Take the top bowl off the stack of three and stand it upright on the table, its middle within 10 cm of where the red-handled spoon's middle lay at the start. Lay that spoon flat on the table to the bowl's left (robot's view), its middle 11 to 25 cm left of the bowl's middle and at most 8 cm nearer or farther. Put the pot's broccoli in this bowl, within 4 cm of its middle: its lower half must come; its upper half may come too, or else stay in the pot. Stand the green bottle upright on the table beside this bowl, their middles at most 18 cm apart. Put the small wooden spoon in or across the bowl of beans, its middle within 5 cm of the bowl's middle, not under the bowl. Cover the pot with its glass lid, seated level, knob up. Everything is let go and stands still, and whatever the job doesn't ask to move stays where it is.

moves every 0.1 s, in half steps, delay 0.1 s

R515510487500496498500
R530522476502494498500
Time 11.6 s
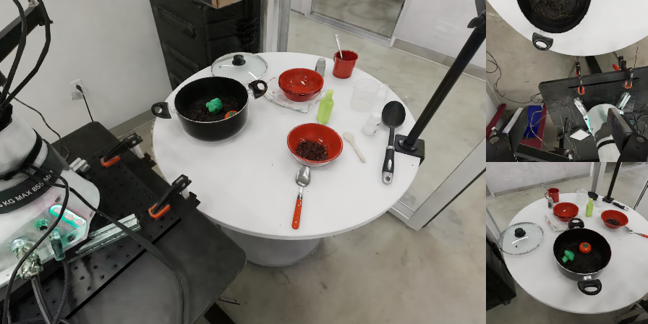C551 R451539401478596484560500420087e402444313

R564544450505486497494
R596564427507482495494
R618582407508478493489
R629594397510474494494
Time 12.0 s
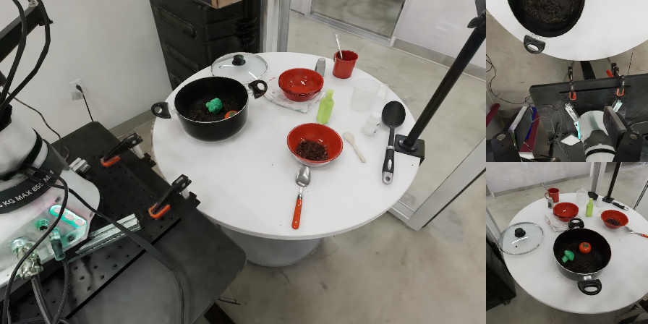C551 R460545395480597485565501424081e403444313

R631602396510472492490
R629606397510470492495
R626610401508468492490
R626612402508466492494
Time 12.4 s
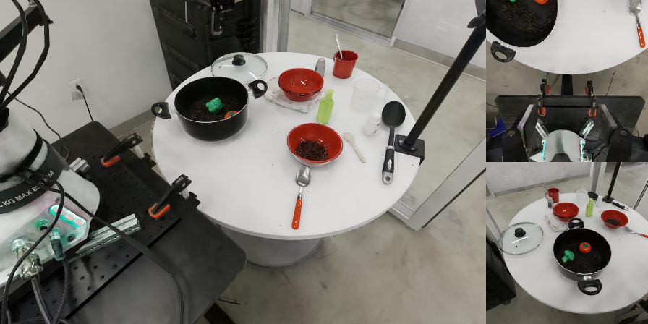C551 R479560379485598488574503433069e408444314

R625618404510466492489
R625622406510464492494
R622628408510462490488
R622634410508462490493
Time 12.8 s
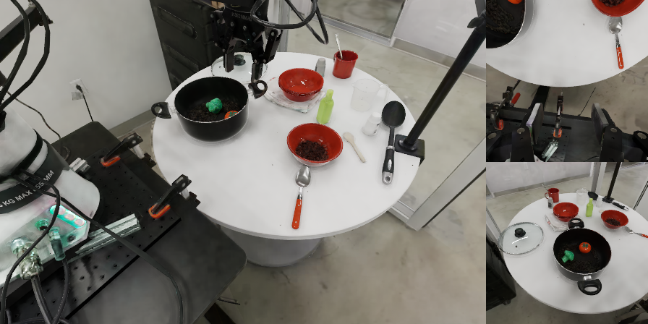C551 R496577365491599492584504446057e418445319

R617642415508460490486
R612648420510458490492
R608658429512460492487
R607664433512462492493
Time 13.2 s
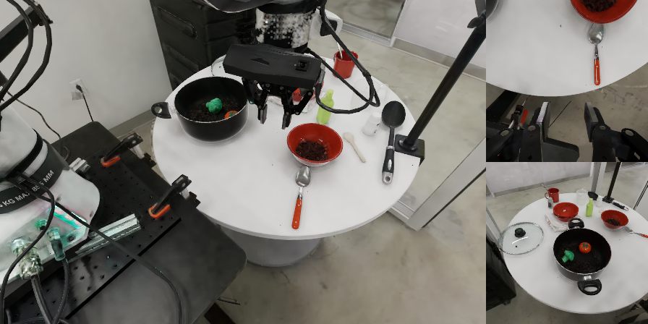C551 R510594352497600496592501461042e432449325

R600676446508472493495
R591686456505484495500
R573684475503492497500
R558678488
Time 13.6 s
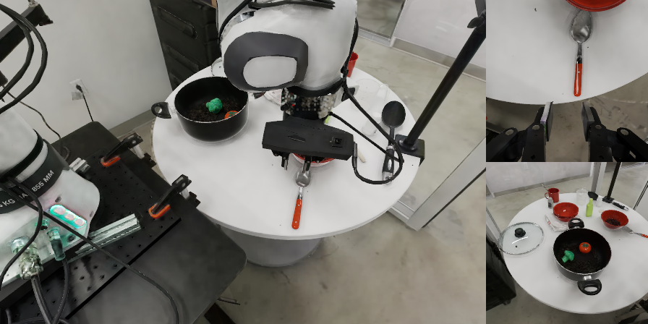C551 R522620340500600499597500476036e455464331

R545642500
R536608506
R531562509
R528528510
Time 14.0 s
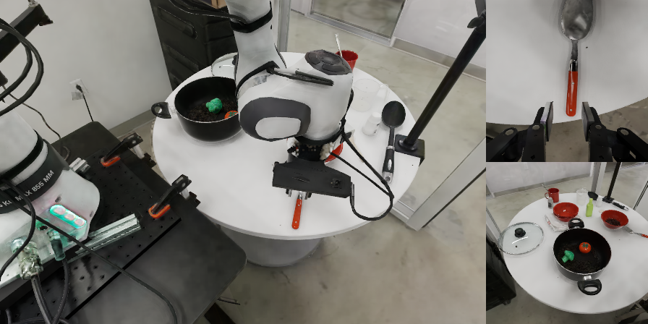C551 R525640338499600499597500477036e470478333

R525508509
R521498509
R517498506
R513498505
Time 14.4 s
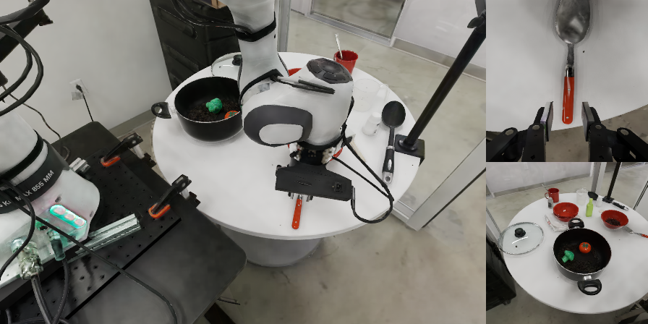C551 R527643339500600499597500477036e472482333

R512500503
R508500502
R504502501
hold
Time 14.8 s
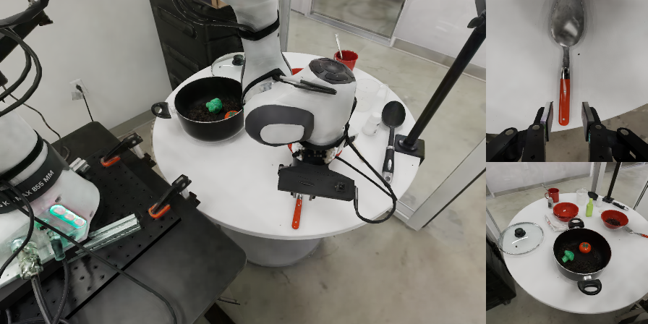C551 R529643339501600501597499477036e472482332

hold
hold
hold
hold
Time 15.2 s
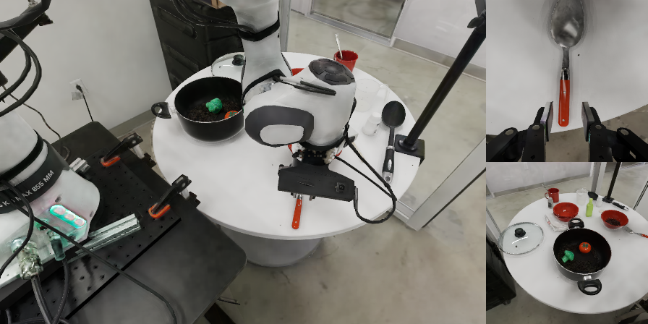C551 R529643340501600501597499477036e473483332

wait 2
R496518499
R494536499
R492550498
R494550499
R498546500
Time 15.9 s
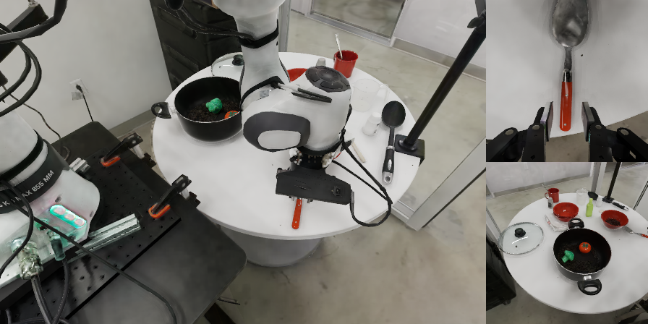C551 R528647339501600500597499477036e474485332

R502538500
R504532501
R504530501
R502530500
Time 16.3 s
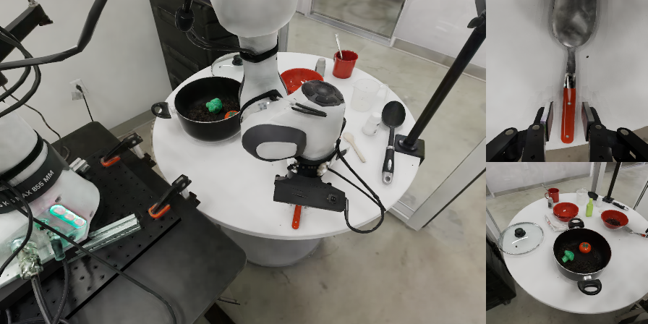C551 R527653339501600500597499477036e477490333

R502528500
R502524500
R504516501
R504510501
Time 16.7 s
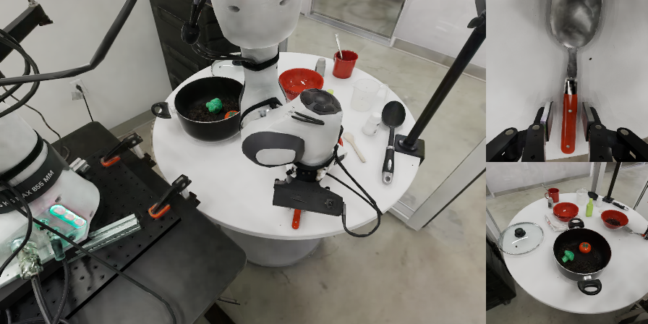C551 R527657339501600500597499477036e478493333

R504510501
R502508500
R502506500
R502506500
R502504500
R502500500
R502496500
R502494500
R502492500500498502464
R502494500500498502464
R500494500500498502466
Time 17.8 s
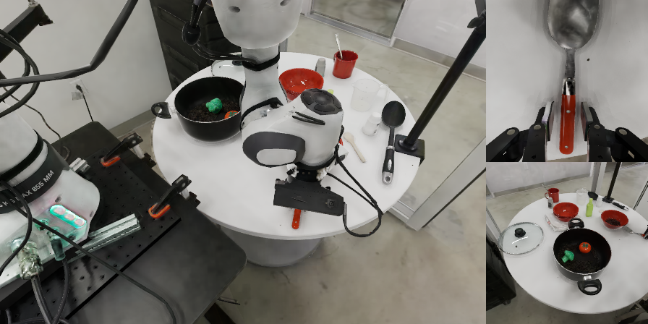C551 R528657339501600501597499477029e478493332

R496494499500498502476
R496496499500498502485
R496496499500500502485
R496496499500500502486
R496496499
R496496499
R496496499
R496496499
R496496499
R496496499
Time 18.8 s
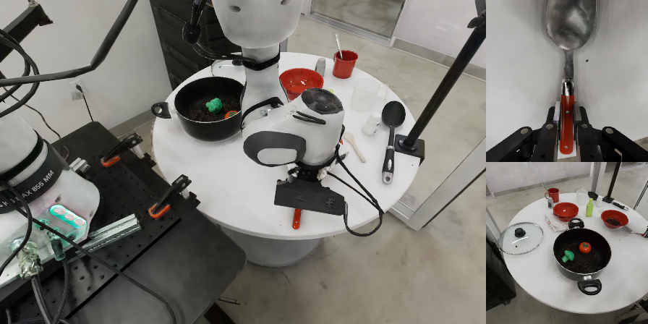C551 R528656340501600501597499478014e478493332

R498496498
R498498498
R500500500
hold
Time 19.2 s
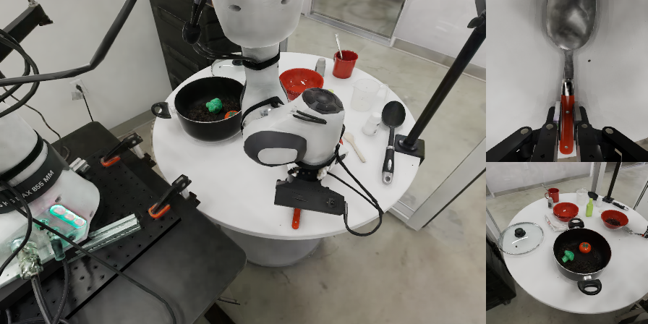C551 R527656340500600501598500478014e478493332

hold
hold
hold
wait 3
R500476500
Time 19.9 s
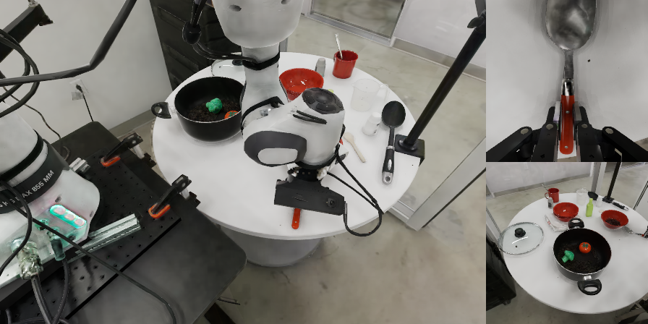C551 R527656340500600501597500477014e478493332

R498454500
R486404507
R470362514
R428350538500508502490
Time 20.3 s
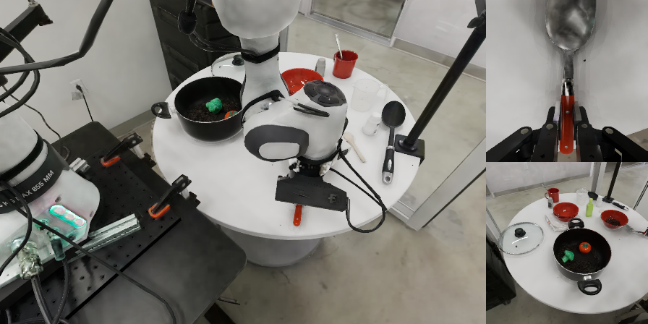C551 R528651340501600501597499477014e475488332

R388352562500520502490
R347402583500530502490
R322450594498538500490
R318506593498540500490
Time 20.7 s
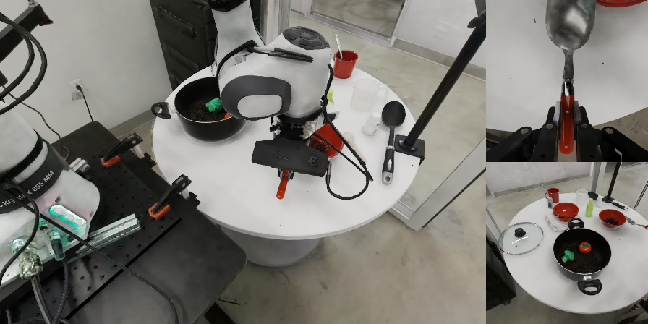C551 R515633350499600501595501468014e463472336

R329544590499542496490
R361584572499536494490
R394614557499530494490
R440620530499520494490
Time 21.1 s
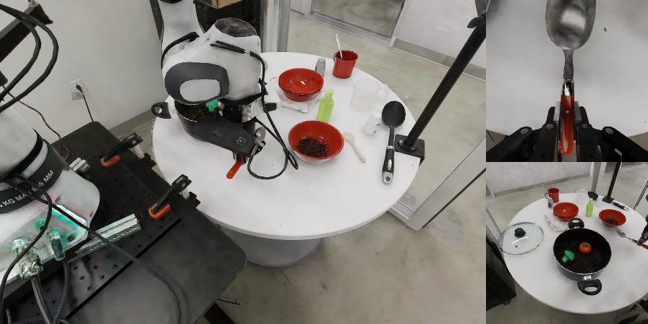C551 R488638365498600501587502451014e457471346

R475618513497514493490
R501596504499510494490
R515576505499506494490
R517550506501504494490
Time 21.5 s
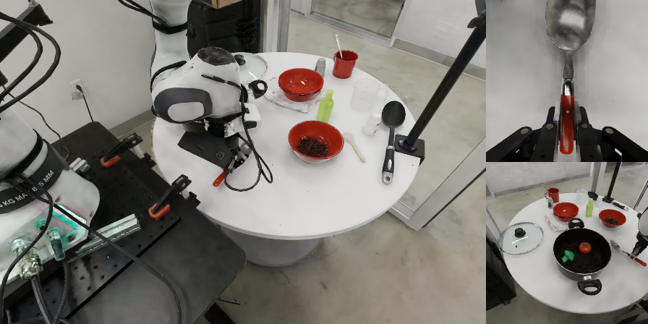C551 R481650367498600500585502447014e463482353

R517530508501504494490
R515518505501504494490
R513512505501504494490
R512512503501504494490
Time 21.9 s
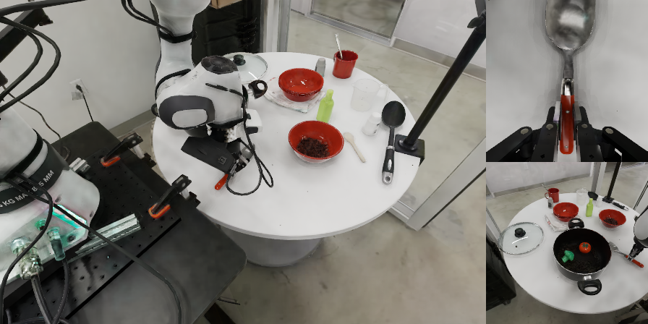C551 R481655367498600500584502446014e465487354

R510512502501502494490
R508512502501502494522
R504510499501500496522
R502506498500500498522
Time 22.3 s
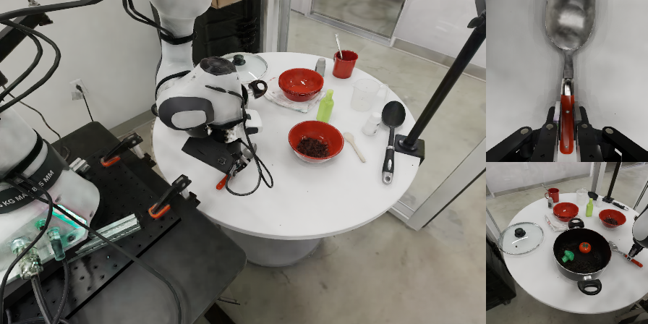C551 R482655368500600500583500445014e466488354

R502502498500498500514
R502500498500498500505
hold
hold
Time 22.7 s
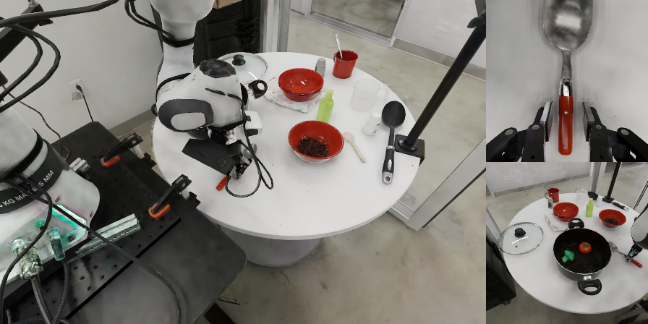C551 R483657368501600500583499444036e466490354

hold
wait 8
R502476502
R503454505
R521424525500480500500
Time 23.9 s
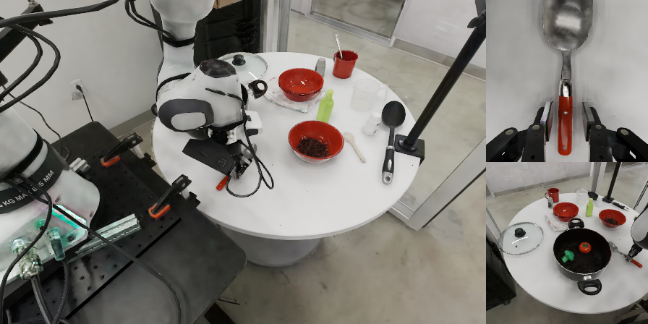C551 R483657368501600500583499445036e467490354

R535396545500458502500
R563392579498428502500
R583396606498406502500
R602414625496390501495
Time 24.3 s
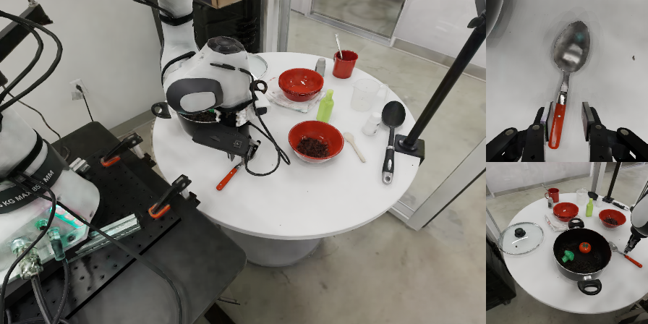C551 R490646376502600502593499464036e460480355

R615434629496382501495
R624450627494378501494
R630460625492376498500
R634468627492376498500
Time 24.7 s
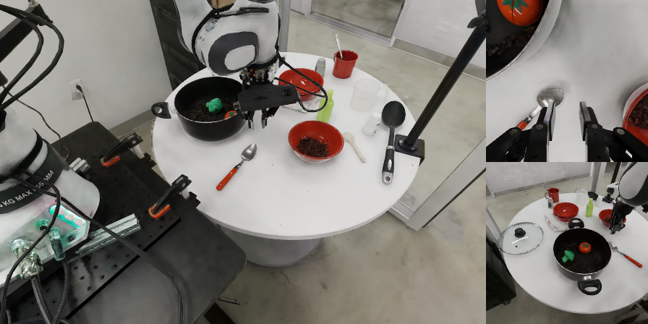C551 R502635395501600504599499515030e455475355

R633476631494376499500
R634482636494376501500
R638486636494376501500
R640496637494378499494
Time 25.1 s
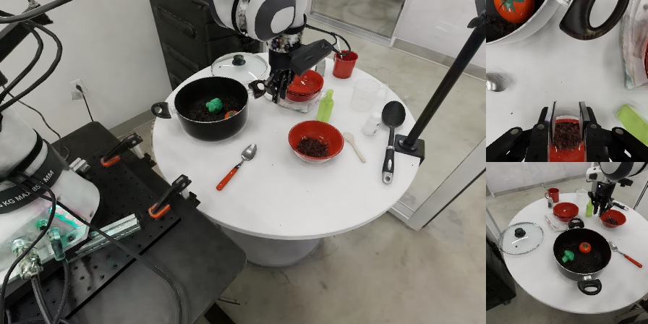C551 R521626417500600503564498577029e461483355

R640506637496380499494
R622540615496400499495
R606570595497420497500
R583586561497450497500
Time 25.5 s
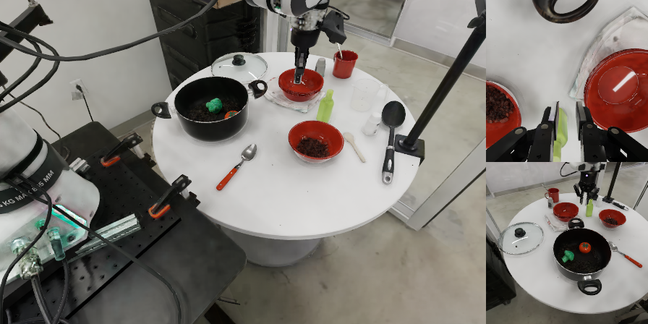C551 R537623435497600503510497599022e468499358

R558588535495474497500
R537566516493488496500
R525538509493494494500
R517514508493496494500
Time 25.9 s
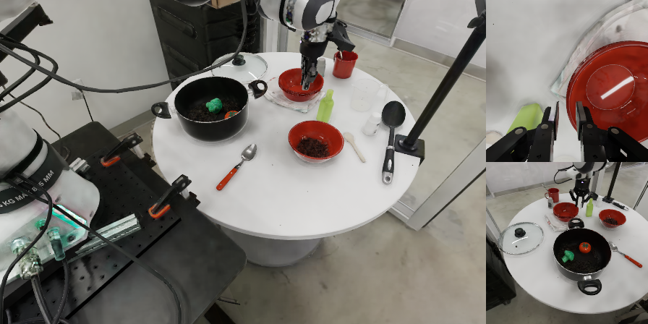C551 R544634441497600504495496600022e471517361

R514502503493498494500
R510498500493498496500
R507500497491498496500
R504504499493498496500
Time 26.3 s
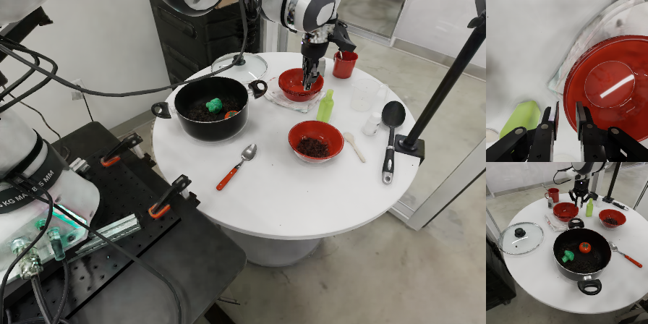C551 R545635441498600503494497600022e471520362

R502506500
R500506500
R500504498
hold
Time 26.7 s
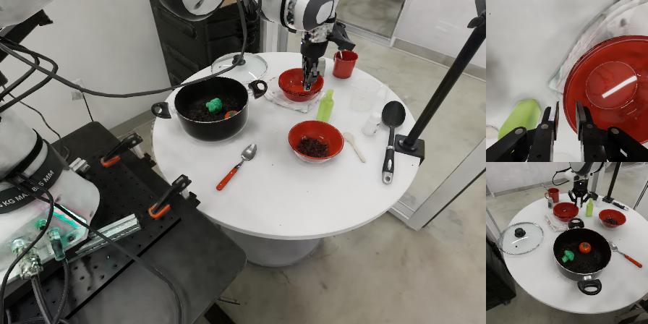C551 R545636442499600501493499600022e471522363

R503496497
R500496498
R501496496
R499498496
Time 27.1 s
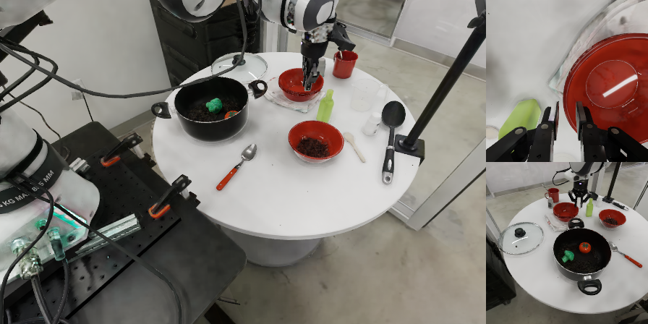C551 R546636442499600501494499600022e471522363

hold
hold
hold
hold
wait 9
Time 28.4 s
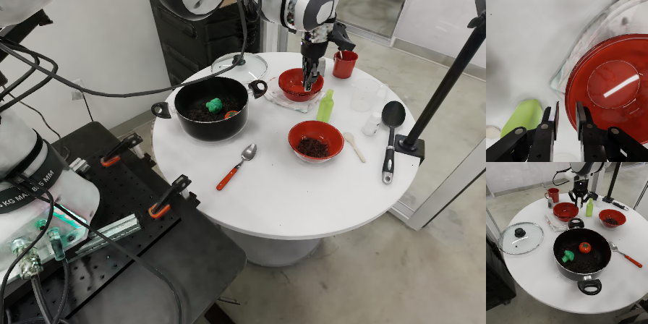C551 R545636441499600500494500600022e471522363

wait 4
R502512502
R501522504
R501530504
R501538506
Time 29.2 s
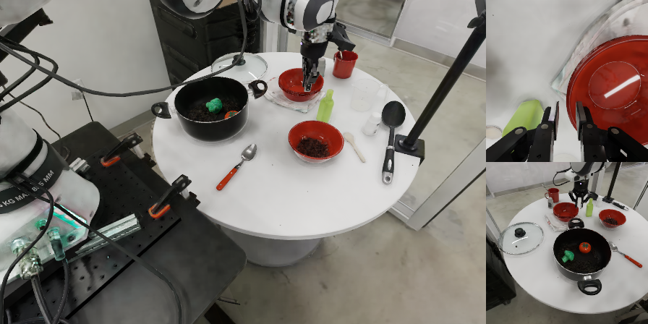C551 R545636441499600500493500600022e471521363

R503534507
R506526510
R510518512
R511514515
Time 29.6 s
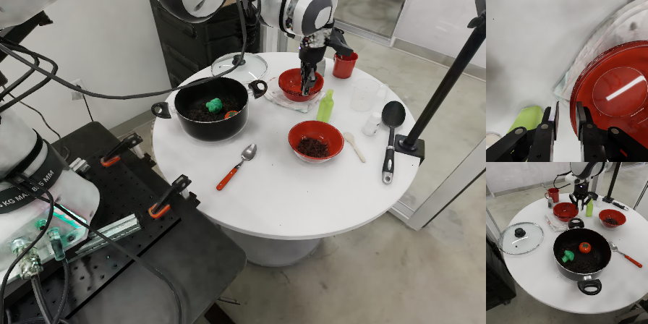C551 R544639439498600499494501600022e471523363

R511512515
R511512515
R510508512
R506504510
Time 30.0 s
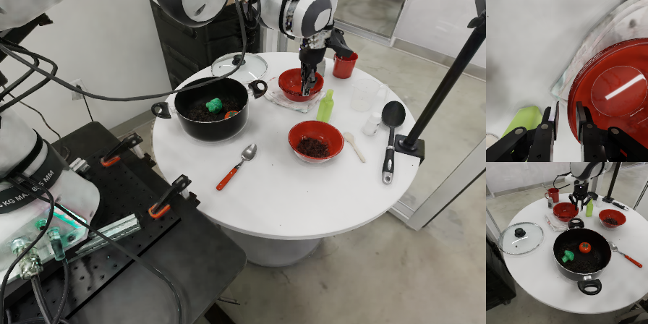C551 R544640440499600500494500600022e471524363

R505500505502500500478
R503498503500500500478
R500498498500500500480
R497498497500500502489
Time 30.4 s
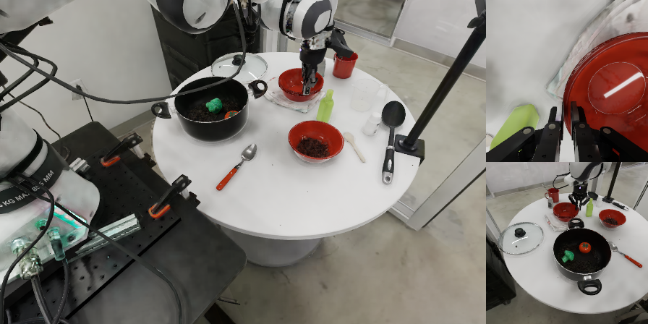C551 R546641442500600501494499600006e470526363

R495498497
R497498497
R497498497
R497498497
R497498497
R497498497
R497498497
R497498497
R497498497
R497498497
R497498497
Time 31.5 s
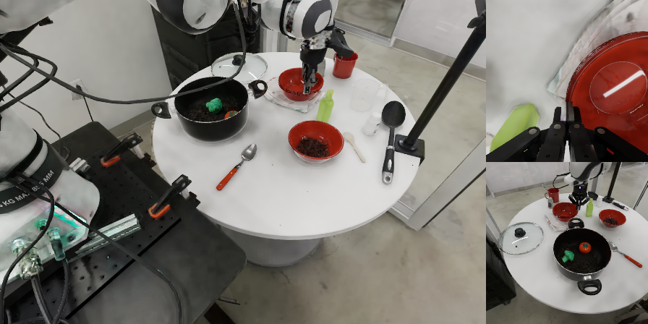C551 R546640442499600501494499600002e470527363

R496498499
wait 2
R497478495
R495458493
R490424479
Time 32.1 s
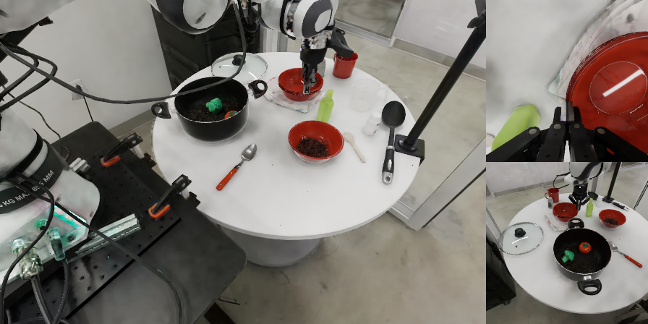C551 R546640441499600500494500600002e470525363

R485394466
R482394461
R478406460
R476440468
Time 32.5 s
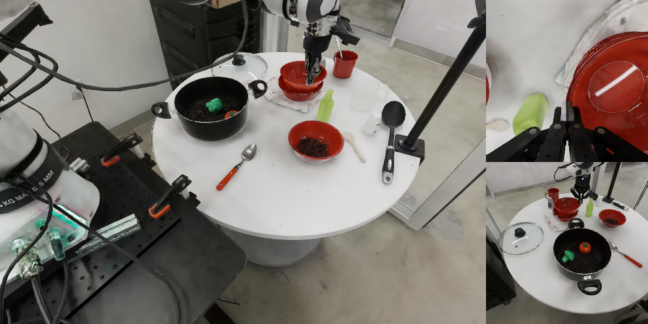C551 R546628439499600500494500600002e471515361

R476470478
R480490489
R486498497
R493498503
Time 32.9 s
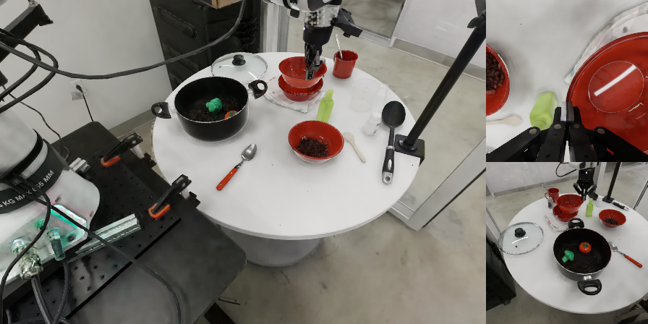C551 R544623435498600499494501600002e471507359

R497496503
R500494502
R500496500
hold
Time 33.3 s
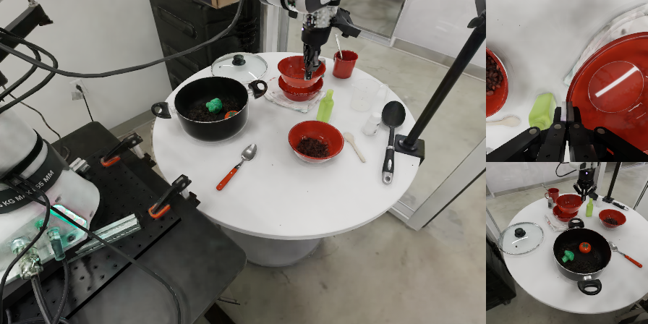C551 R543623435498600500493499600002e471505358

hold
hold
hold
hold
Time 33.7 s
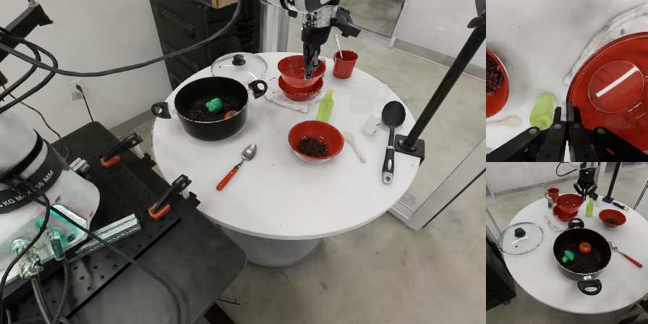C551 R543622435498600501494499600002e471504357

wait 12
R496492483500504500498
R491482465500506500498
R476466421500514500498
R459448378498520500498
R440444333498524500498
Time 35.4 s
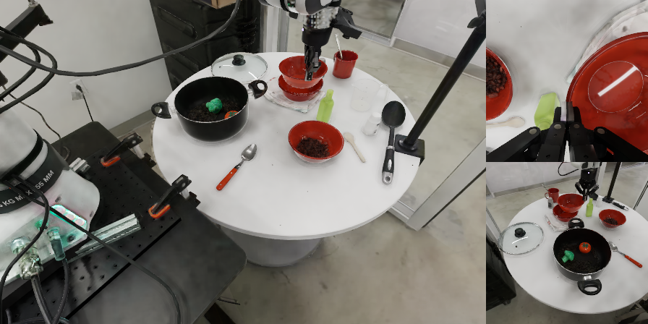C551 R543622432499600502498498600002e471501355

R424446305498526502498
R409462286498526502498
R401476280498526502498
R396486281498526502498
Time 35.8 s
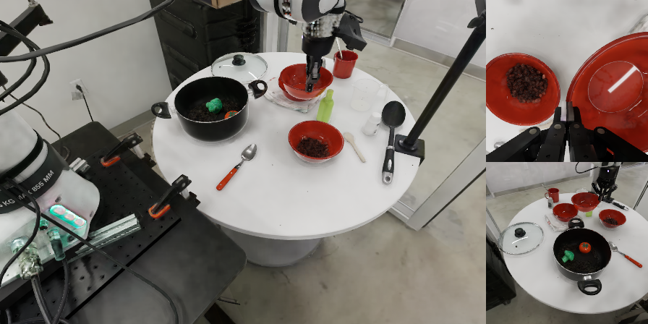C551 R539618409500600502510498599002e469484343

R397492285498526502498
R400492290498526502498
R403492295498528500498
R407494298500526500498
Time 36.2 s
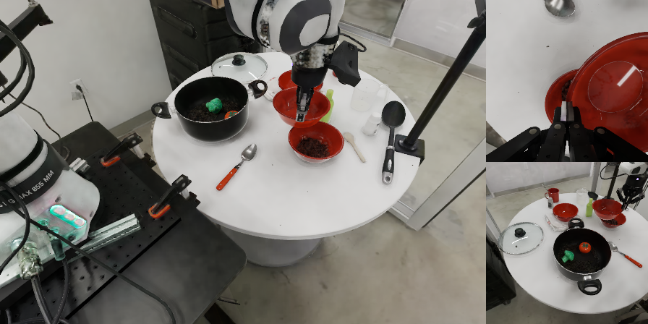C551 R530619383499600501521499598002e465473333

R408498300500526500498
R413514307500526500498
R416530312500524500498
R425560338500520498498
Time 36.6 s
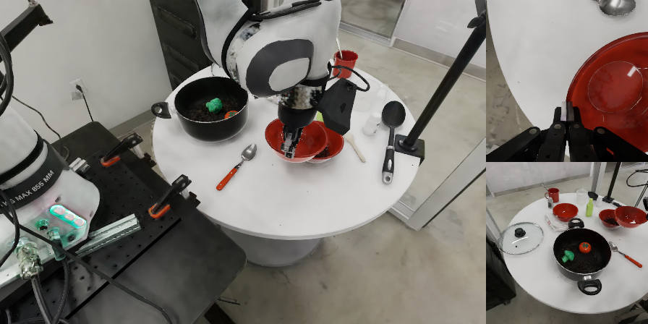C551 R519623351499600501537500593002e461466322

R434586361500516498498
R451592407500508500498
R465594443
R481576473
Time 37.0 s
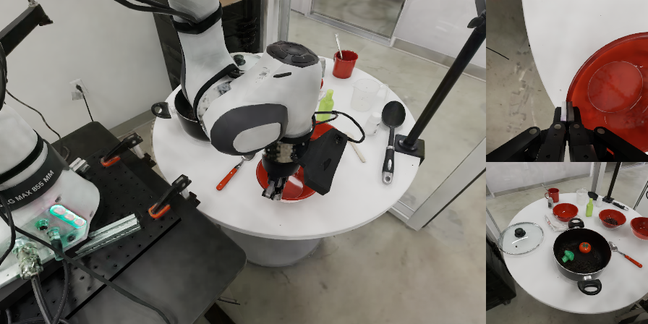C551 R510634331499600501546500589002e465469317

R495558487
R502534492
R504518493498494498498
R502506492498494498498
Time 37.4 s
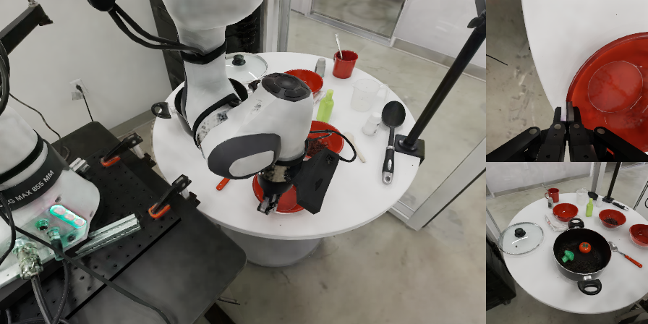C551 R508642329498600502547499588002e471476317

R500504492
R498502489
R498502489
R496502491
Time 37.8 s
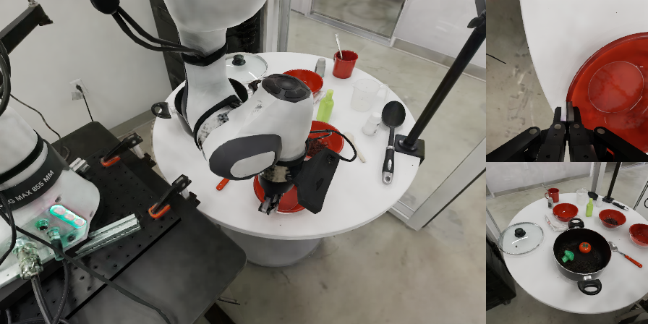C551 R509642329499600502546499589002e471477317

R495502493
R495502497498498500520
R495502497500500500520
R494502499500500500519
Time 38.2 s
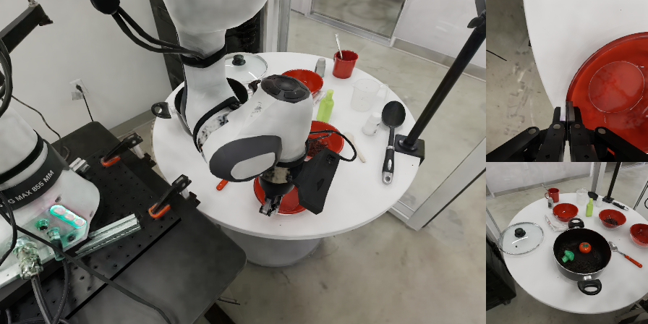C551 R509643328500600501545499590007e471477317

R496500501500500500510
hold
hold
hold
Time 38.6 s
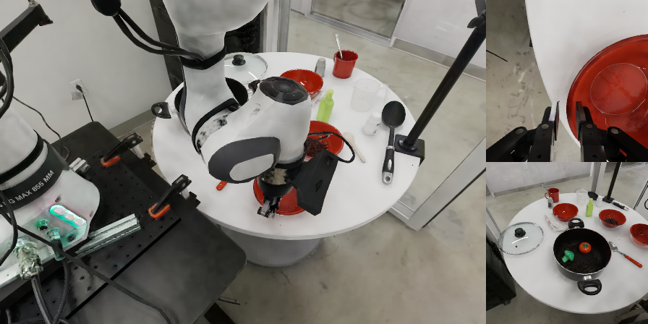C551 R509643328499600501544499590022e471477318

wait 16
R500480502
R499458504
R487422532502502500500
R473394558503504503500
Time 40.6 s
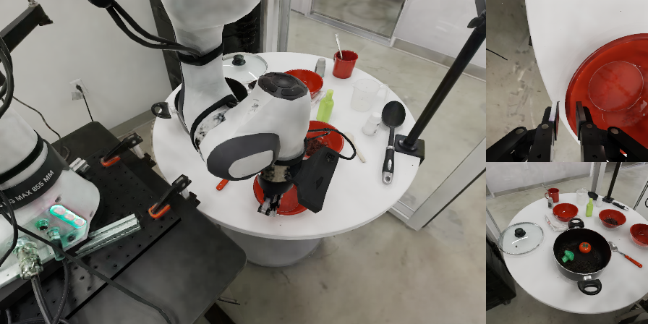C551 R509640329501600501544499590022e469475318

R449394603507508506511
R432406633509512506511
R419436654509514506516
R415462664509514506507
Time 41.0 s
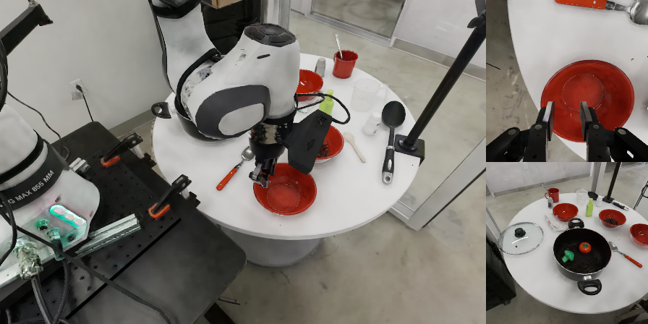C551 R504627345501600506546495589033e460465320

R416482668507514506513
R421492673509514506507
R427496675509514504513
R431498677512516503507
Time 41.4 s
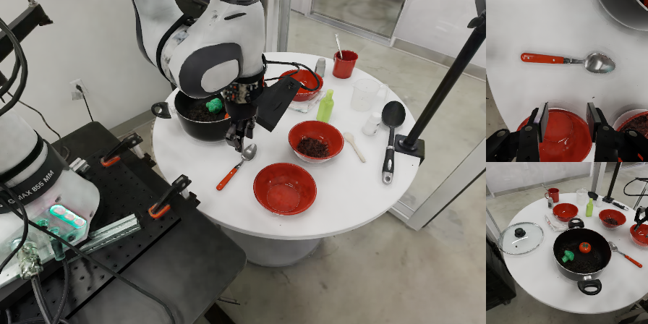C551 R491623370499600509550492586047e454462330

R437498679512516503512
R440502683514516503507
R441506688514516503513
R440512690514516503507
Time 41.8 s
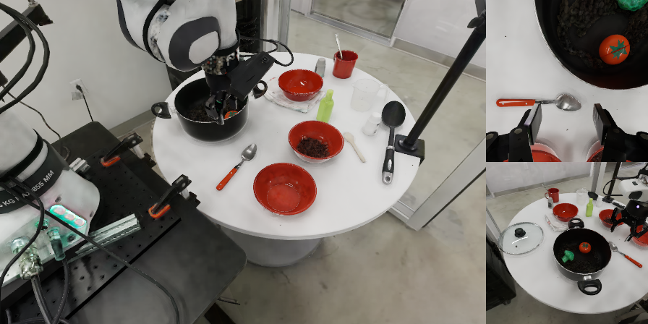C551 R479621395500599514554488583061e449462341

R440528692513516505513
R444542690513516505507
R460574665511514505508
R473604642509512504500
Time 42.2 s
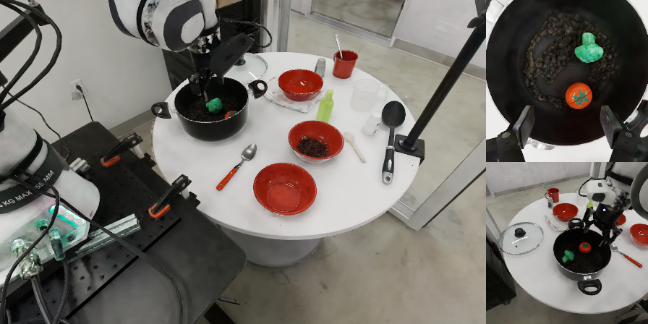C551 R468621421500598520558484580076e445466353

R493610597505510503500
R506606565503508503500
R516578540504508501500
R518550529504508501500
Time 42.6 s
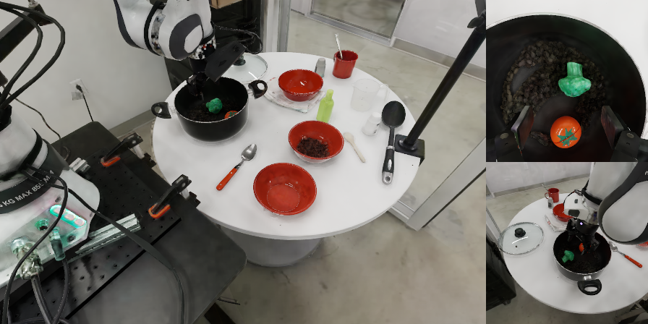C551 R464632434499598522560483578077e446477365

R515530524502506500500
R510518521502506500500
R506514518
R505514515
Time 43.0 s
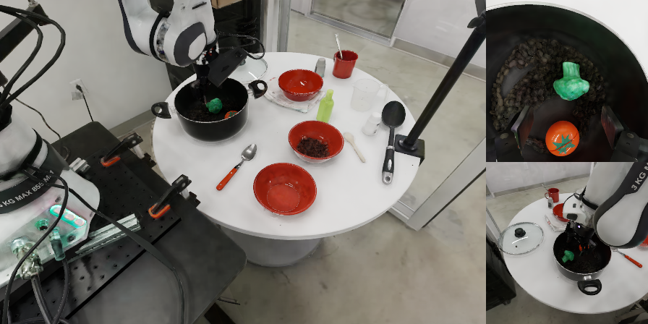C551 R465635435500597523561482577077e447480367

R503514513
R502512509
R503510505
R502504502
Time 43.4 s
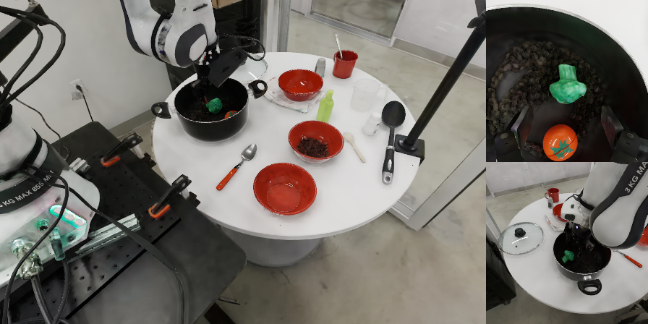C551 R466637437500597523562482576077e447482369

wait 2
R500496498
R498496498
R498496498
R498496498
R498496498
R498496498
R498496498
R498496498
R498496498
R498496498
R498496498
R498496498
R498496498
R498498498
hold
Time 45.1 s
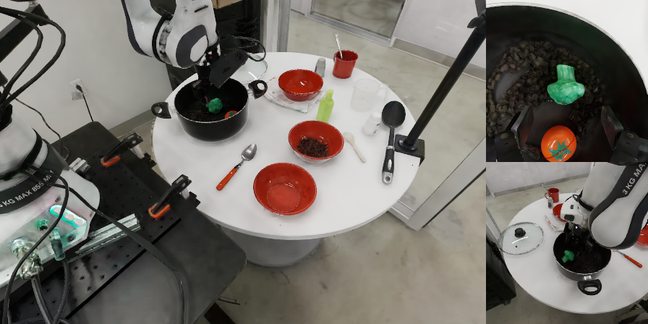C551 R466637438500597524562482576077e448483369

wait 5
R499522504
R498544510
R499574516
R503600523
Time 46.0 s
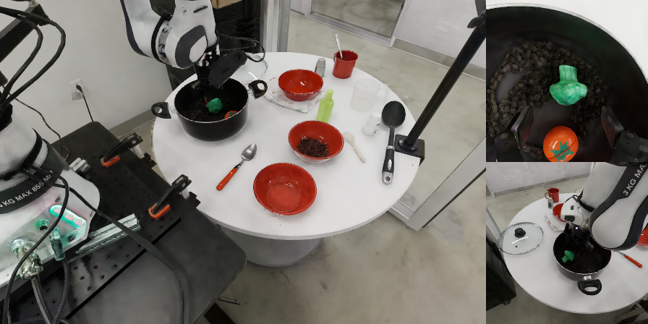C551 R465638437500597523562482576077e448484370

R506598528
R510586529
R511562525
R513540523
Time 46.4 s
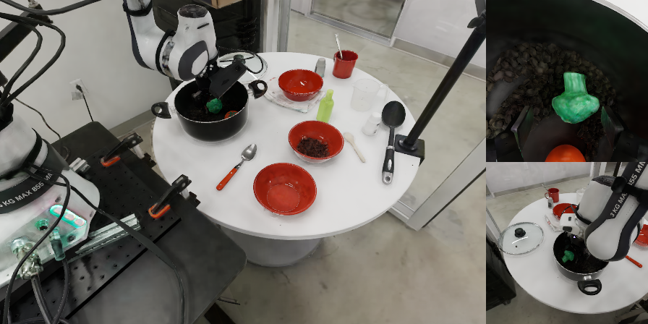C551 R464648438499598522562483577077e449491374

R512526519
R511518515
R510518512
R508518510
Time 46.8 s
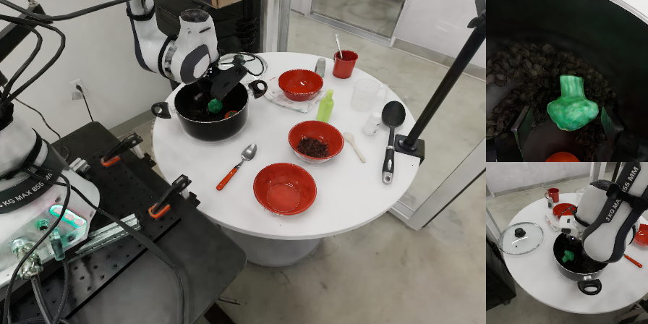C551 R465650439499597523562483576077e449494375

R506518510502500498460
R505514507500500500460
R501510504500500500460
R502502502500500500460
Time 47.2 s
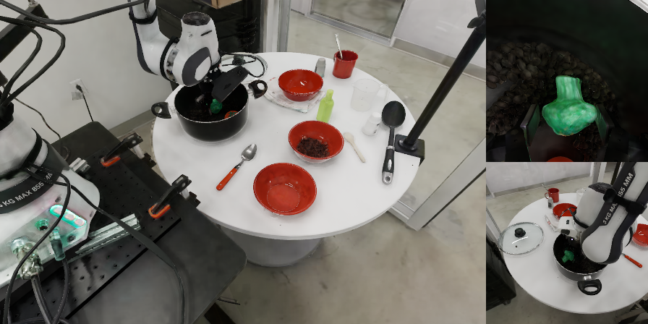C551 R466652440500597523563482576061e450496376

R500498500500498500460
R498500498500498500460
R498500498500498500460
hold
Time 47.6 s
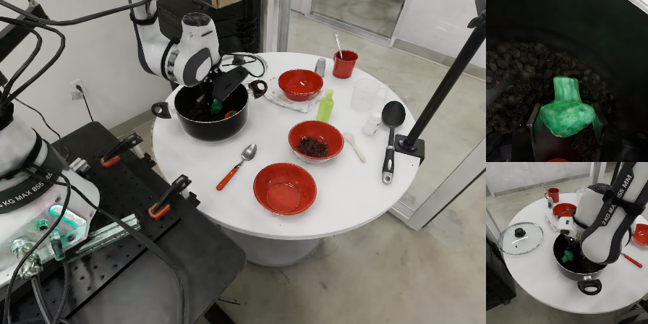C551 R466653441500597523562482576057e450496376

hold
hold
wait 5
R500478492
R501456488
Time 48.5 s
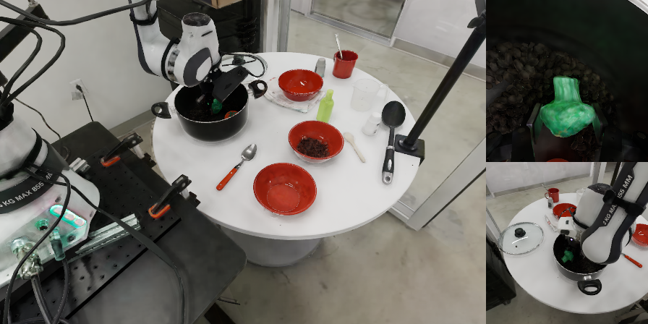C551 R466653441500597523562482576057e450496375

R505410466
R511366447
R525336413500504502490
R534324381497508503490
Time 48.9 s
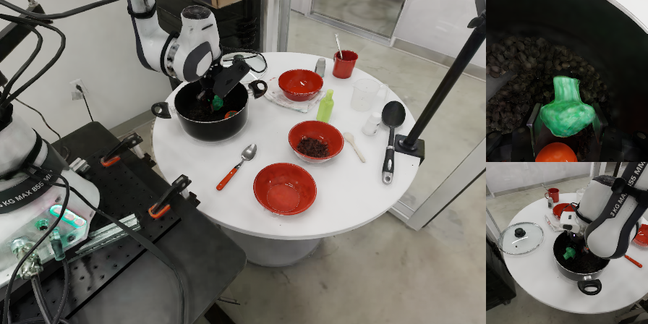C551 R468645439501597525562480576057e450490371

R549346343491524504490
R558370318487538505490
R562408309487546505490
R562434309486550507490
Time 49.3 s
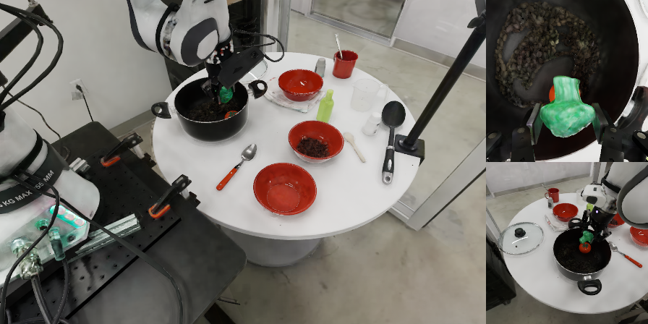C551 R479626420503597524572481567057e452472355

R565462314488548508490
R573480317488548508490
R578494322490546508490
R581502325490546508490
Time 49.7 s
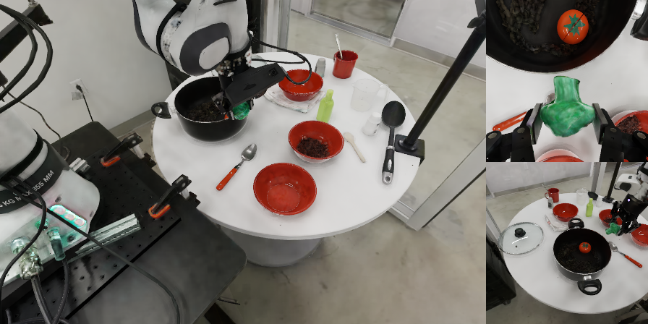C551 R492623393506598518586485548057e454465341

R582512330490546506490
R583522334490544506490
R579546343490548508490
R577570353492552508490
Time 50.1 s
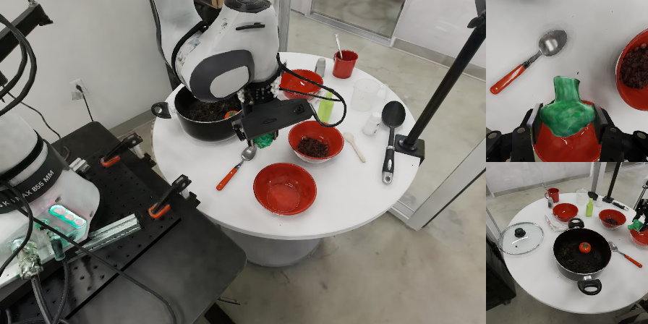C551 R505625370509599513595488530057e458465331

R569604382494542509490
R561630409496530507490
R544626450499518504490
R531616478500510500490
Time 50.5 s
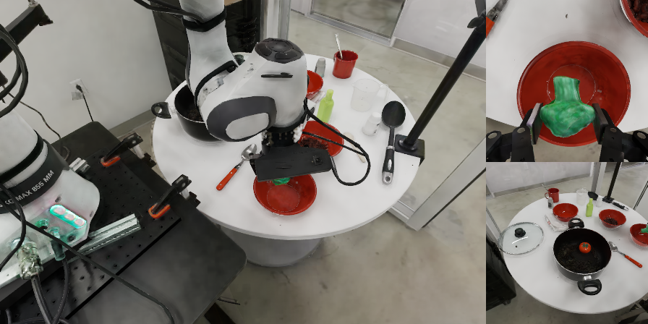C551 R515638347507600507599492508057e468475326

R523586497
R520560504
R519530506
R518510504
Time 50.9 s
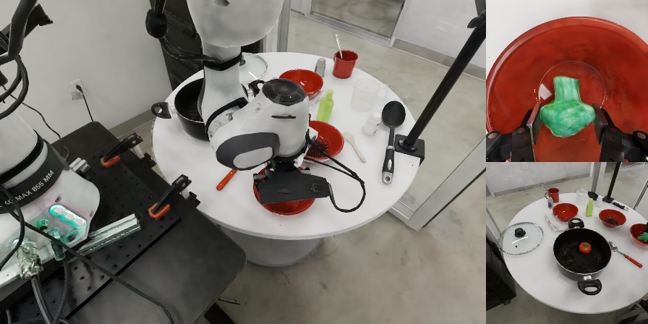C551 R516651345506600507600493506057e477487326

R516500503
R512496501
R510496500498500500514
R510496502498500500511
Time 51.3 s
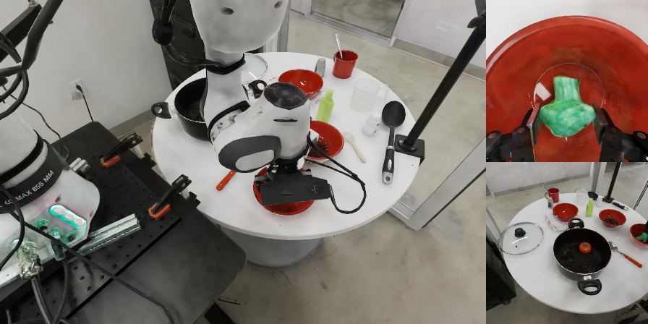C551 R517652345507600507600493505057e477488326

R508496502498500500511
R504498501500502500507
hold
hold
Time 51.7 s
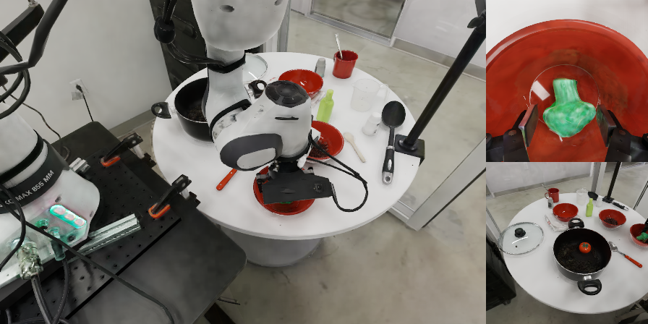C551 R519652345508599507600492505068e477488327

hold
hold
hold
hold
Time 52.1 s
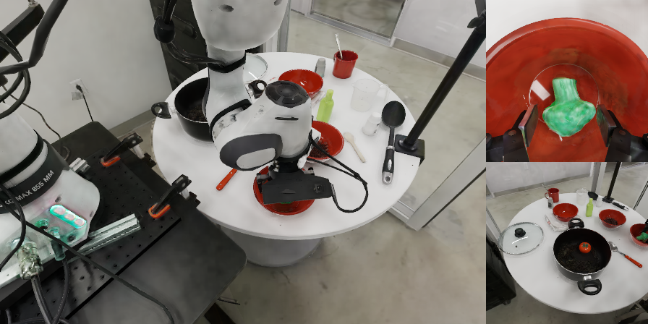C551 R519652345508599507600492504068e477488327

hold
hold
hold
hold
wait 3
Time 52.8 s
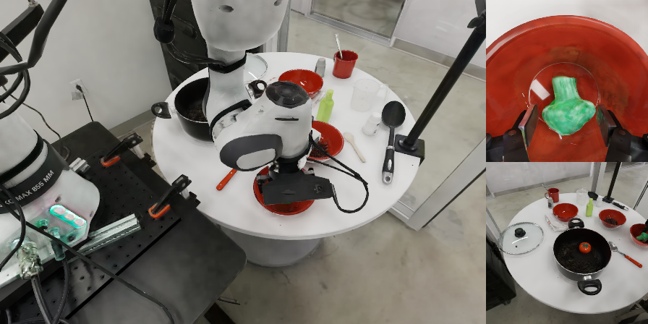C551 R519652345508599507600492505068e477488327

hold
hold
hold
hold
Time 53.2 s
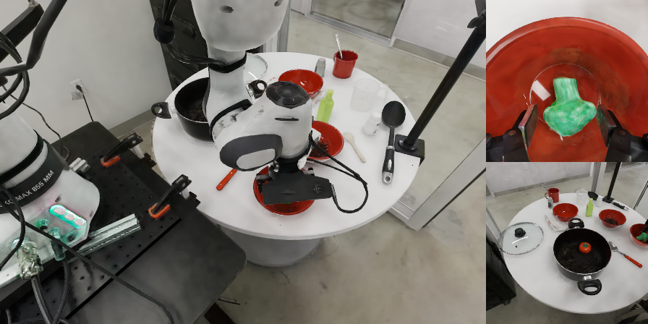C551 R519652345507599507600492505068e477488327

hold
R500474500
R502450502
R513404523498502500500
R521364545498506502500
R539350586497530503495
R550350619497552505495
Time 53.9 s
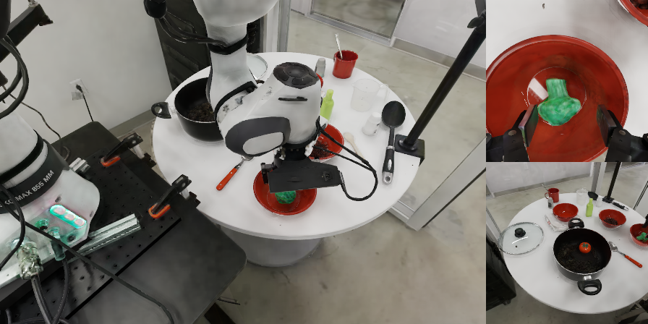C551 R522642349507600507600493504068e473481328

R563376651497562505493
R576406668497564503500
R588436671495564503494
R599458667495566503500
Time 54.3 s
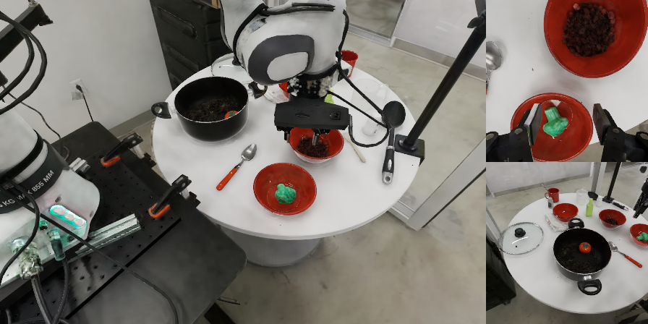C551 R531623371505600506597497477061e462471337

R607470665493568505493
R615480666493568505500
R621490670493568503494
R624496674493568503500
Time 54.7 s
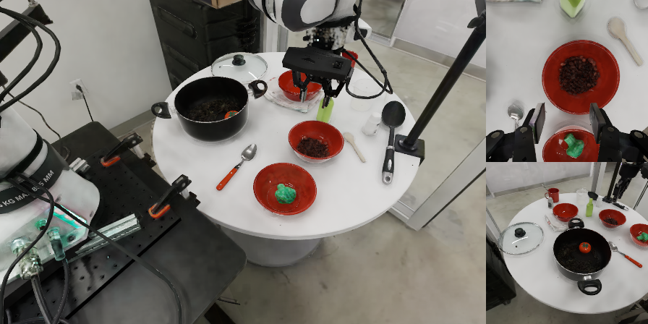C551 R542613397502600504585500447053e460477349

R616530662494564501495
R608560651492560500500
R586586605492542498500
R569594570493524494500
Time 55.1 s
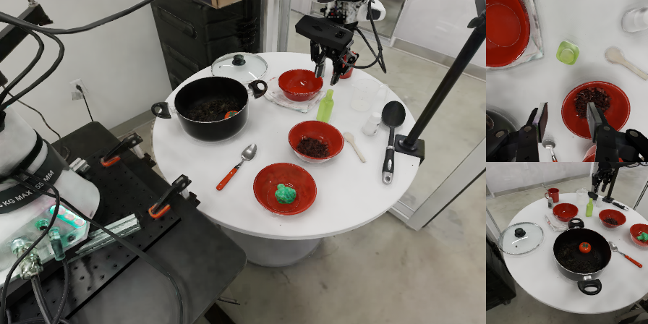C551 R554614418498600502566503425048e465493359

R552566542495514493500
R536540524495508493500
R527516516495506493500
R520504511495506495500
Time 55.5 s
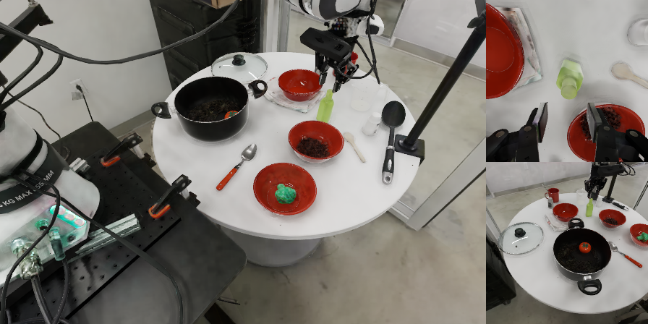C551 R559623424498600501561502421048e469508363

R517500508495506495500
R513504505495506495500
R509508504495504495500
R505510503
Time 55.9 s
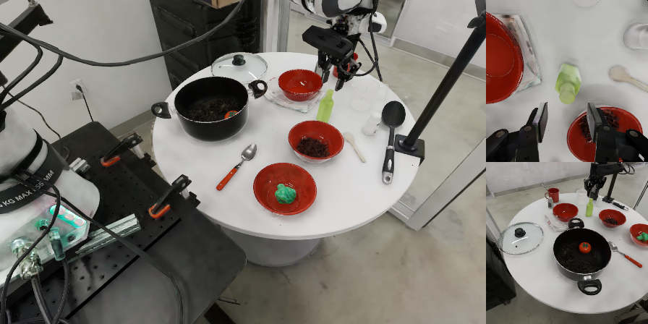C551 R561623425499600501560501420048e469510363

R502506502
hold
hold
R501496496
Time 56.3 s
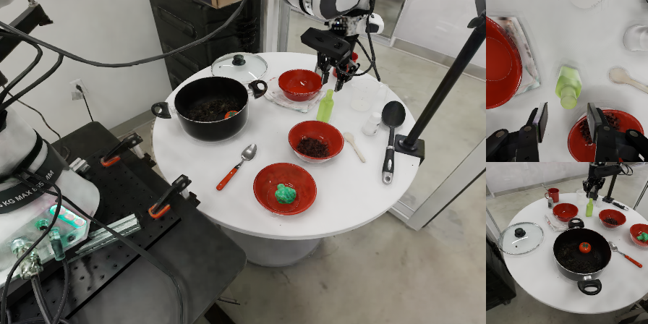C551 R561624426501600499559499419048e468512364

R501496496
hold
hold
hold
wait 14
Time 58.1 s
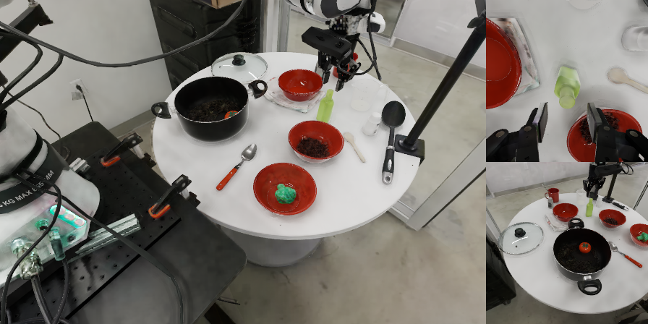C551 R561624425501600499559499419048e468512364

hold
R498524498
R498546498
R500554498
R506560499
R512546503
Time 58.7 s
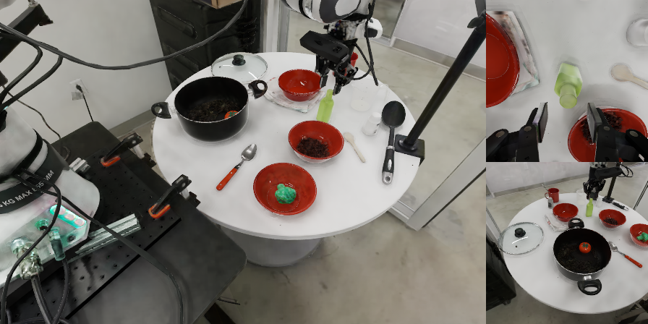C551 R559627424499600499559500419048e469513364

R519532508503498495500
R522520513504498493500
R523514515504498493500
R523514515504498493500
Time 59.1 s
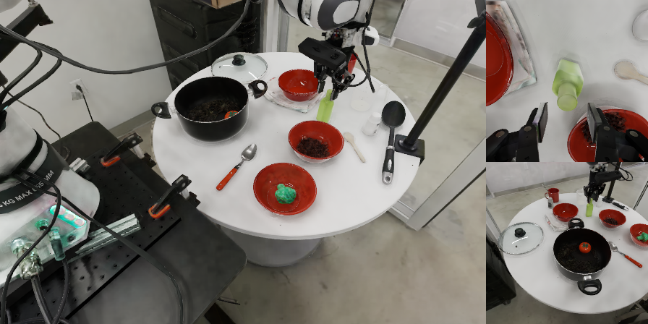C551 R558630423497600498559500419048e469515364

R524514513504498493500
R520514511504498493500
R515512507
R509508504500500498460
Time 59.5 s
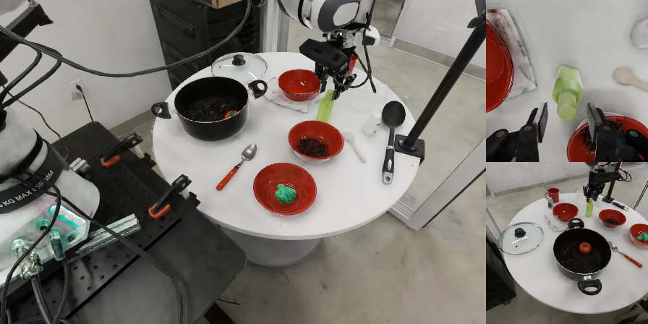C551 R560632424500600499559500419048e469517364

R503502503500500500460
R502496500500500500460
R498496500500500500463
R497496497500500502473
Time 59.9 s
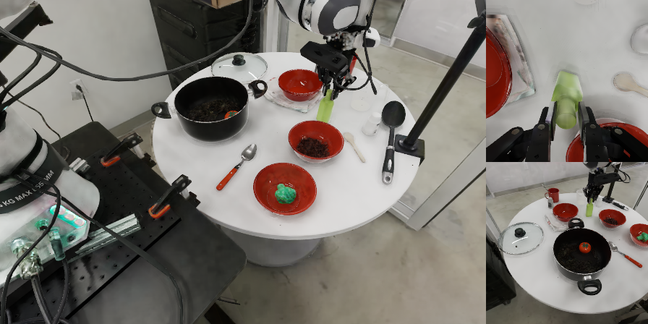C551 R562633425501600500559499420024e469519364

R497496497498500502480
R497496497498500502481
R495496497498500502481
R495498497
R495498497
R495498497
R496496499
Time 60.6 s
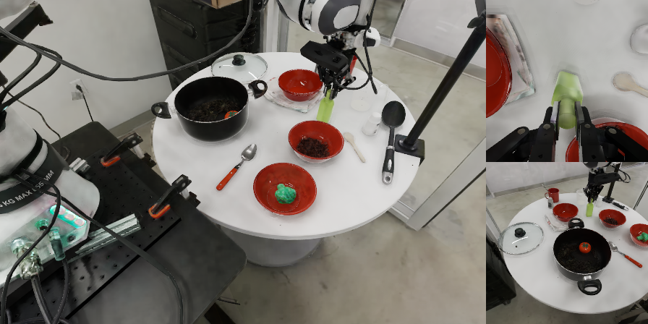C551 R562633425501600500560499420019e470519364

R498496500
hold
hold
hold
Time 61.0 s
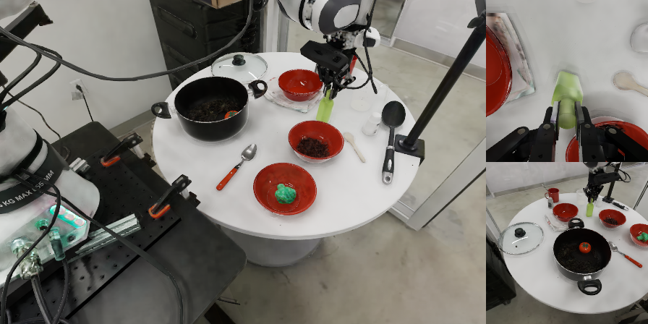C551 R561632425500600499560499420019e469518364

hold
R498478498
R498456498
R497410485
R492374470
R485354429500492502490
R477348391500482502490
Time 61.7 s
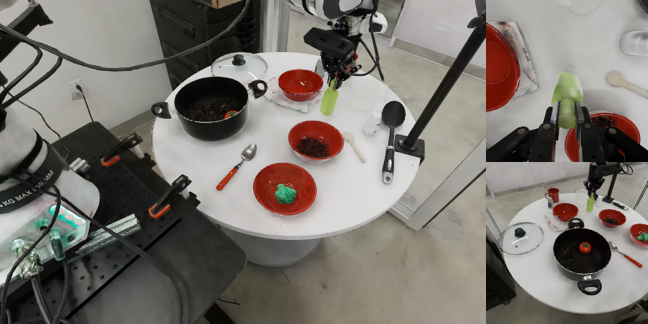C551 R563624426502600500560499420019e469514364

R466376345499466504490
R458406315499452504490
R452448297500448502490
R450478297502446500490
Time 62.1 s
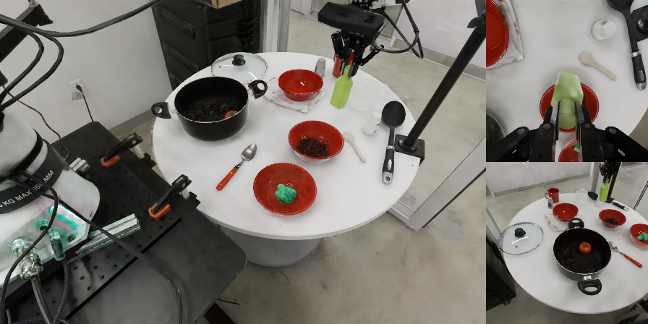C551 R564603409501600498570498428019e466492356

R446508304504444501490
R449526313506442499490
R453560330507446497490
R460588346507448497490
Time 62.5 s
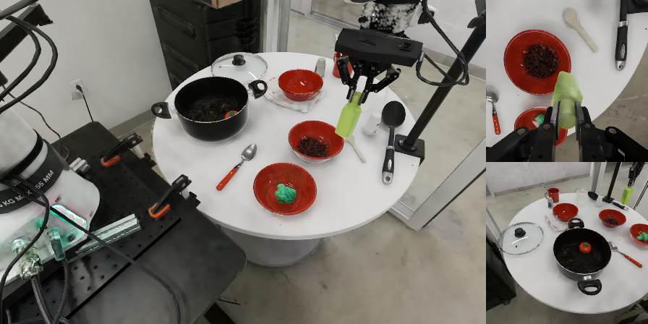C551 R560603375499600498588500452019e465477342

R467612388505464495490
R477624425505478495490
R489610465503488495490
R498594489503494495490
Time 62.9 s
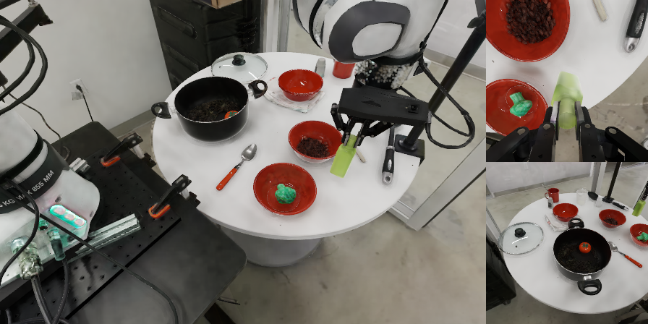C551 R555617356498600499595502467019e468477335

R506570501504496493490
R511552505504496493490
R516542503504498493490
R518538502504498493490
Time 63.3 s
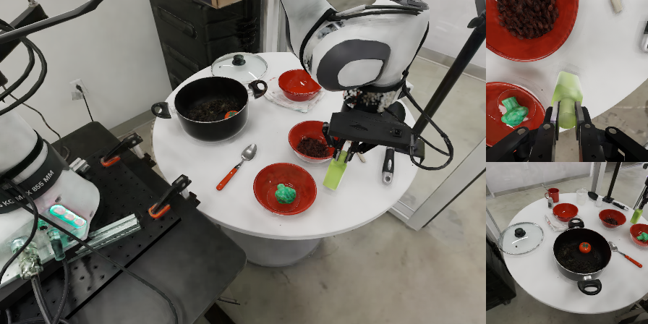C551 R553627355498600499595502469019e471482336

R520530500504498493490
R520524500504498493490
R520518500503498495490
R518514500503500495490
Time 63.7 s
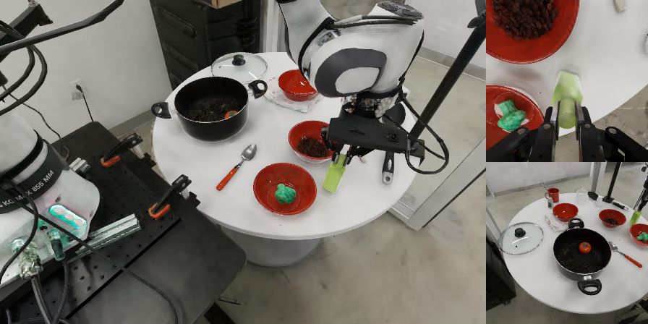C551 R553630355498600498595501469019e473485336

R516512499503500495490
R515512499503500495490
R513510499503500495533
R508508500503498497533
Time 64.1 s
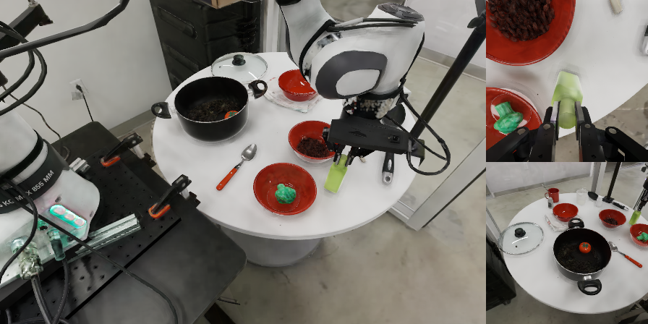C551 R554631355499600499595500469019e473485336

R506504501502500498533
R503500503502500498524
R502498502502500500516
R498498502500500500507
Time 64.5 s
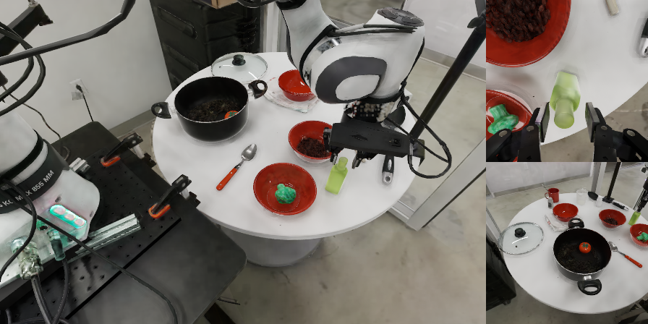C551 R555632355501600500595499470044e474486335

hold
hold
hold
hold
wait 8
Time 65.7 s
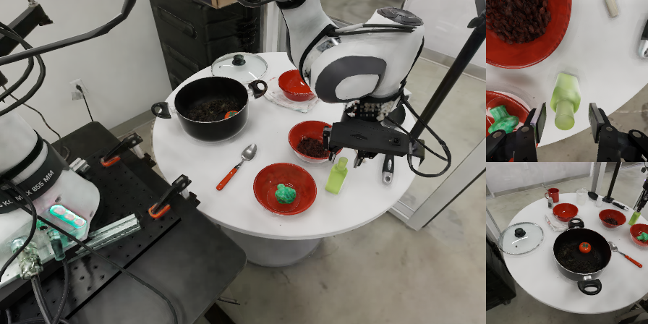C551 R555632356501600500595499470051e474486335

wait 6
R503476505
R507452508
R535436545500484498500
R561430579500468498500
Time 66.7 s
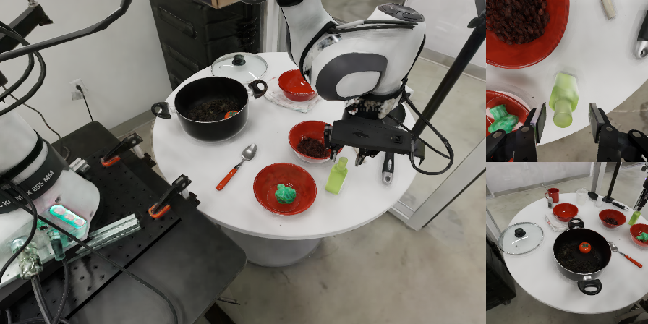C551 R556631356501600500595499470052e473486336

R591458616498454498491
R613492637499448496491
R628540645497442495487
R635578640495440495495
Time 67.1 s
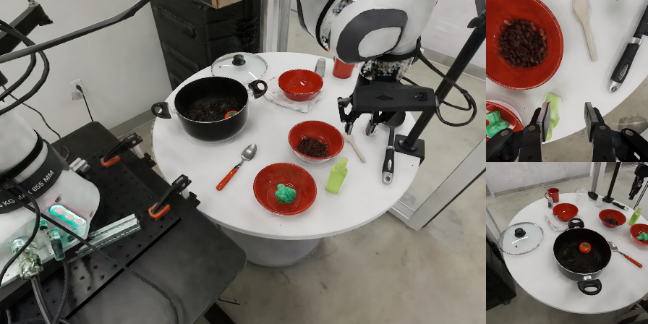C551 R566620373504600502599496491042e473488339

R608584595495456495500
R593608571497466493500
R580622556497472493500
R556616533498480498500
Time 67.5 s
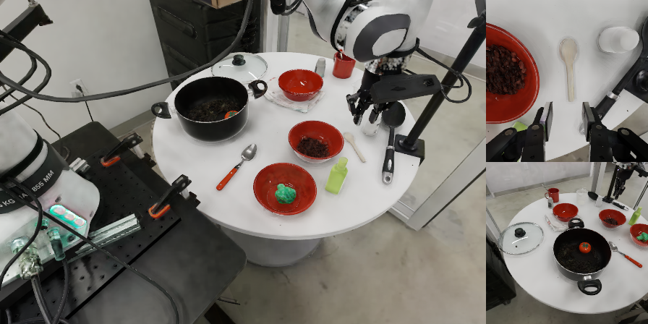C551 R577630390506600502599494514037e479508345

R540604515498488498500
R531570501498494498500
R526538493
R524512493
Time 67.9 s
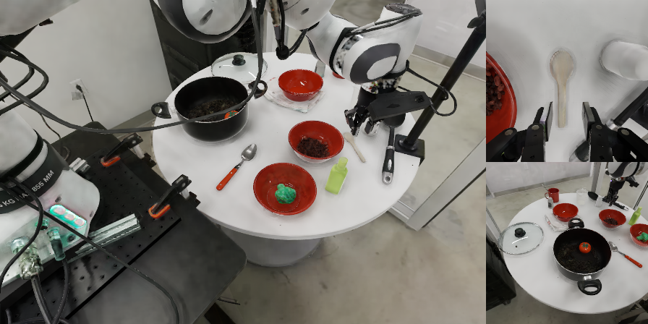C551 R580643393506600503598493520037e480525347

R520502492
R517502489
R513506488
R512506490
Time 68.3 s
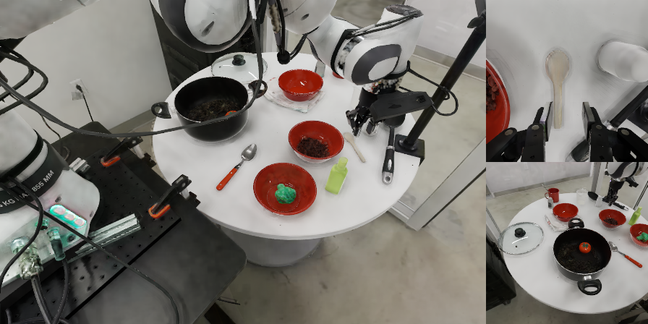C551 R581644394507600502598493521037e480528347

R513504495
R511498498
R506496501
R501494504
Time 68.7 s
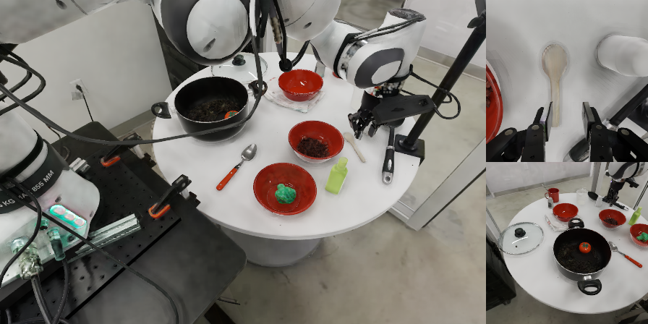C551 R583646392507600502598493521037e481531346

R499496504
R497498503
hold
hold
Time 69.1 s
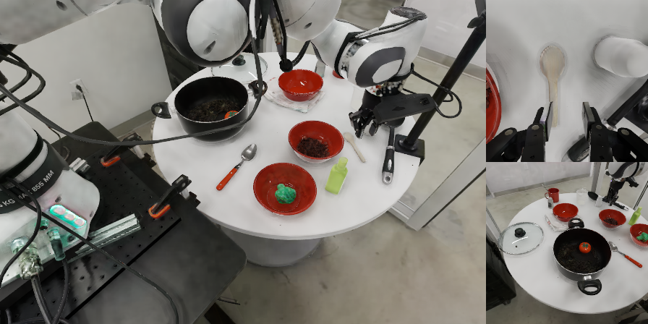C551 R583645393507600502598493521037e481531345

hold
R491524496
R483548494
R481560492
R483562492
R495548497
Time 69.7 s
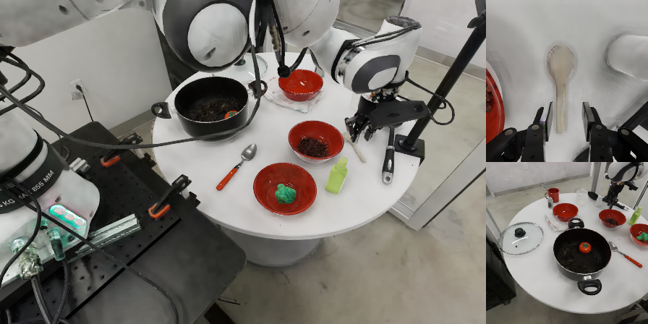C551 R580651391505600501598495521037e480533345

R502536500501502494500
R507518504502502492500
R511508505502502492500
R513504505502500492500
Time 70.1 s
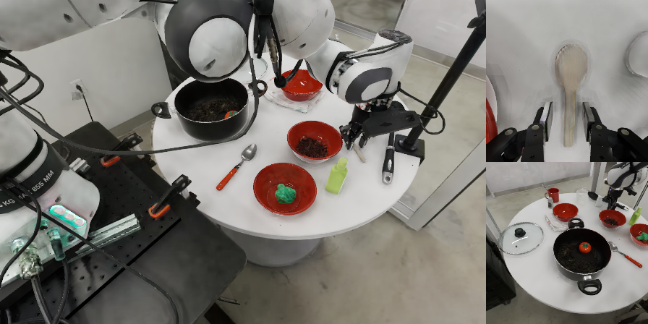C551 R578656391504600501598496521037e480536345

R511502505501500494500
R511502505501500494500
R511502505501500494500
R510502502501500494463
R508502502501502496463
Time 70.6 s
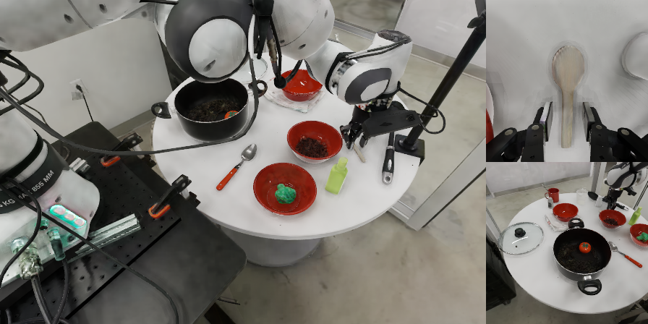C551 R579656391506600502598494521036e480536345

R504502499500502498465
R502500498500500500475
R502500498500500500484
R500500498500500500488
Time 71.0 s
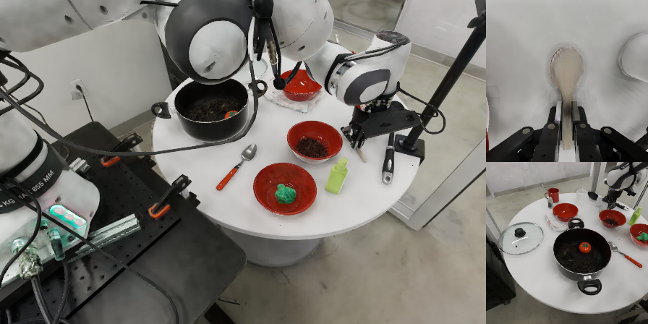C551 R580656392507600502598493520012e480537345

R501500496500500500488
R500500498500500500488
hold
hold
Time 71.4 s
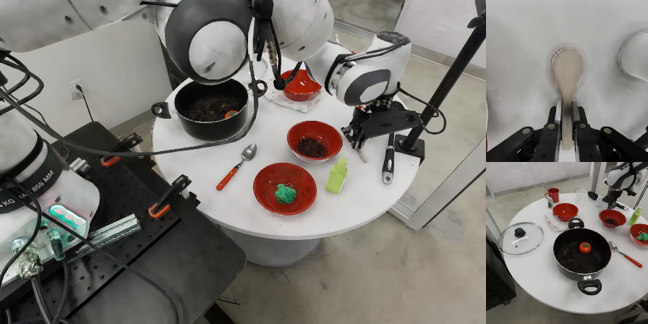C551 R580656391507600502598493520012e480537345

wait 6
R498478500
R498456500
R484412499
R468370495
R425352488497522505490
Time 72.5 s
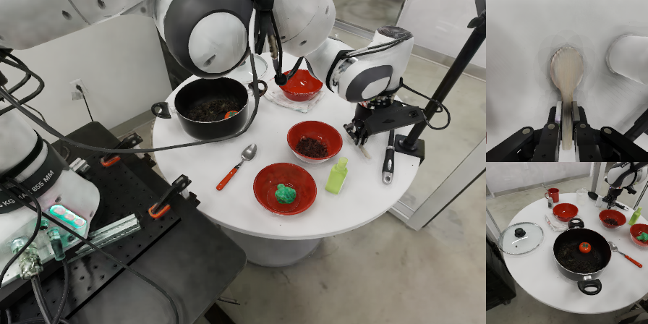C551 R582652392510599503597490520012e480532346

R382348478496544507490
R326388470496572507490
R278436458497590512490
R254514444496588518490
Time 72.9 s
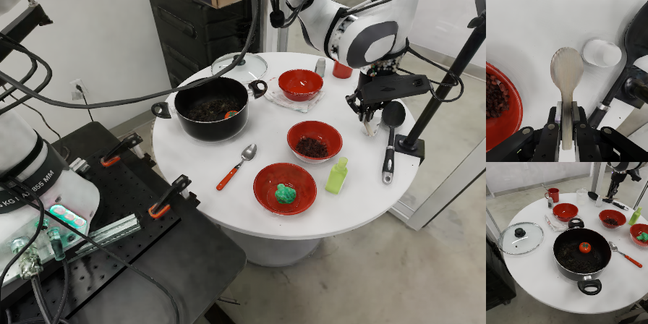C551 R579630396515599504599485498012e477509348

R246580426495580521490
R304600431495554515490
R378578449496532507490
R437544470499516504490
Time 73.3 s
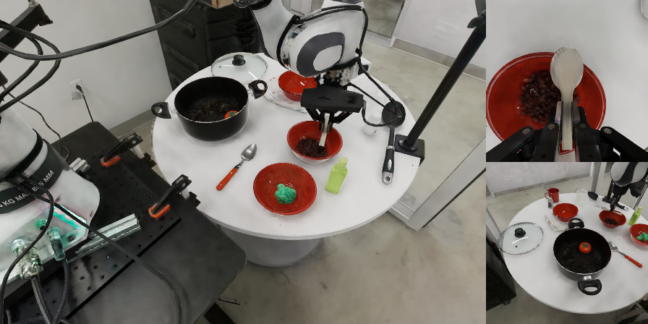C551 R552638392509600498593491465012e470495354

R469526483502510502490
R481512492502506502490
R484506497
R484504499
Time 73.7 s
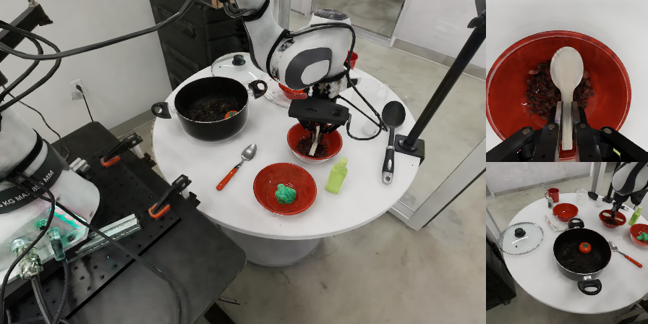C551 R546644388508600497591491460012e470496355

R484502499
R484502499502502502515
R484502499502502502515
R486502499502502502515
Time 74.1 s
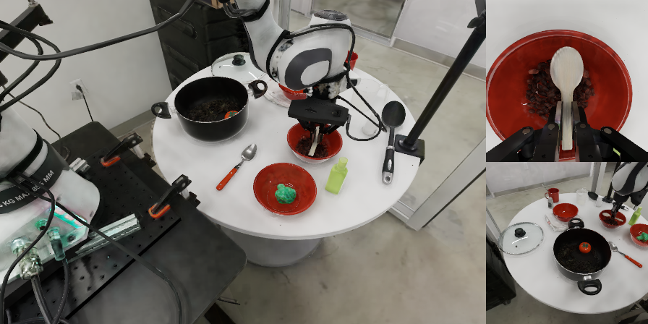C551 R546644388508600497591491459015e470496355

R488500499502500502508
R491498502
R493496503
R495494503
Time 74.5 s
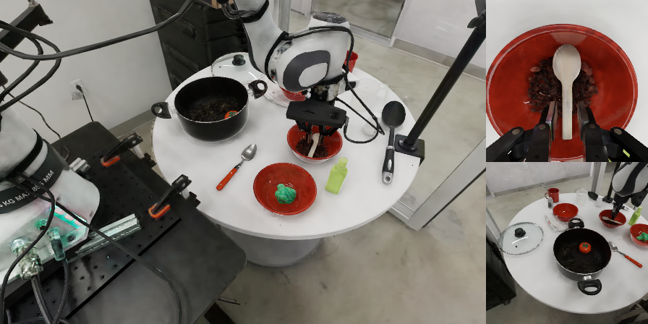C551 R545645387507600497590492458027e470496355

R497494503
R498494502
R498494500
R498494498
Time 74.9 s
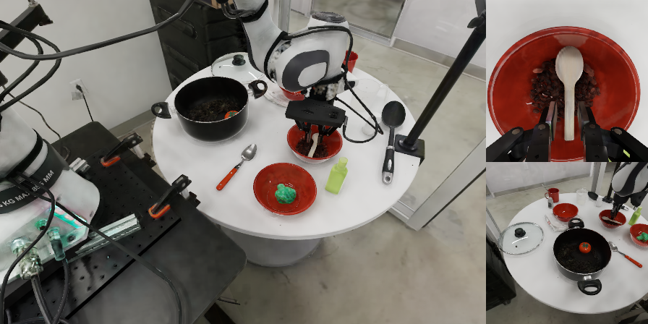C551 R545645388507600497591492458027e470496355

R498496498
hold
hold
hold
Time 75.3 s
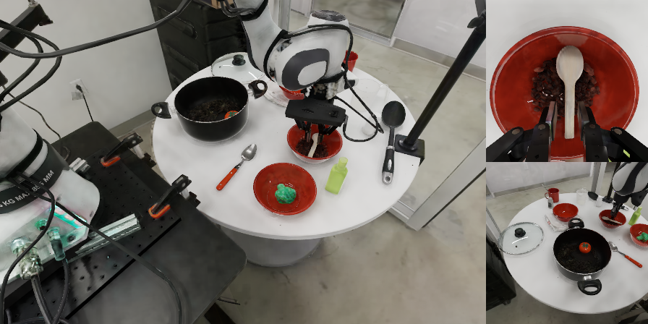C551 R544644388507600497591492459027e469496355

hold
hold
hold
hold
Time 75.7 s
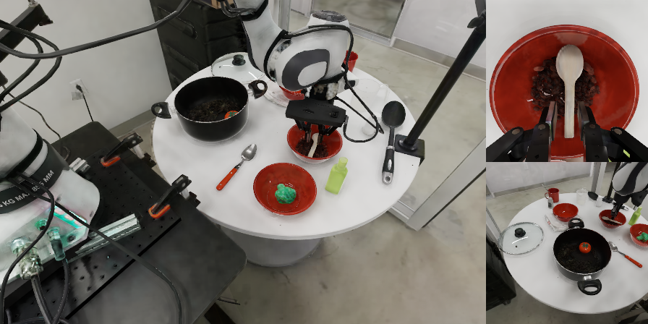C551 R544644388507600497591493459027e470496355

hold
R500480502
R499458504
R488422528502500500500
R474394552502500500500
R451396596508500500506
R431406628513500499506
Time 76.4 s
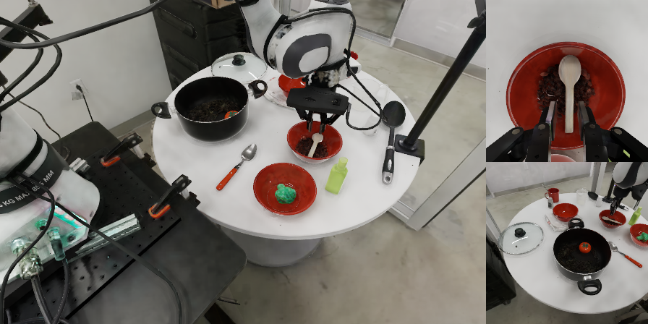C551 R545637391508600500591492459027e468491354

R416440652515502497508
R412468659515502497500
R418488660515502495507
R426498662516504493500
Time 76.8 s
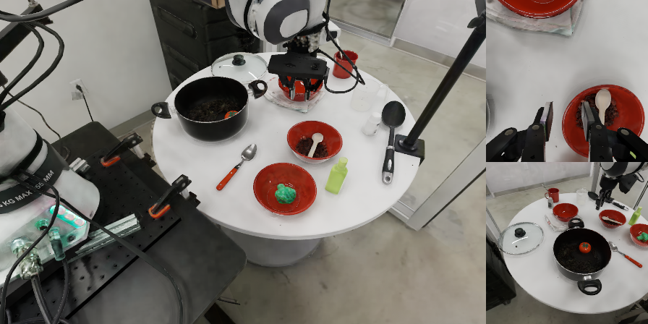C551 R535624414509599508592495461036e460483357

R433502666518504494508
R440504671518504492500
R447510677520504492508
R449514679520504492500
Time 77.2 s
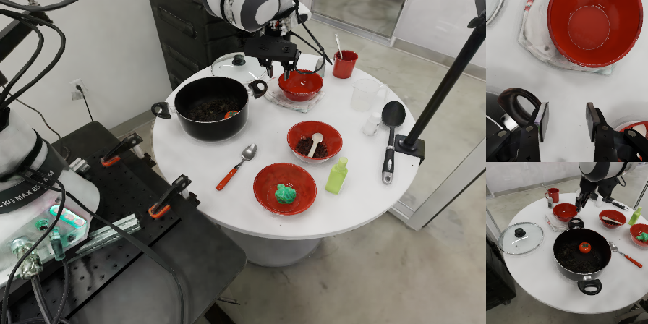C551 R520621441511598519592496462046e454484365

R450518684520504492507
R449518685520504492500
R450518690520504492507
R450518692520504492500
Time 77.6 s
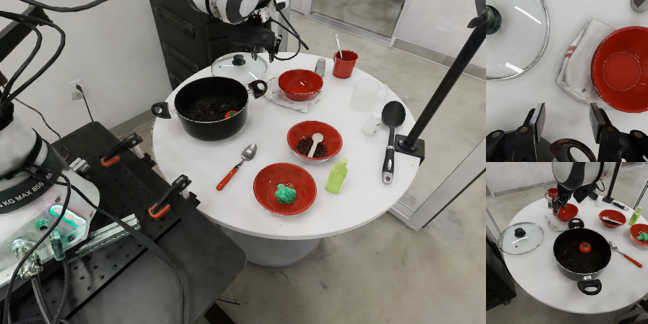C551 R511620463513595527593498463053e449489372

R450518694522504493508
R452518694523504491500
R450530694523502491508
R448540691523502489500
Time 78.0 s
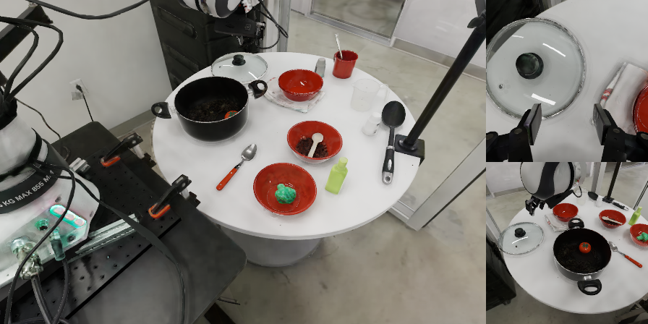C551 R498618492515591538593500463061e443501382

R453574660519502490506
R458604628515502489500
R474610580510502492500
R488600546506502493500
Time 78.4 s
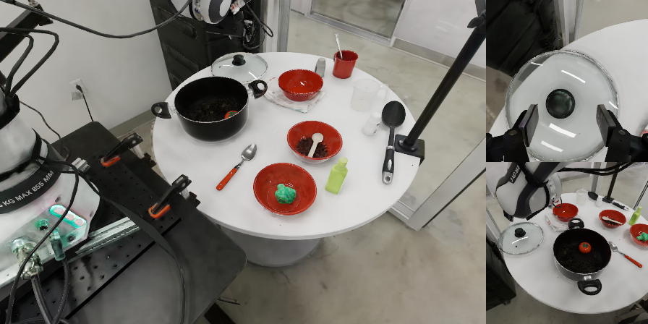C551 R490625512517587546593501463068e438519388

R500566529503502495500
R506534522501502494500
R502514521501502494500
R499506516
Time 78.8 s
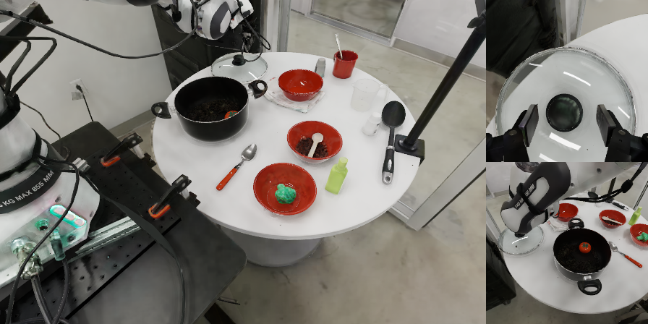C551 R489635515518586548593501463068e437532389

R495510513
R494512509
R494512509
R496504509
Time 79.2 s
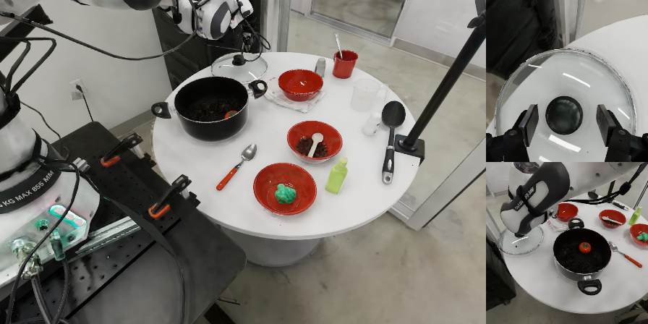C551 R489636516519586548593501462068e436534389

R500496510
R505492505
R508492502
R506496499
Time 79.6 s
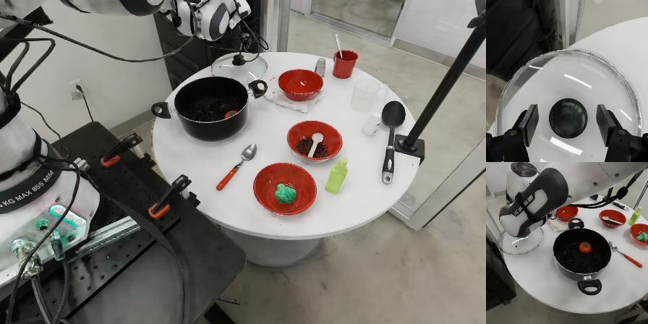C551 R488636517520586548593500462068e435537389

R503500497
R501502496
R501502496
hold
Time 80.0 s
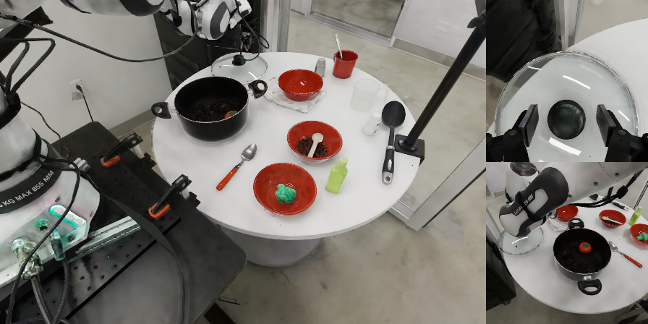C551 R489636517520586548593499462068e435537389

hold
hold
hold
hold
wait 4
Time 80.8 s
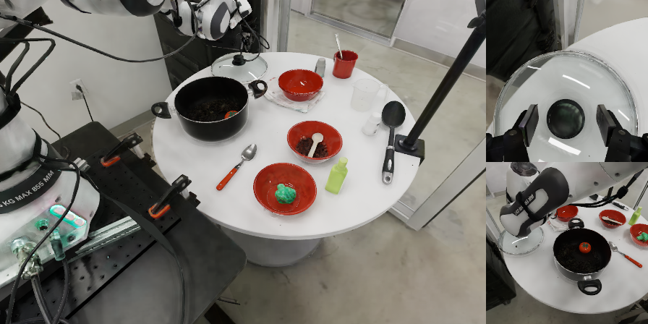C551 R489636517520586548593499462068e435537389

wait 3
R499512496
R497526493
R496540489
R496548489
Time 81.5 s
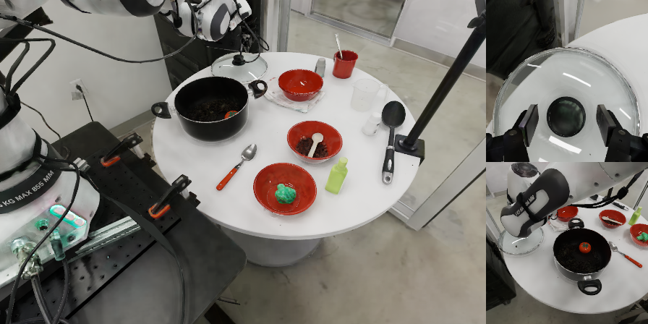C551 R488638516520586547593499462068e435537389

R497544493
R498536498
R501520506507500497500
R504508511507500497500
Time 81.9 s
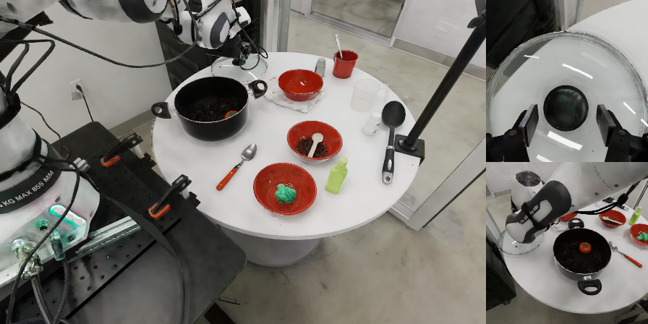C551 R487644513519587545593499462068e435540388

R505502513507500497500
R507500514507500497500
R505500513507500497500
R506502511507500497500
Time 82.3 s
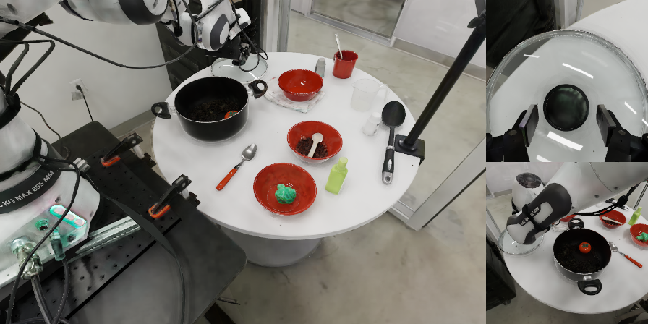C551 R487645513519587546593500462068e435541388

R504502511505500497500
R502502509
R503500507502500498460
R503498505502500498460
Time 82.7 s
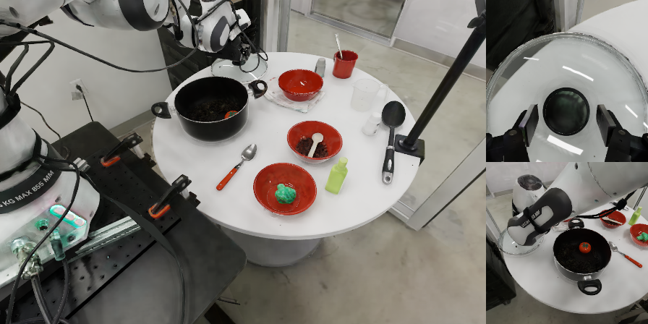C551 R488645514520586547593500462067e435543388

R502496502500500500460
R500498498500500500460
R500498498498500500460
R500498498498500500460
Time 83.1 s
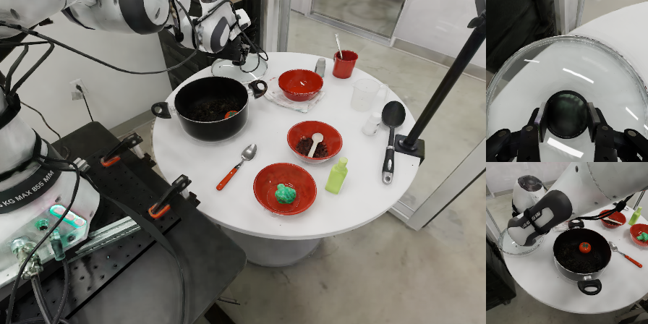C551 R488645515520585548593500462046e435544387

R500498498498500500460
R500498498498500500460
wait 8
R501478496
R499458496
R495414485
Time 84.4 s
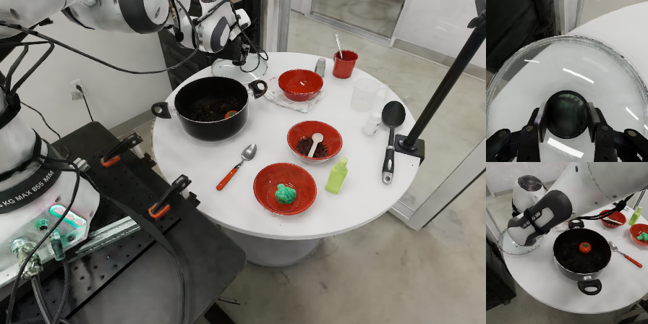C551 R488645514520585548593499462046e435542388

R491370477
R481338447502496500490
R470322414502492502490
R452342365499484504490
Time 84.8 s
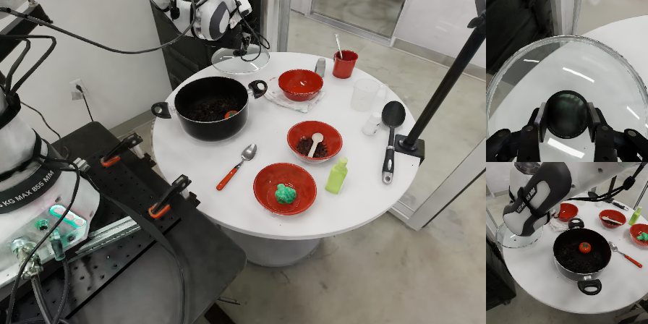C551 R490629514522584549592498461046e436526389

R428392306490476506490
R399468249482470508490
R376522213477468509490
R362548196477466509490
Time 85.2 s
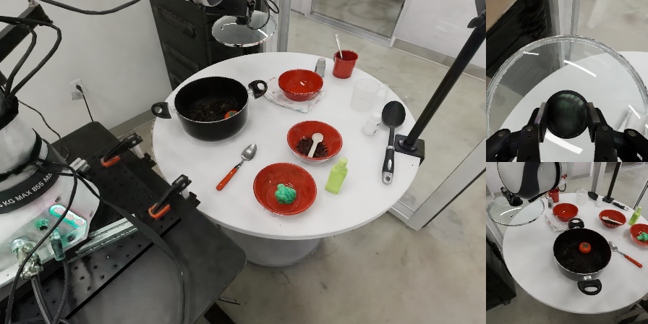C551 R494600506522580556594498466046e440497381

R355548190480466508490
R351540195482466508490
R354526210484466507490
R369506238491466504490
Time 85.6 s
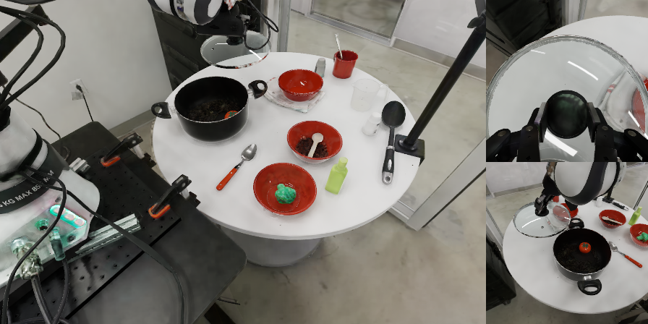C551 R487604477514583553597499476046e448480367

R399472277500468498490
R434478332506474493490
R454498371508478492490
R468514430510484492490
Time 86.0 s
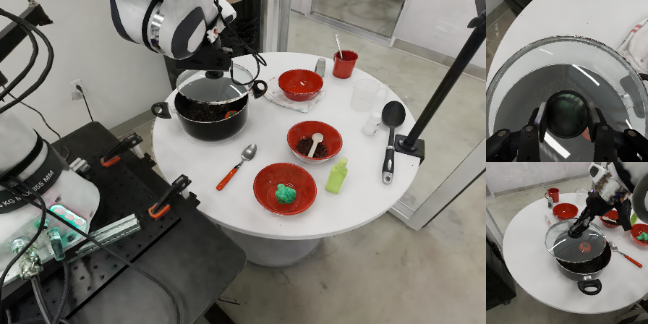C551 R470612435502588548599503490046e455470348

R476518476512488492490
R489506512512492492490
R496494528512494492490
R501484533512496492490
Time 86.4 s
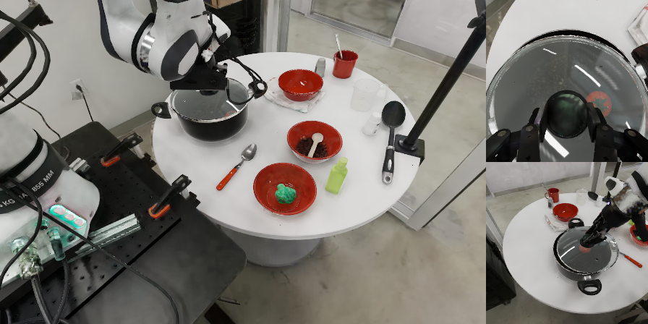C551 R466617425500588547600503494046e458471345

R504478536512496492490
R507476534512496492490
R509476533512496492490
R506480528510498494490
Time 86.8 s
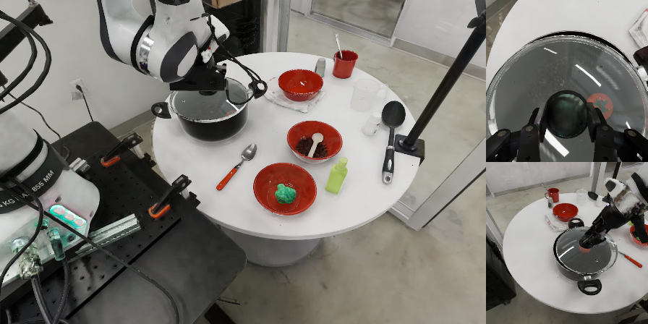C551 R466617426501587549600502495046e458472346

R502486521507498497490
R497494514
R497498505
hold
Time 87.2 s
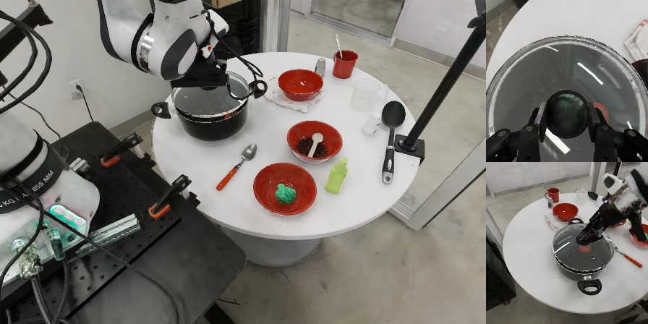C551 R466615429502586552600499497046e458472346

hold
R503502497
hold
hold
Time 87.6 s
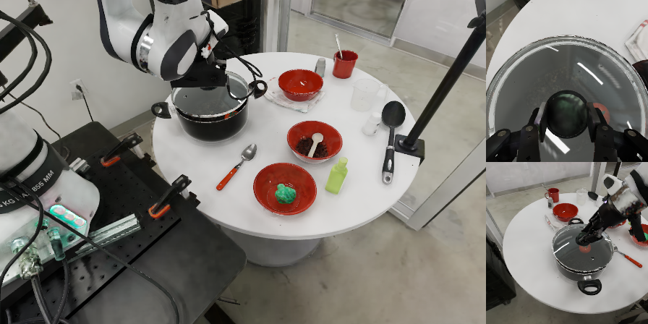C551 R466615429502586552600500496046e458472346

hold
hold
hold
hold
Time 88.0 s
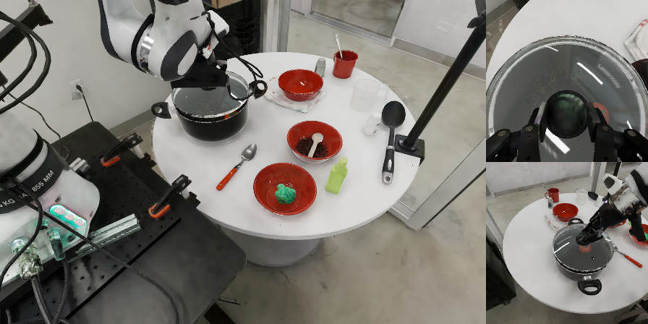C551 R466615429502585552600500496046e459473346

R498504500
R500510500
R498516502
R500520502
R500516502
R502512502
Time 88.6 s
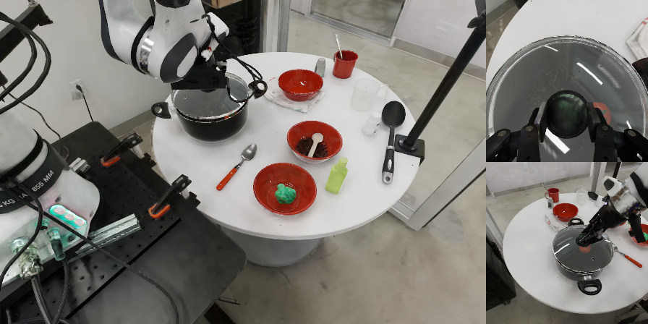C551 R466616429502586552600500496046e459473346

R503508503
R503504503
R504504501
R502502500
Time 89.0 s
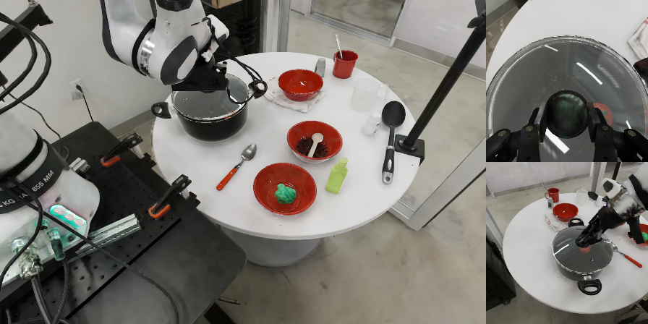C551 R466617429501585552600501496045e460475347

hold
hold
R502506500
R502510498
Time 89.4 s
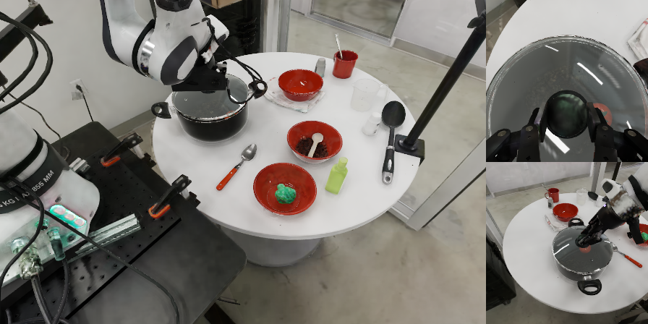C551 R466618429502585552600500497046e460475348

R502512498
R500514500
R500512500
R500508502
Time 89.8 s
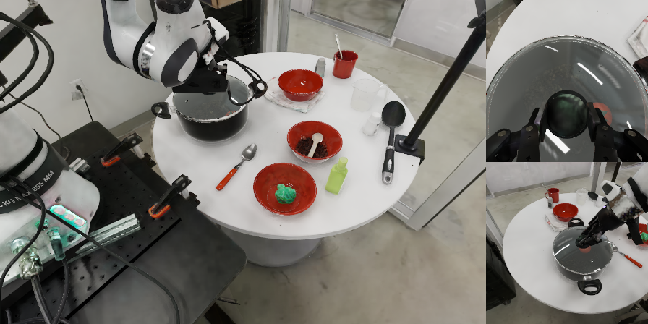C551 R466619429502586552600500496046e460475349

R500504502
hold
hold
hold
R500502498500500500520
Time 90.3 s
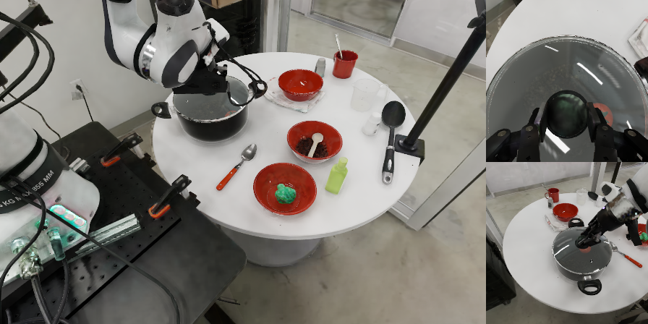C551 R466620429502585552600500496046e460476349

R500502498500500500520
R500502498500500500520
R497504495498500500515
R495508493498500502506
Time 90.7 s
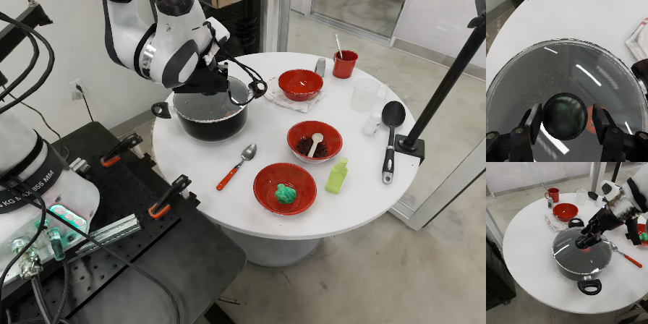C551 R467619430503585553600499496063e460476349

R493508492
R495508493
R495508493
R495506493
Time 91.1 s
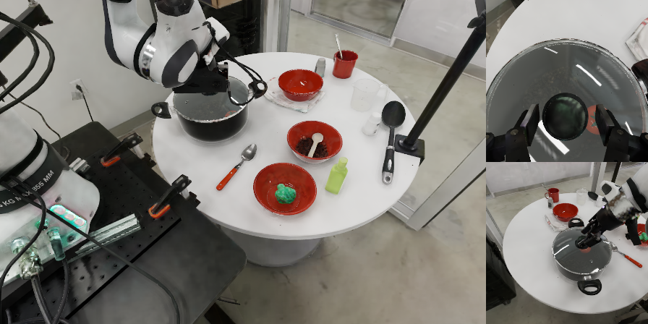C551 R467619430503585553600499496066e460476349

R497504493
R497502495
hold
R500480500
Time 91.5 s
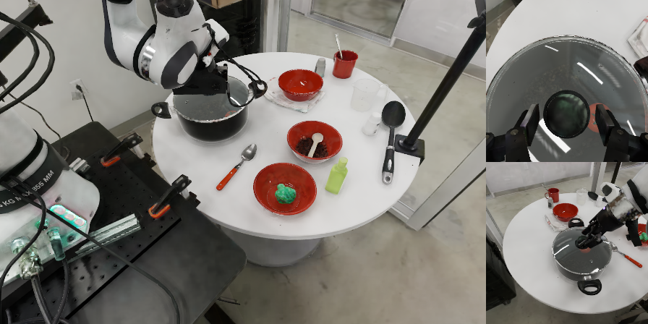C551 R466620429502585552600500496066e460476349

R500460500
R508412508484500499506
R514368513468500497506
R528344520448502495516
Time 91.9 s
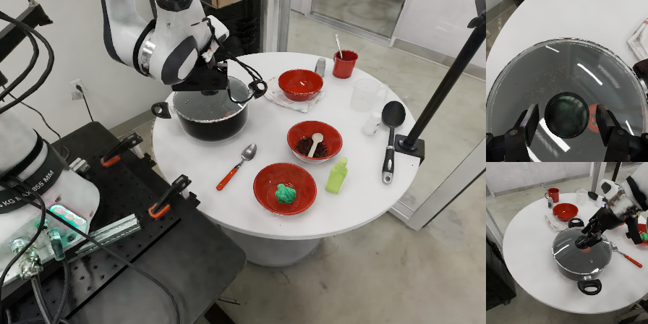C551 R466618430502586551600500497067e459475349

R530356515450504493511
R533360517442506492510
R522394511454508494500
R520414512460508495500
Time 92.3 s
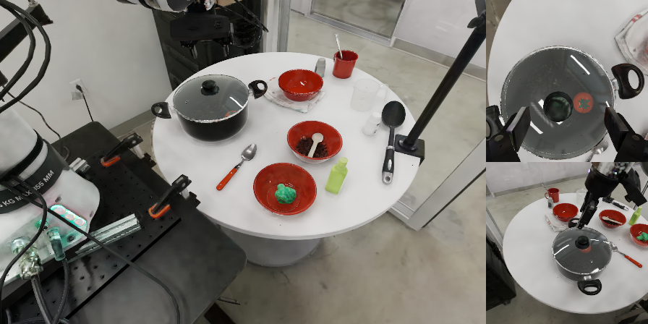C551 R470598434504597526600497499083e440457343

R524430511464508496500
R523456505474508496500
R522474503484506497500
R519488498491506496500
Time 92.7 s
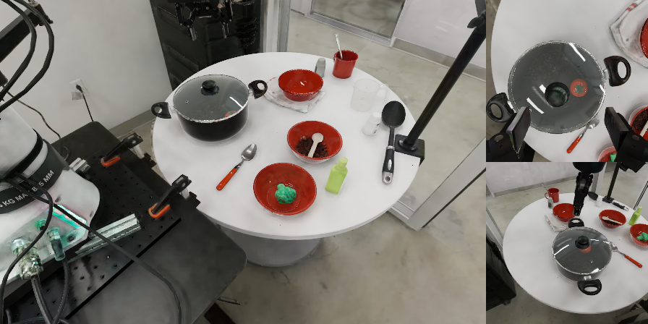C551 R471588436505599511600496498083e433454342

R516496493493504496500
R515496495495504497500
R515494499495504497500
R512494501497504497500
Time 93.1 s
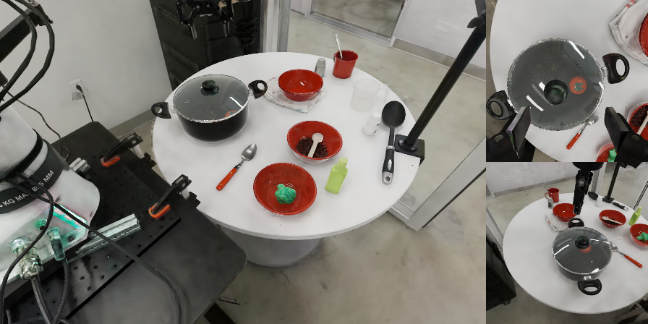C551 R472588436505600508600495498083e433454343

R508496502
R504500501
hold
hold
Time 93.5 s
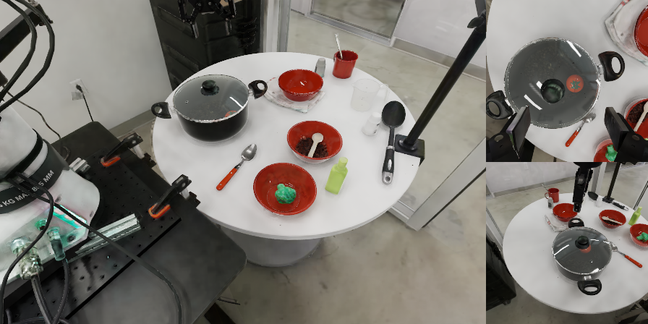C551 R473587436506600507600494496083e433454343

hold
hold
hold
hold
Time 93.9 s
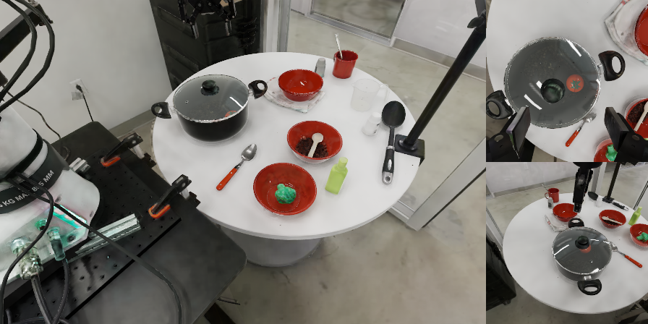C551 R473587436506600507600494496083e433454343

hold
hold
hold
hold
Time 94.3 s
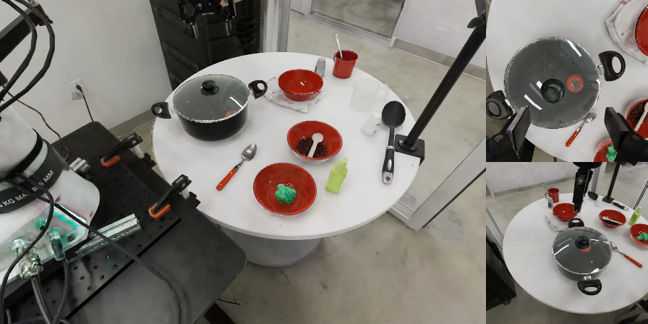C551 R473587436506600507600494496083e433454343

hold
hold
hold
hold
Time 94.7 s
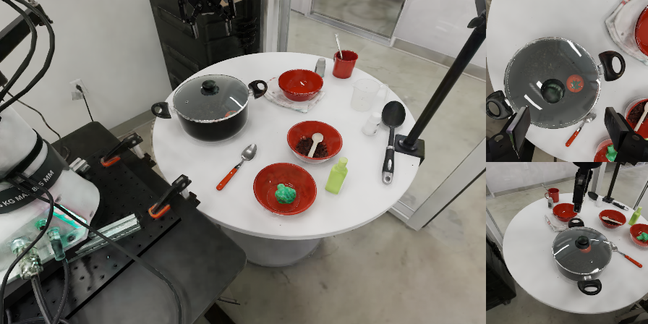C551 R473587436506600507600494496083e433454343

done
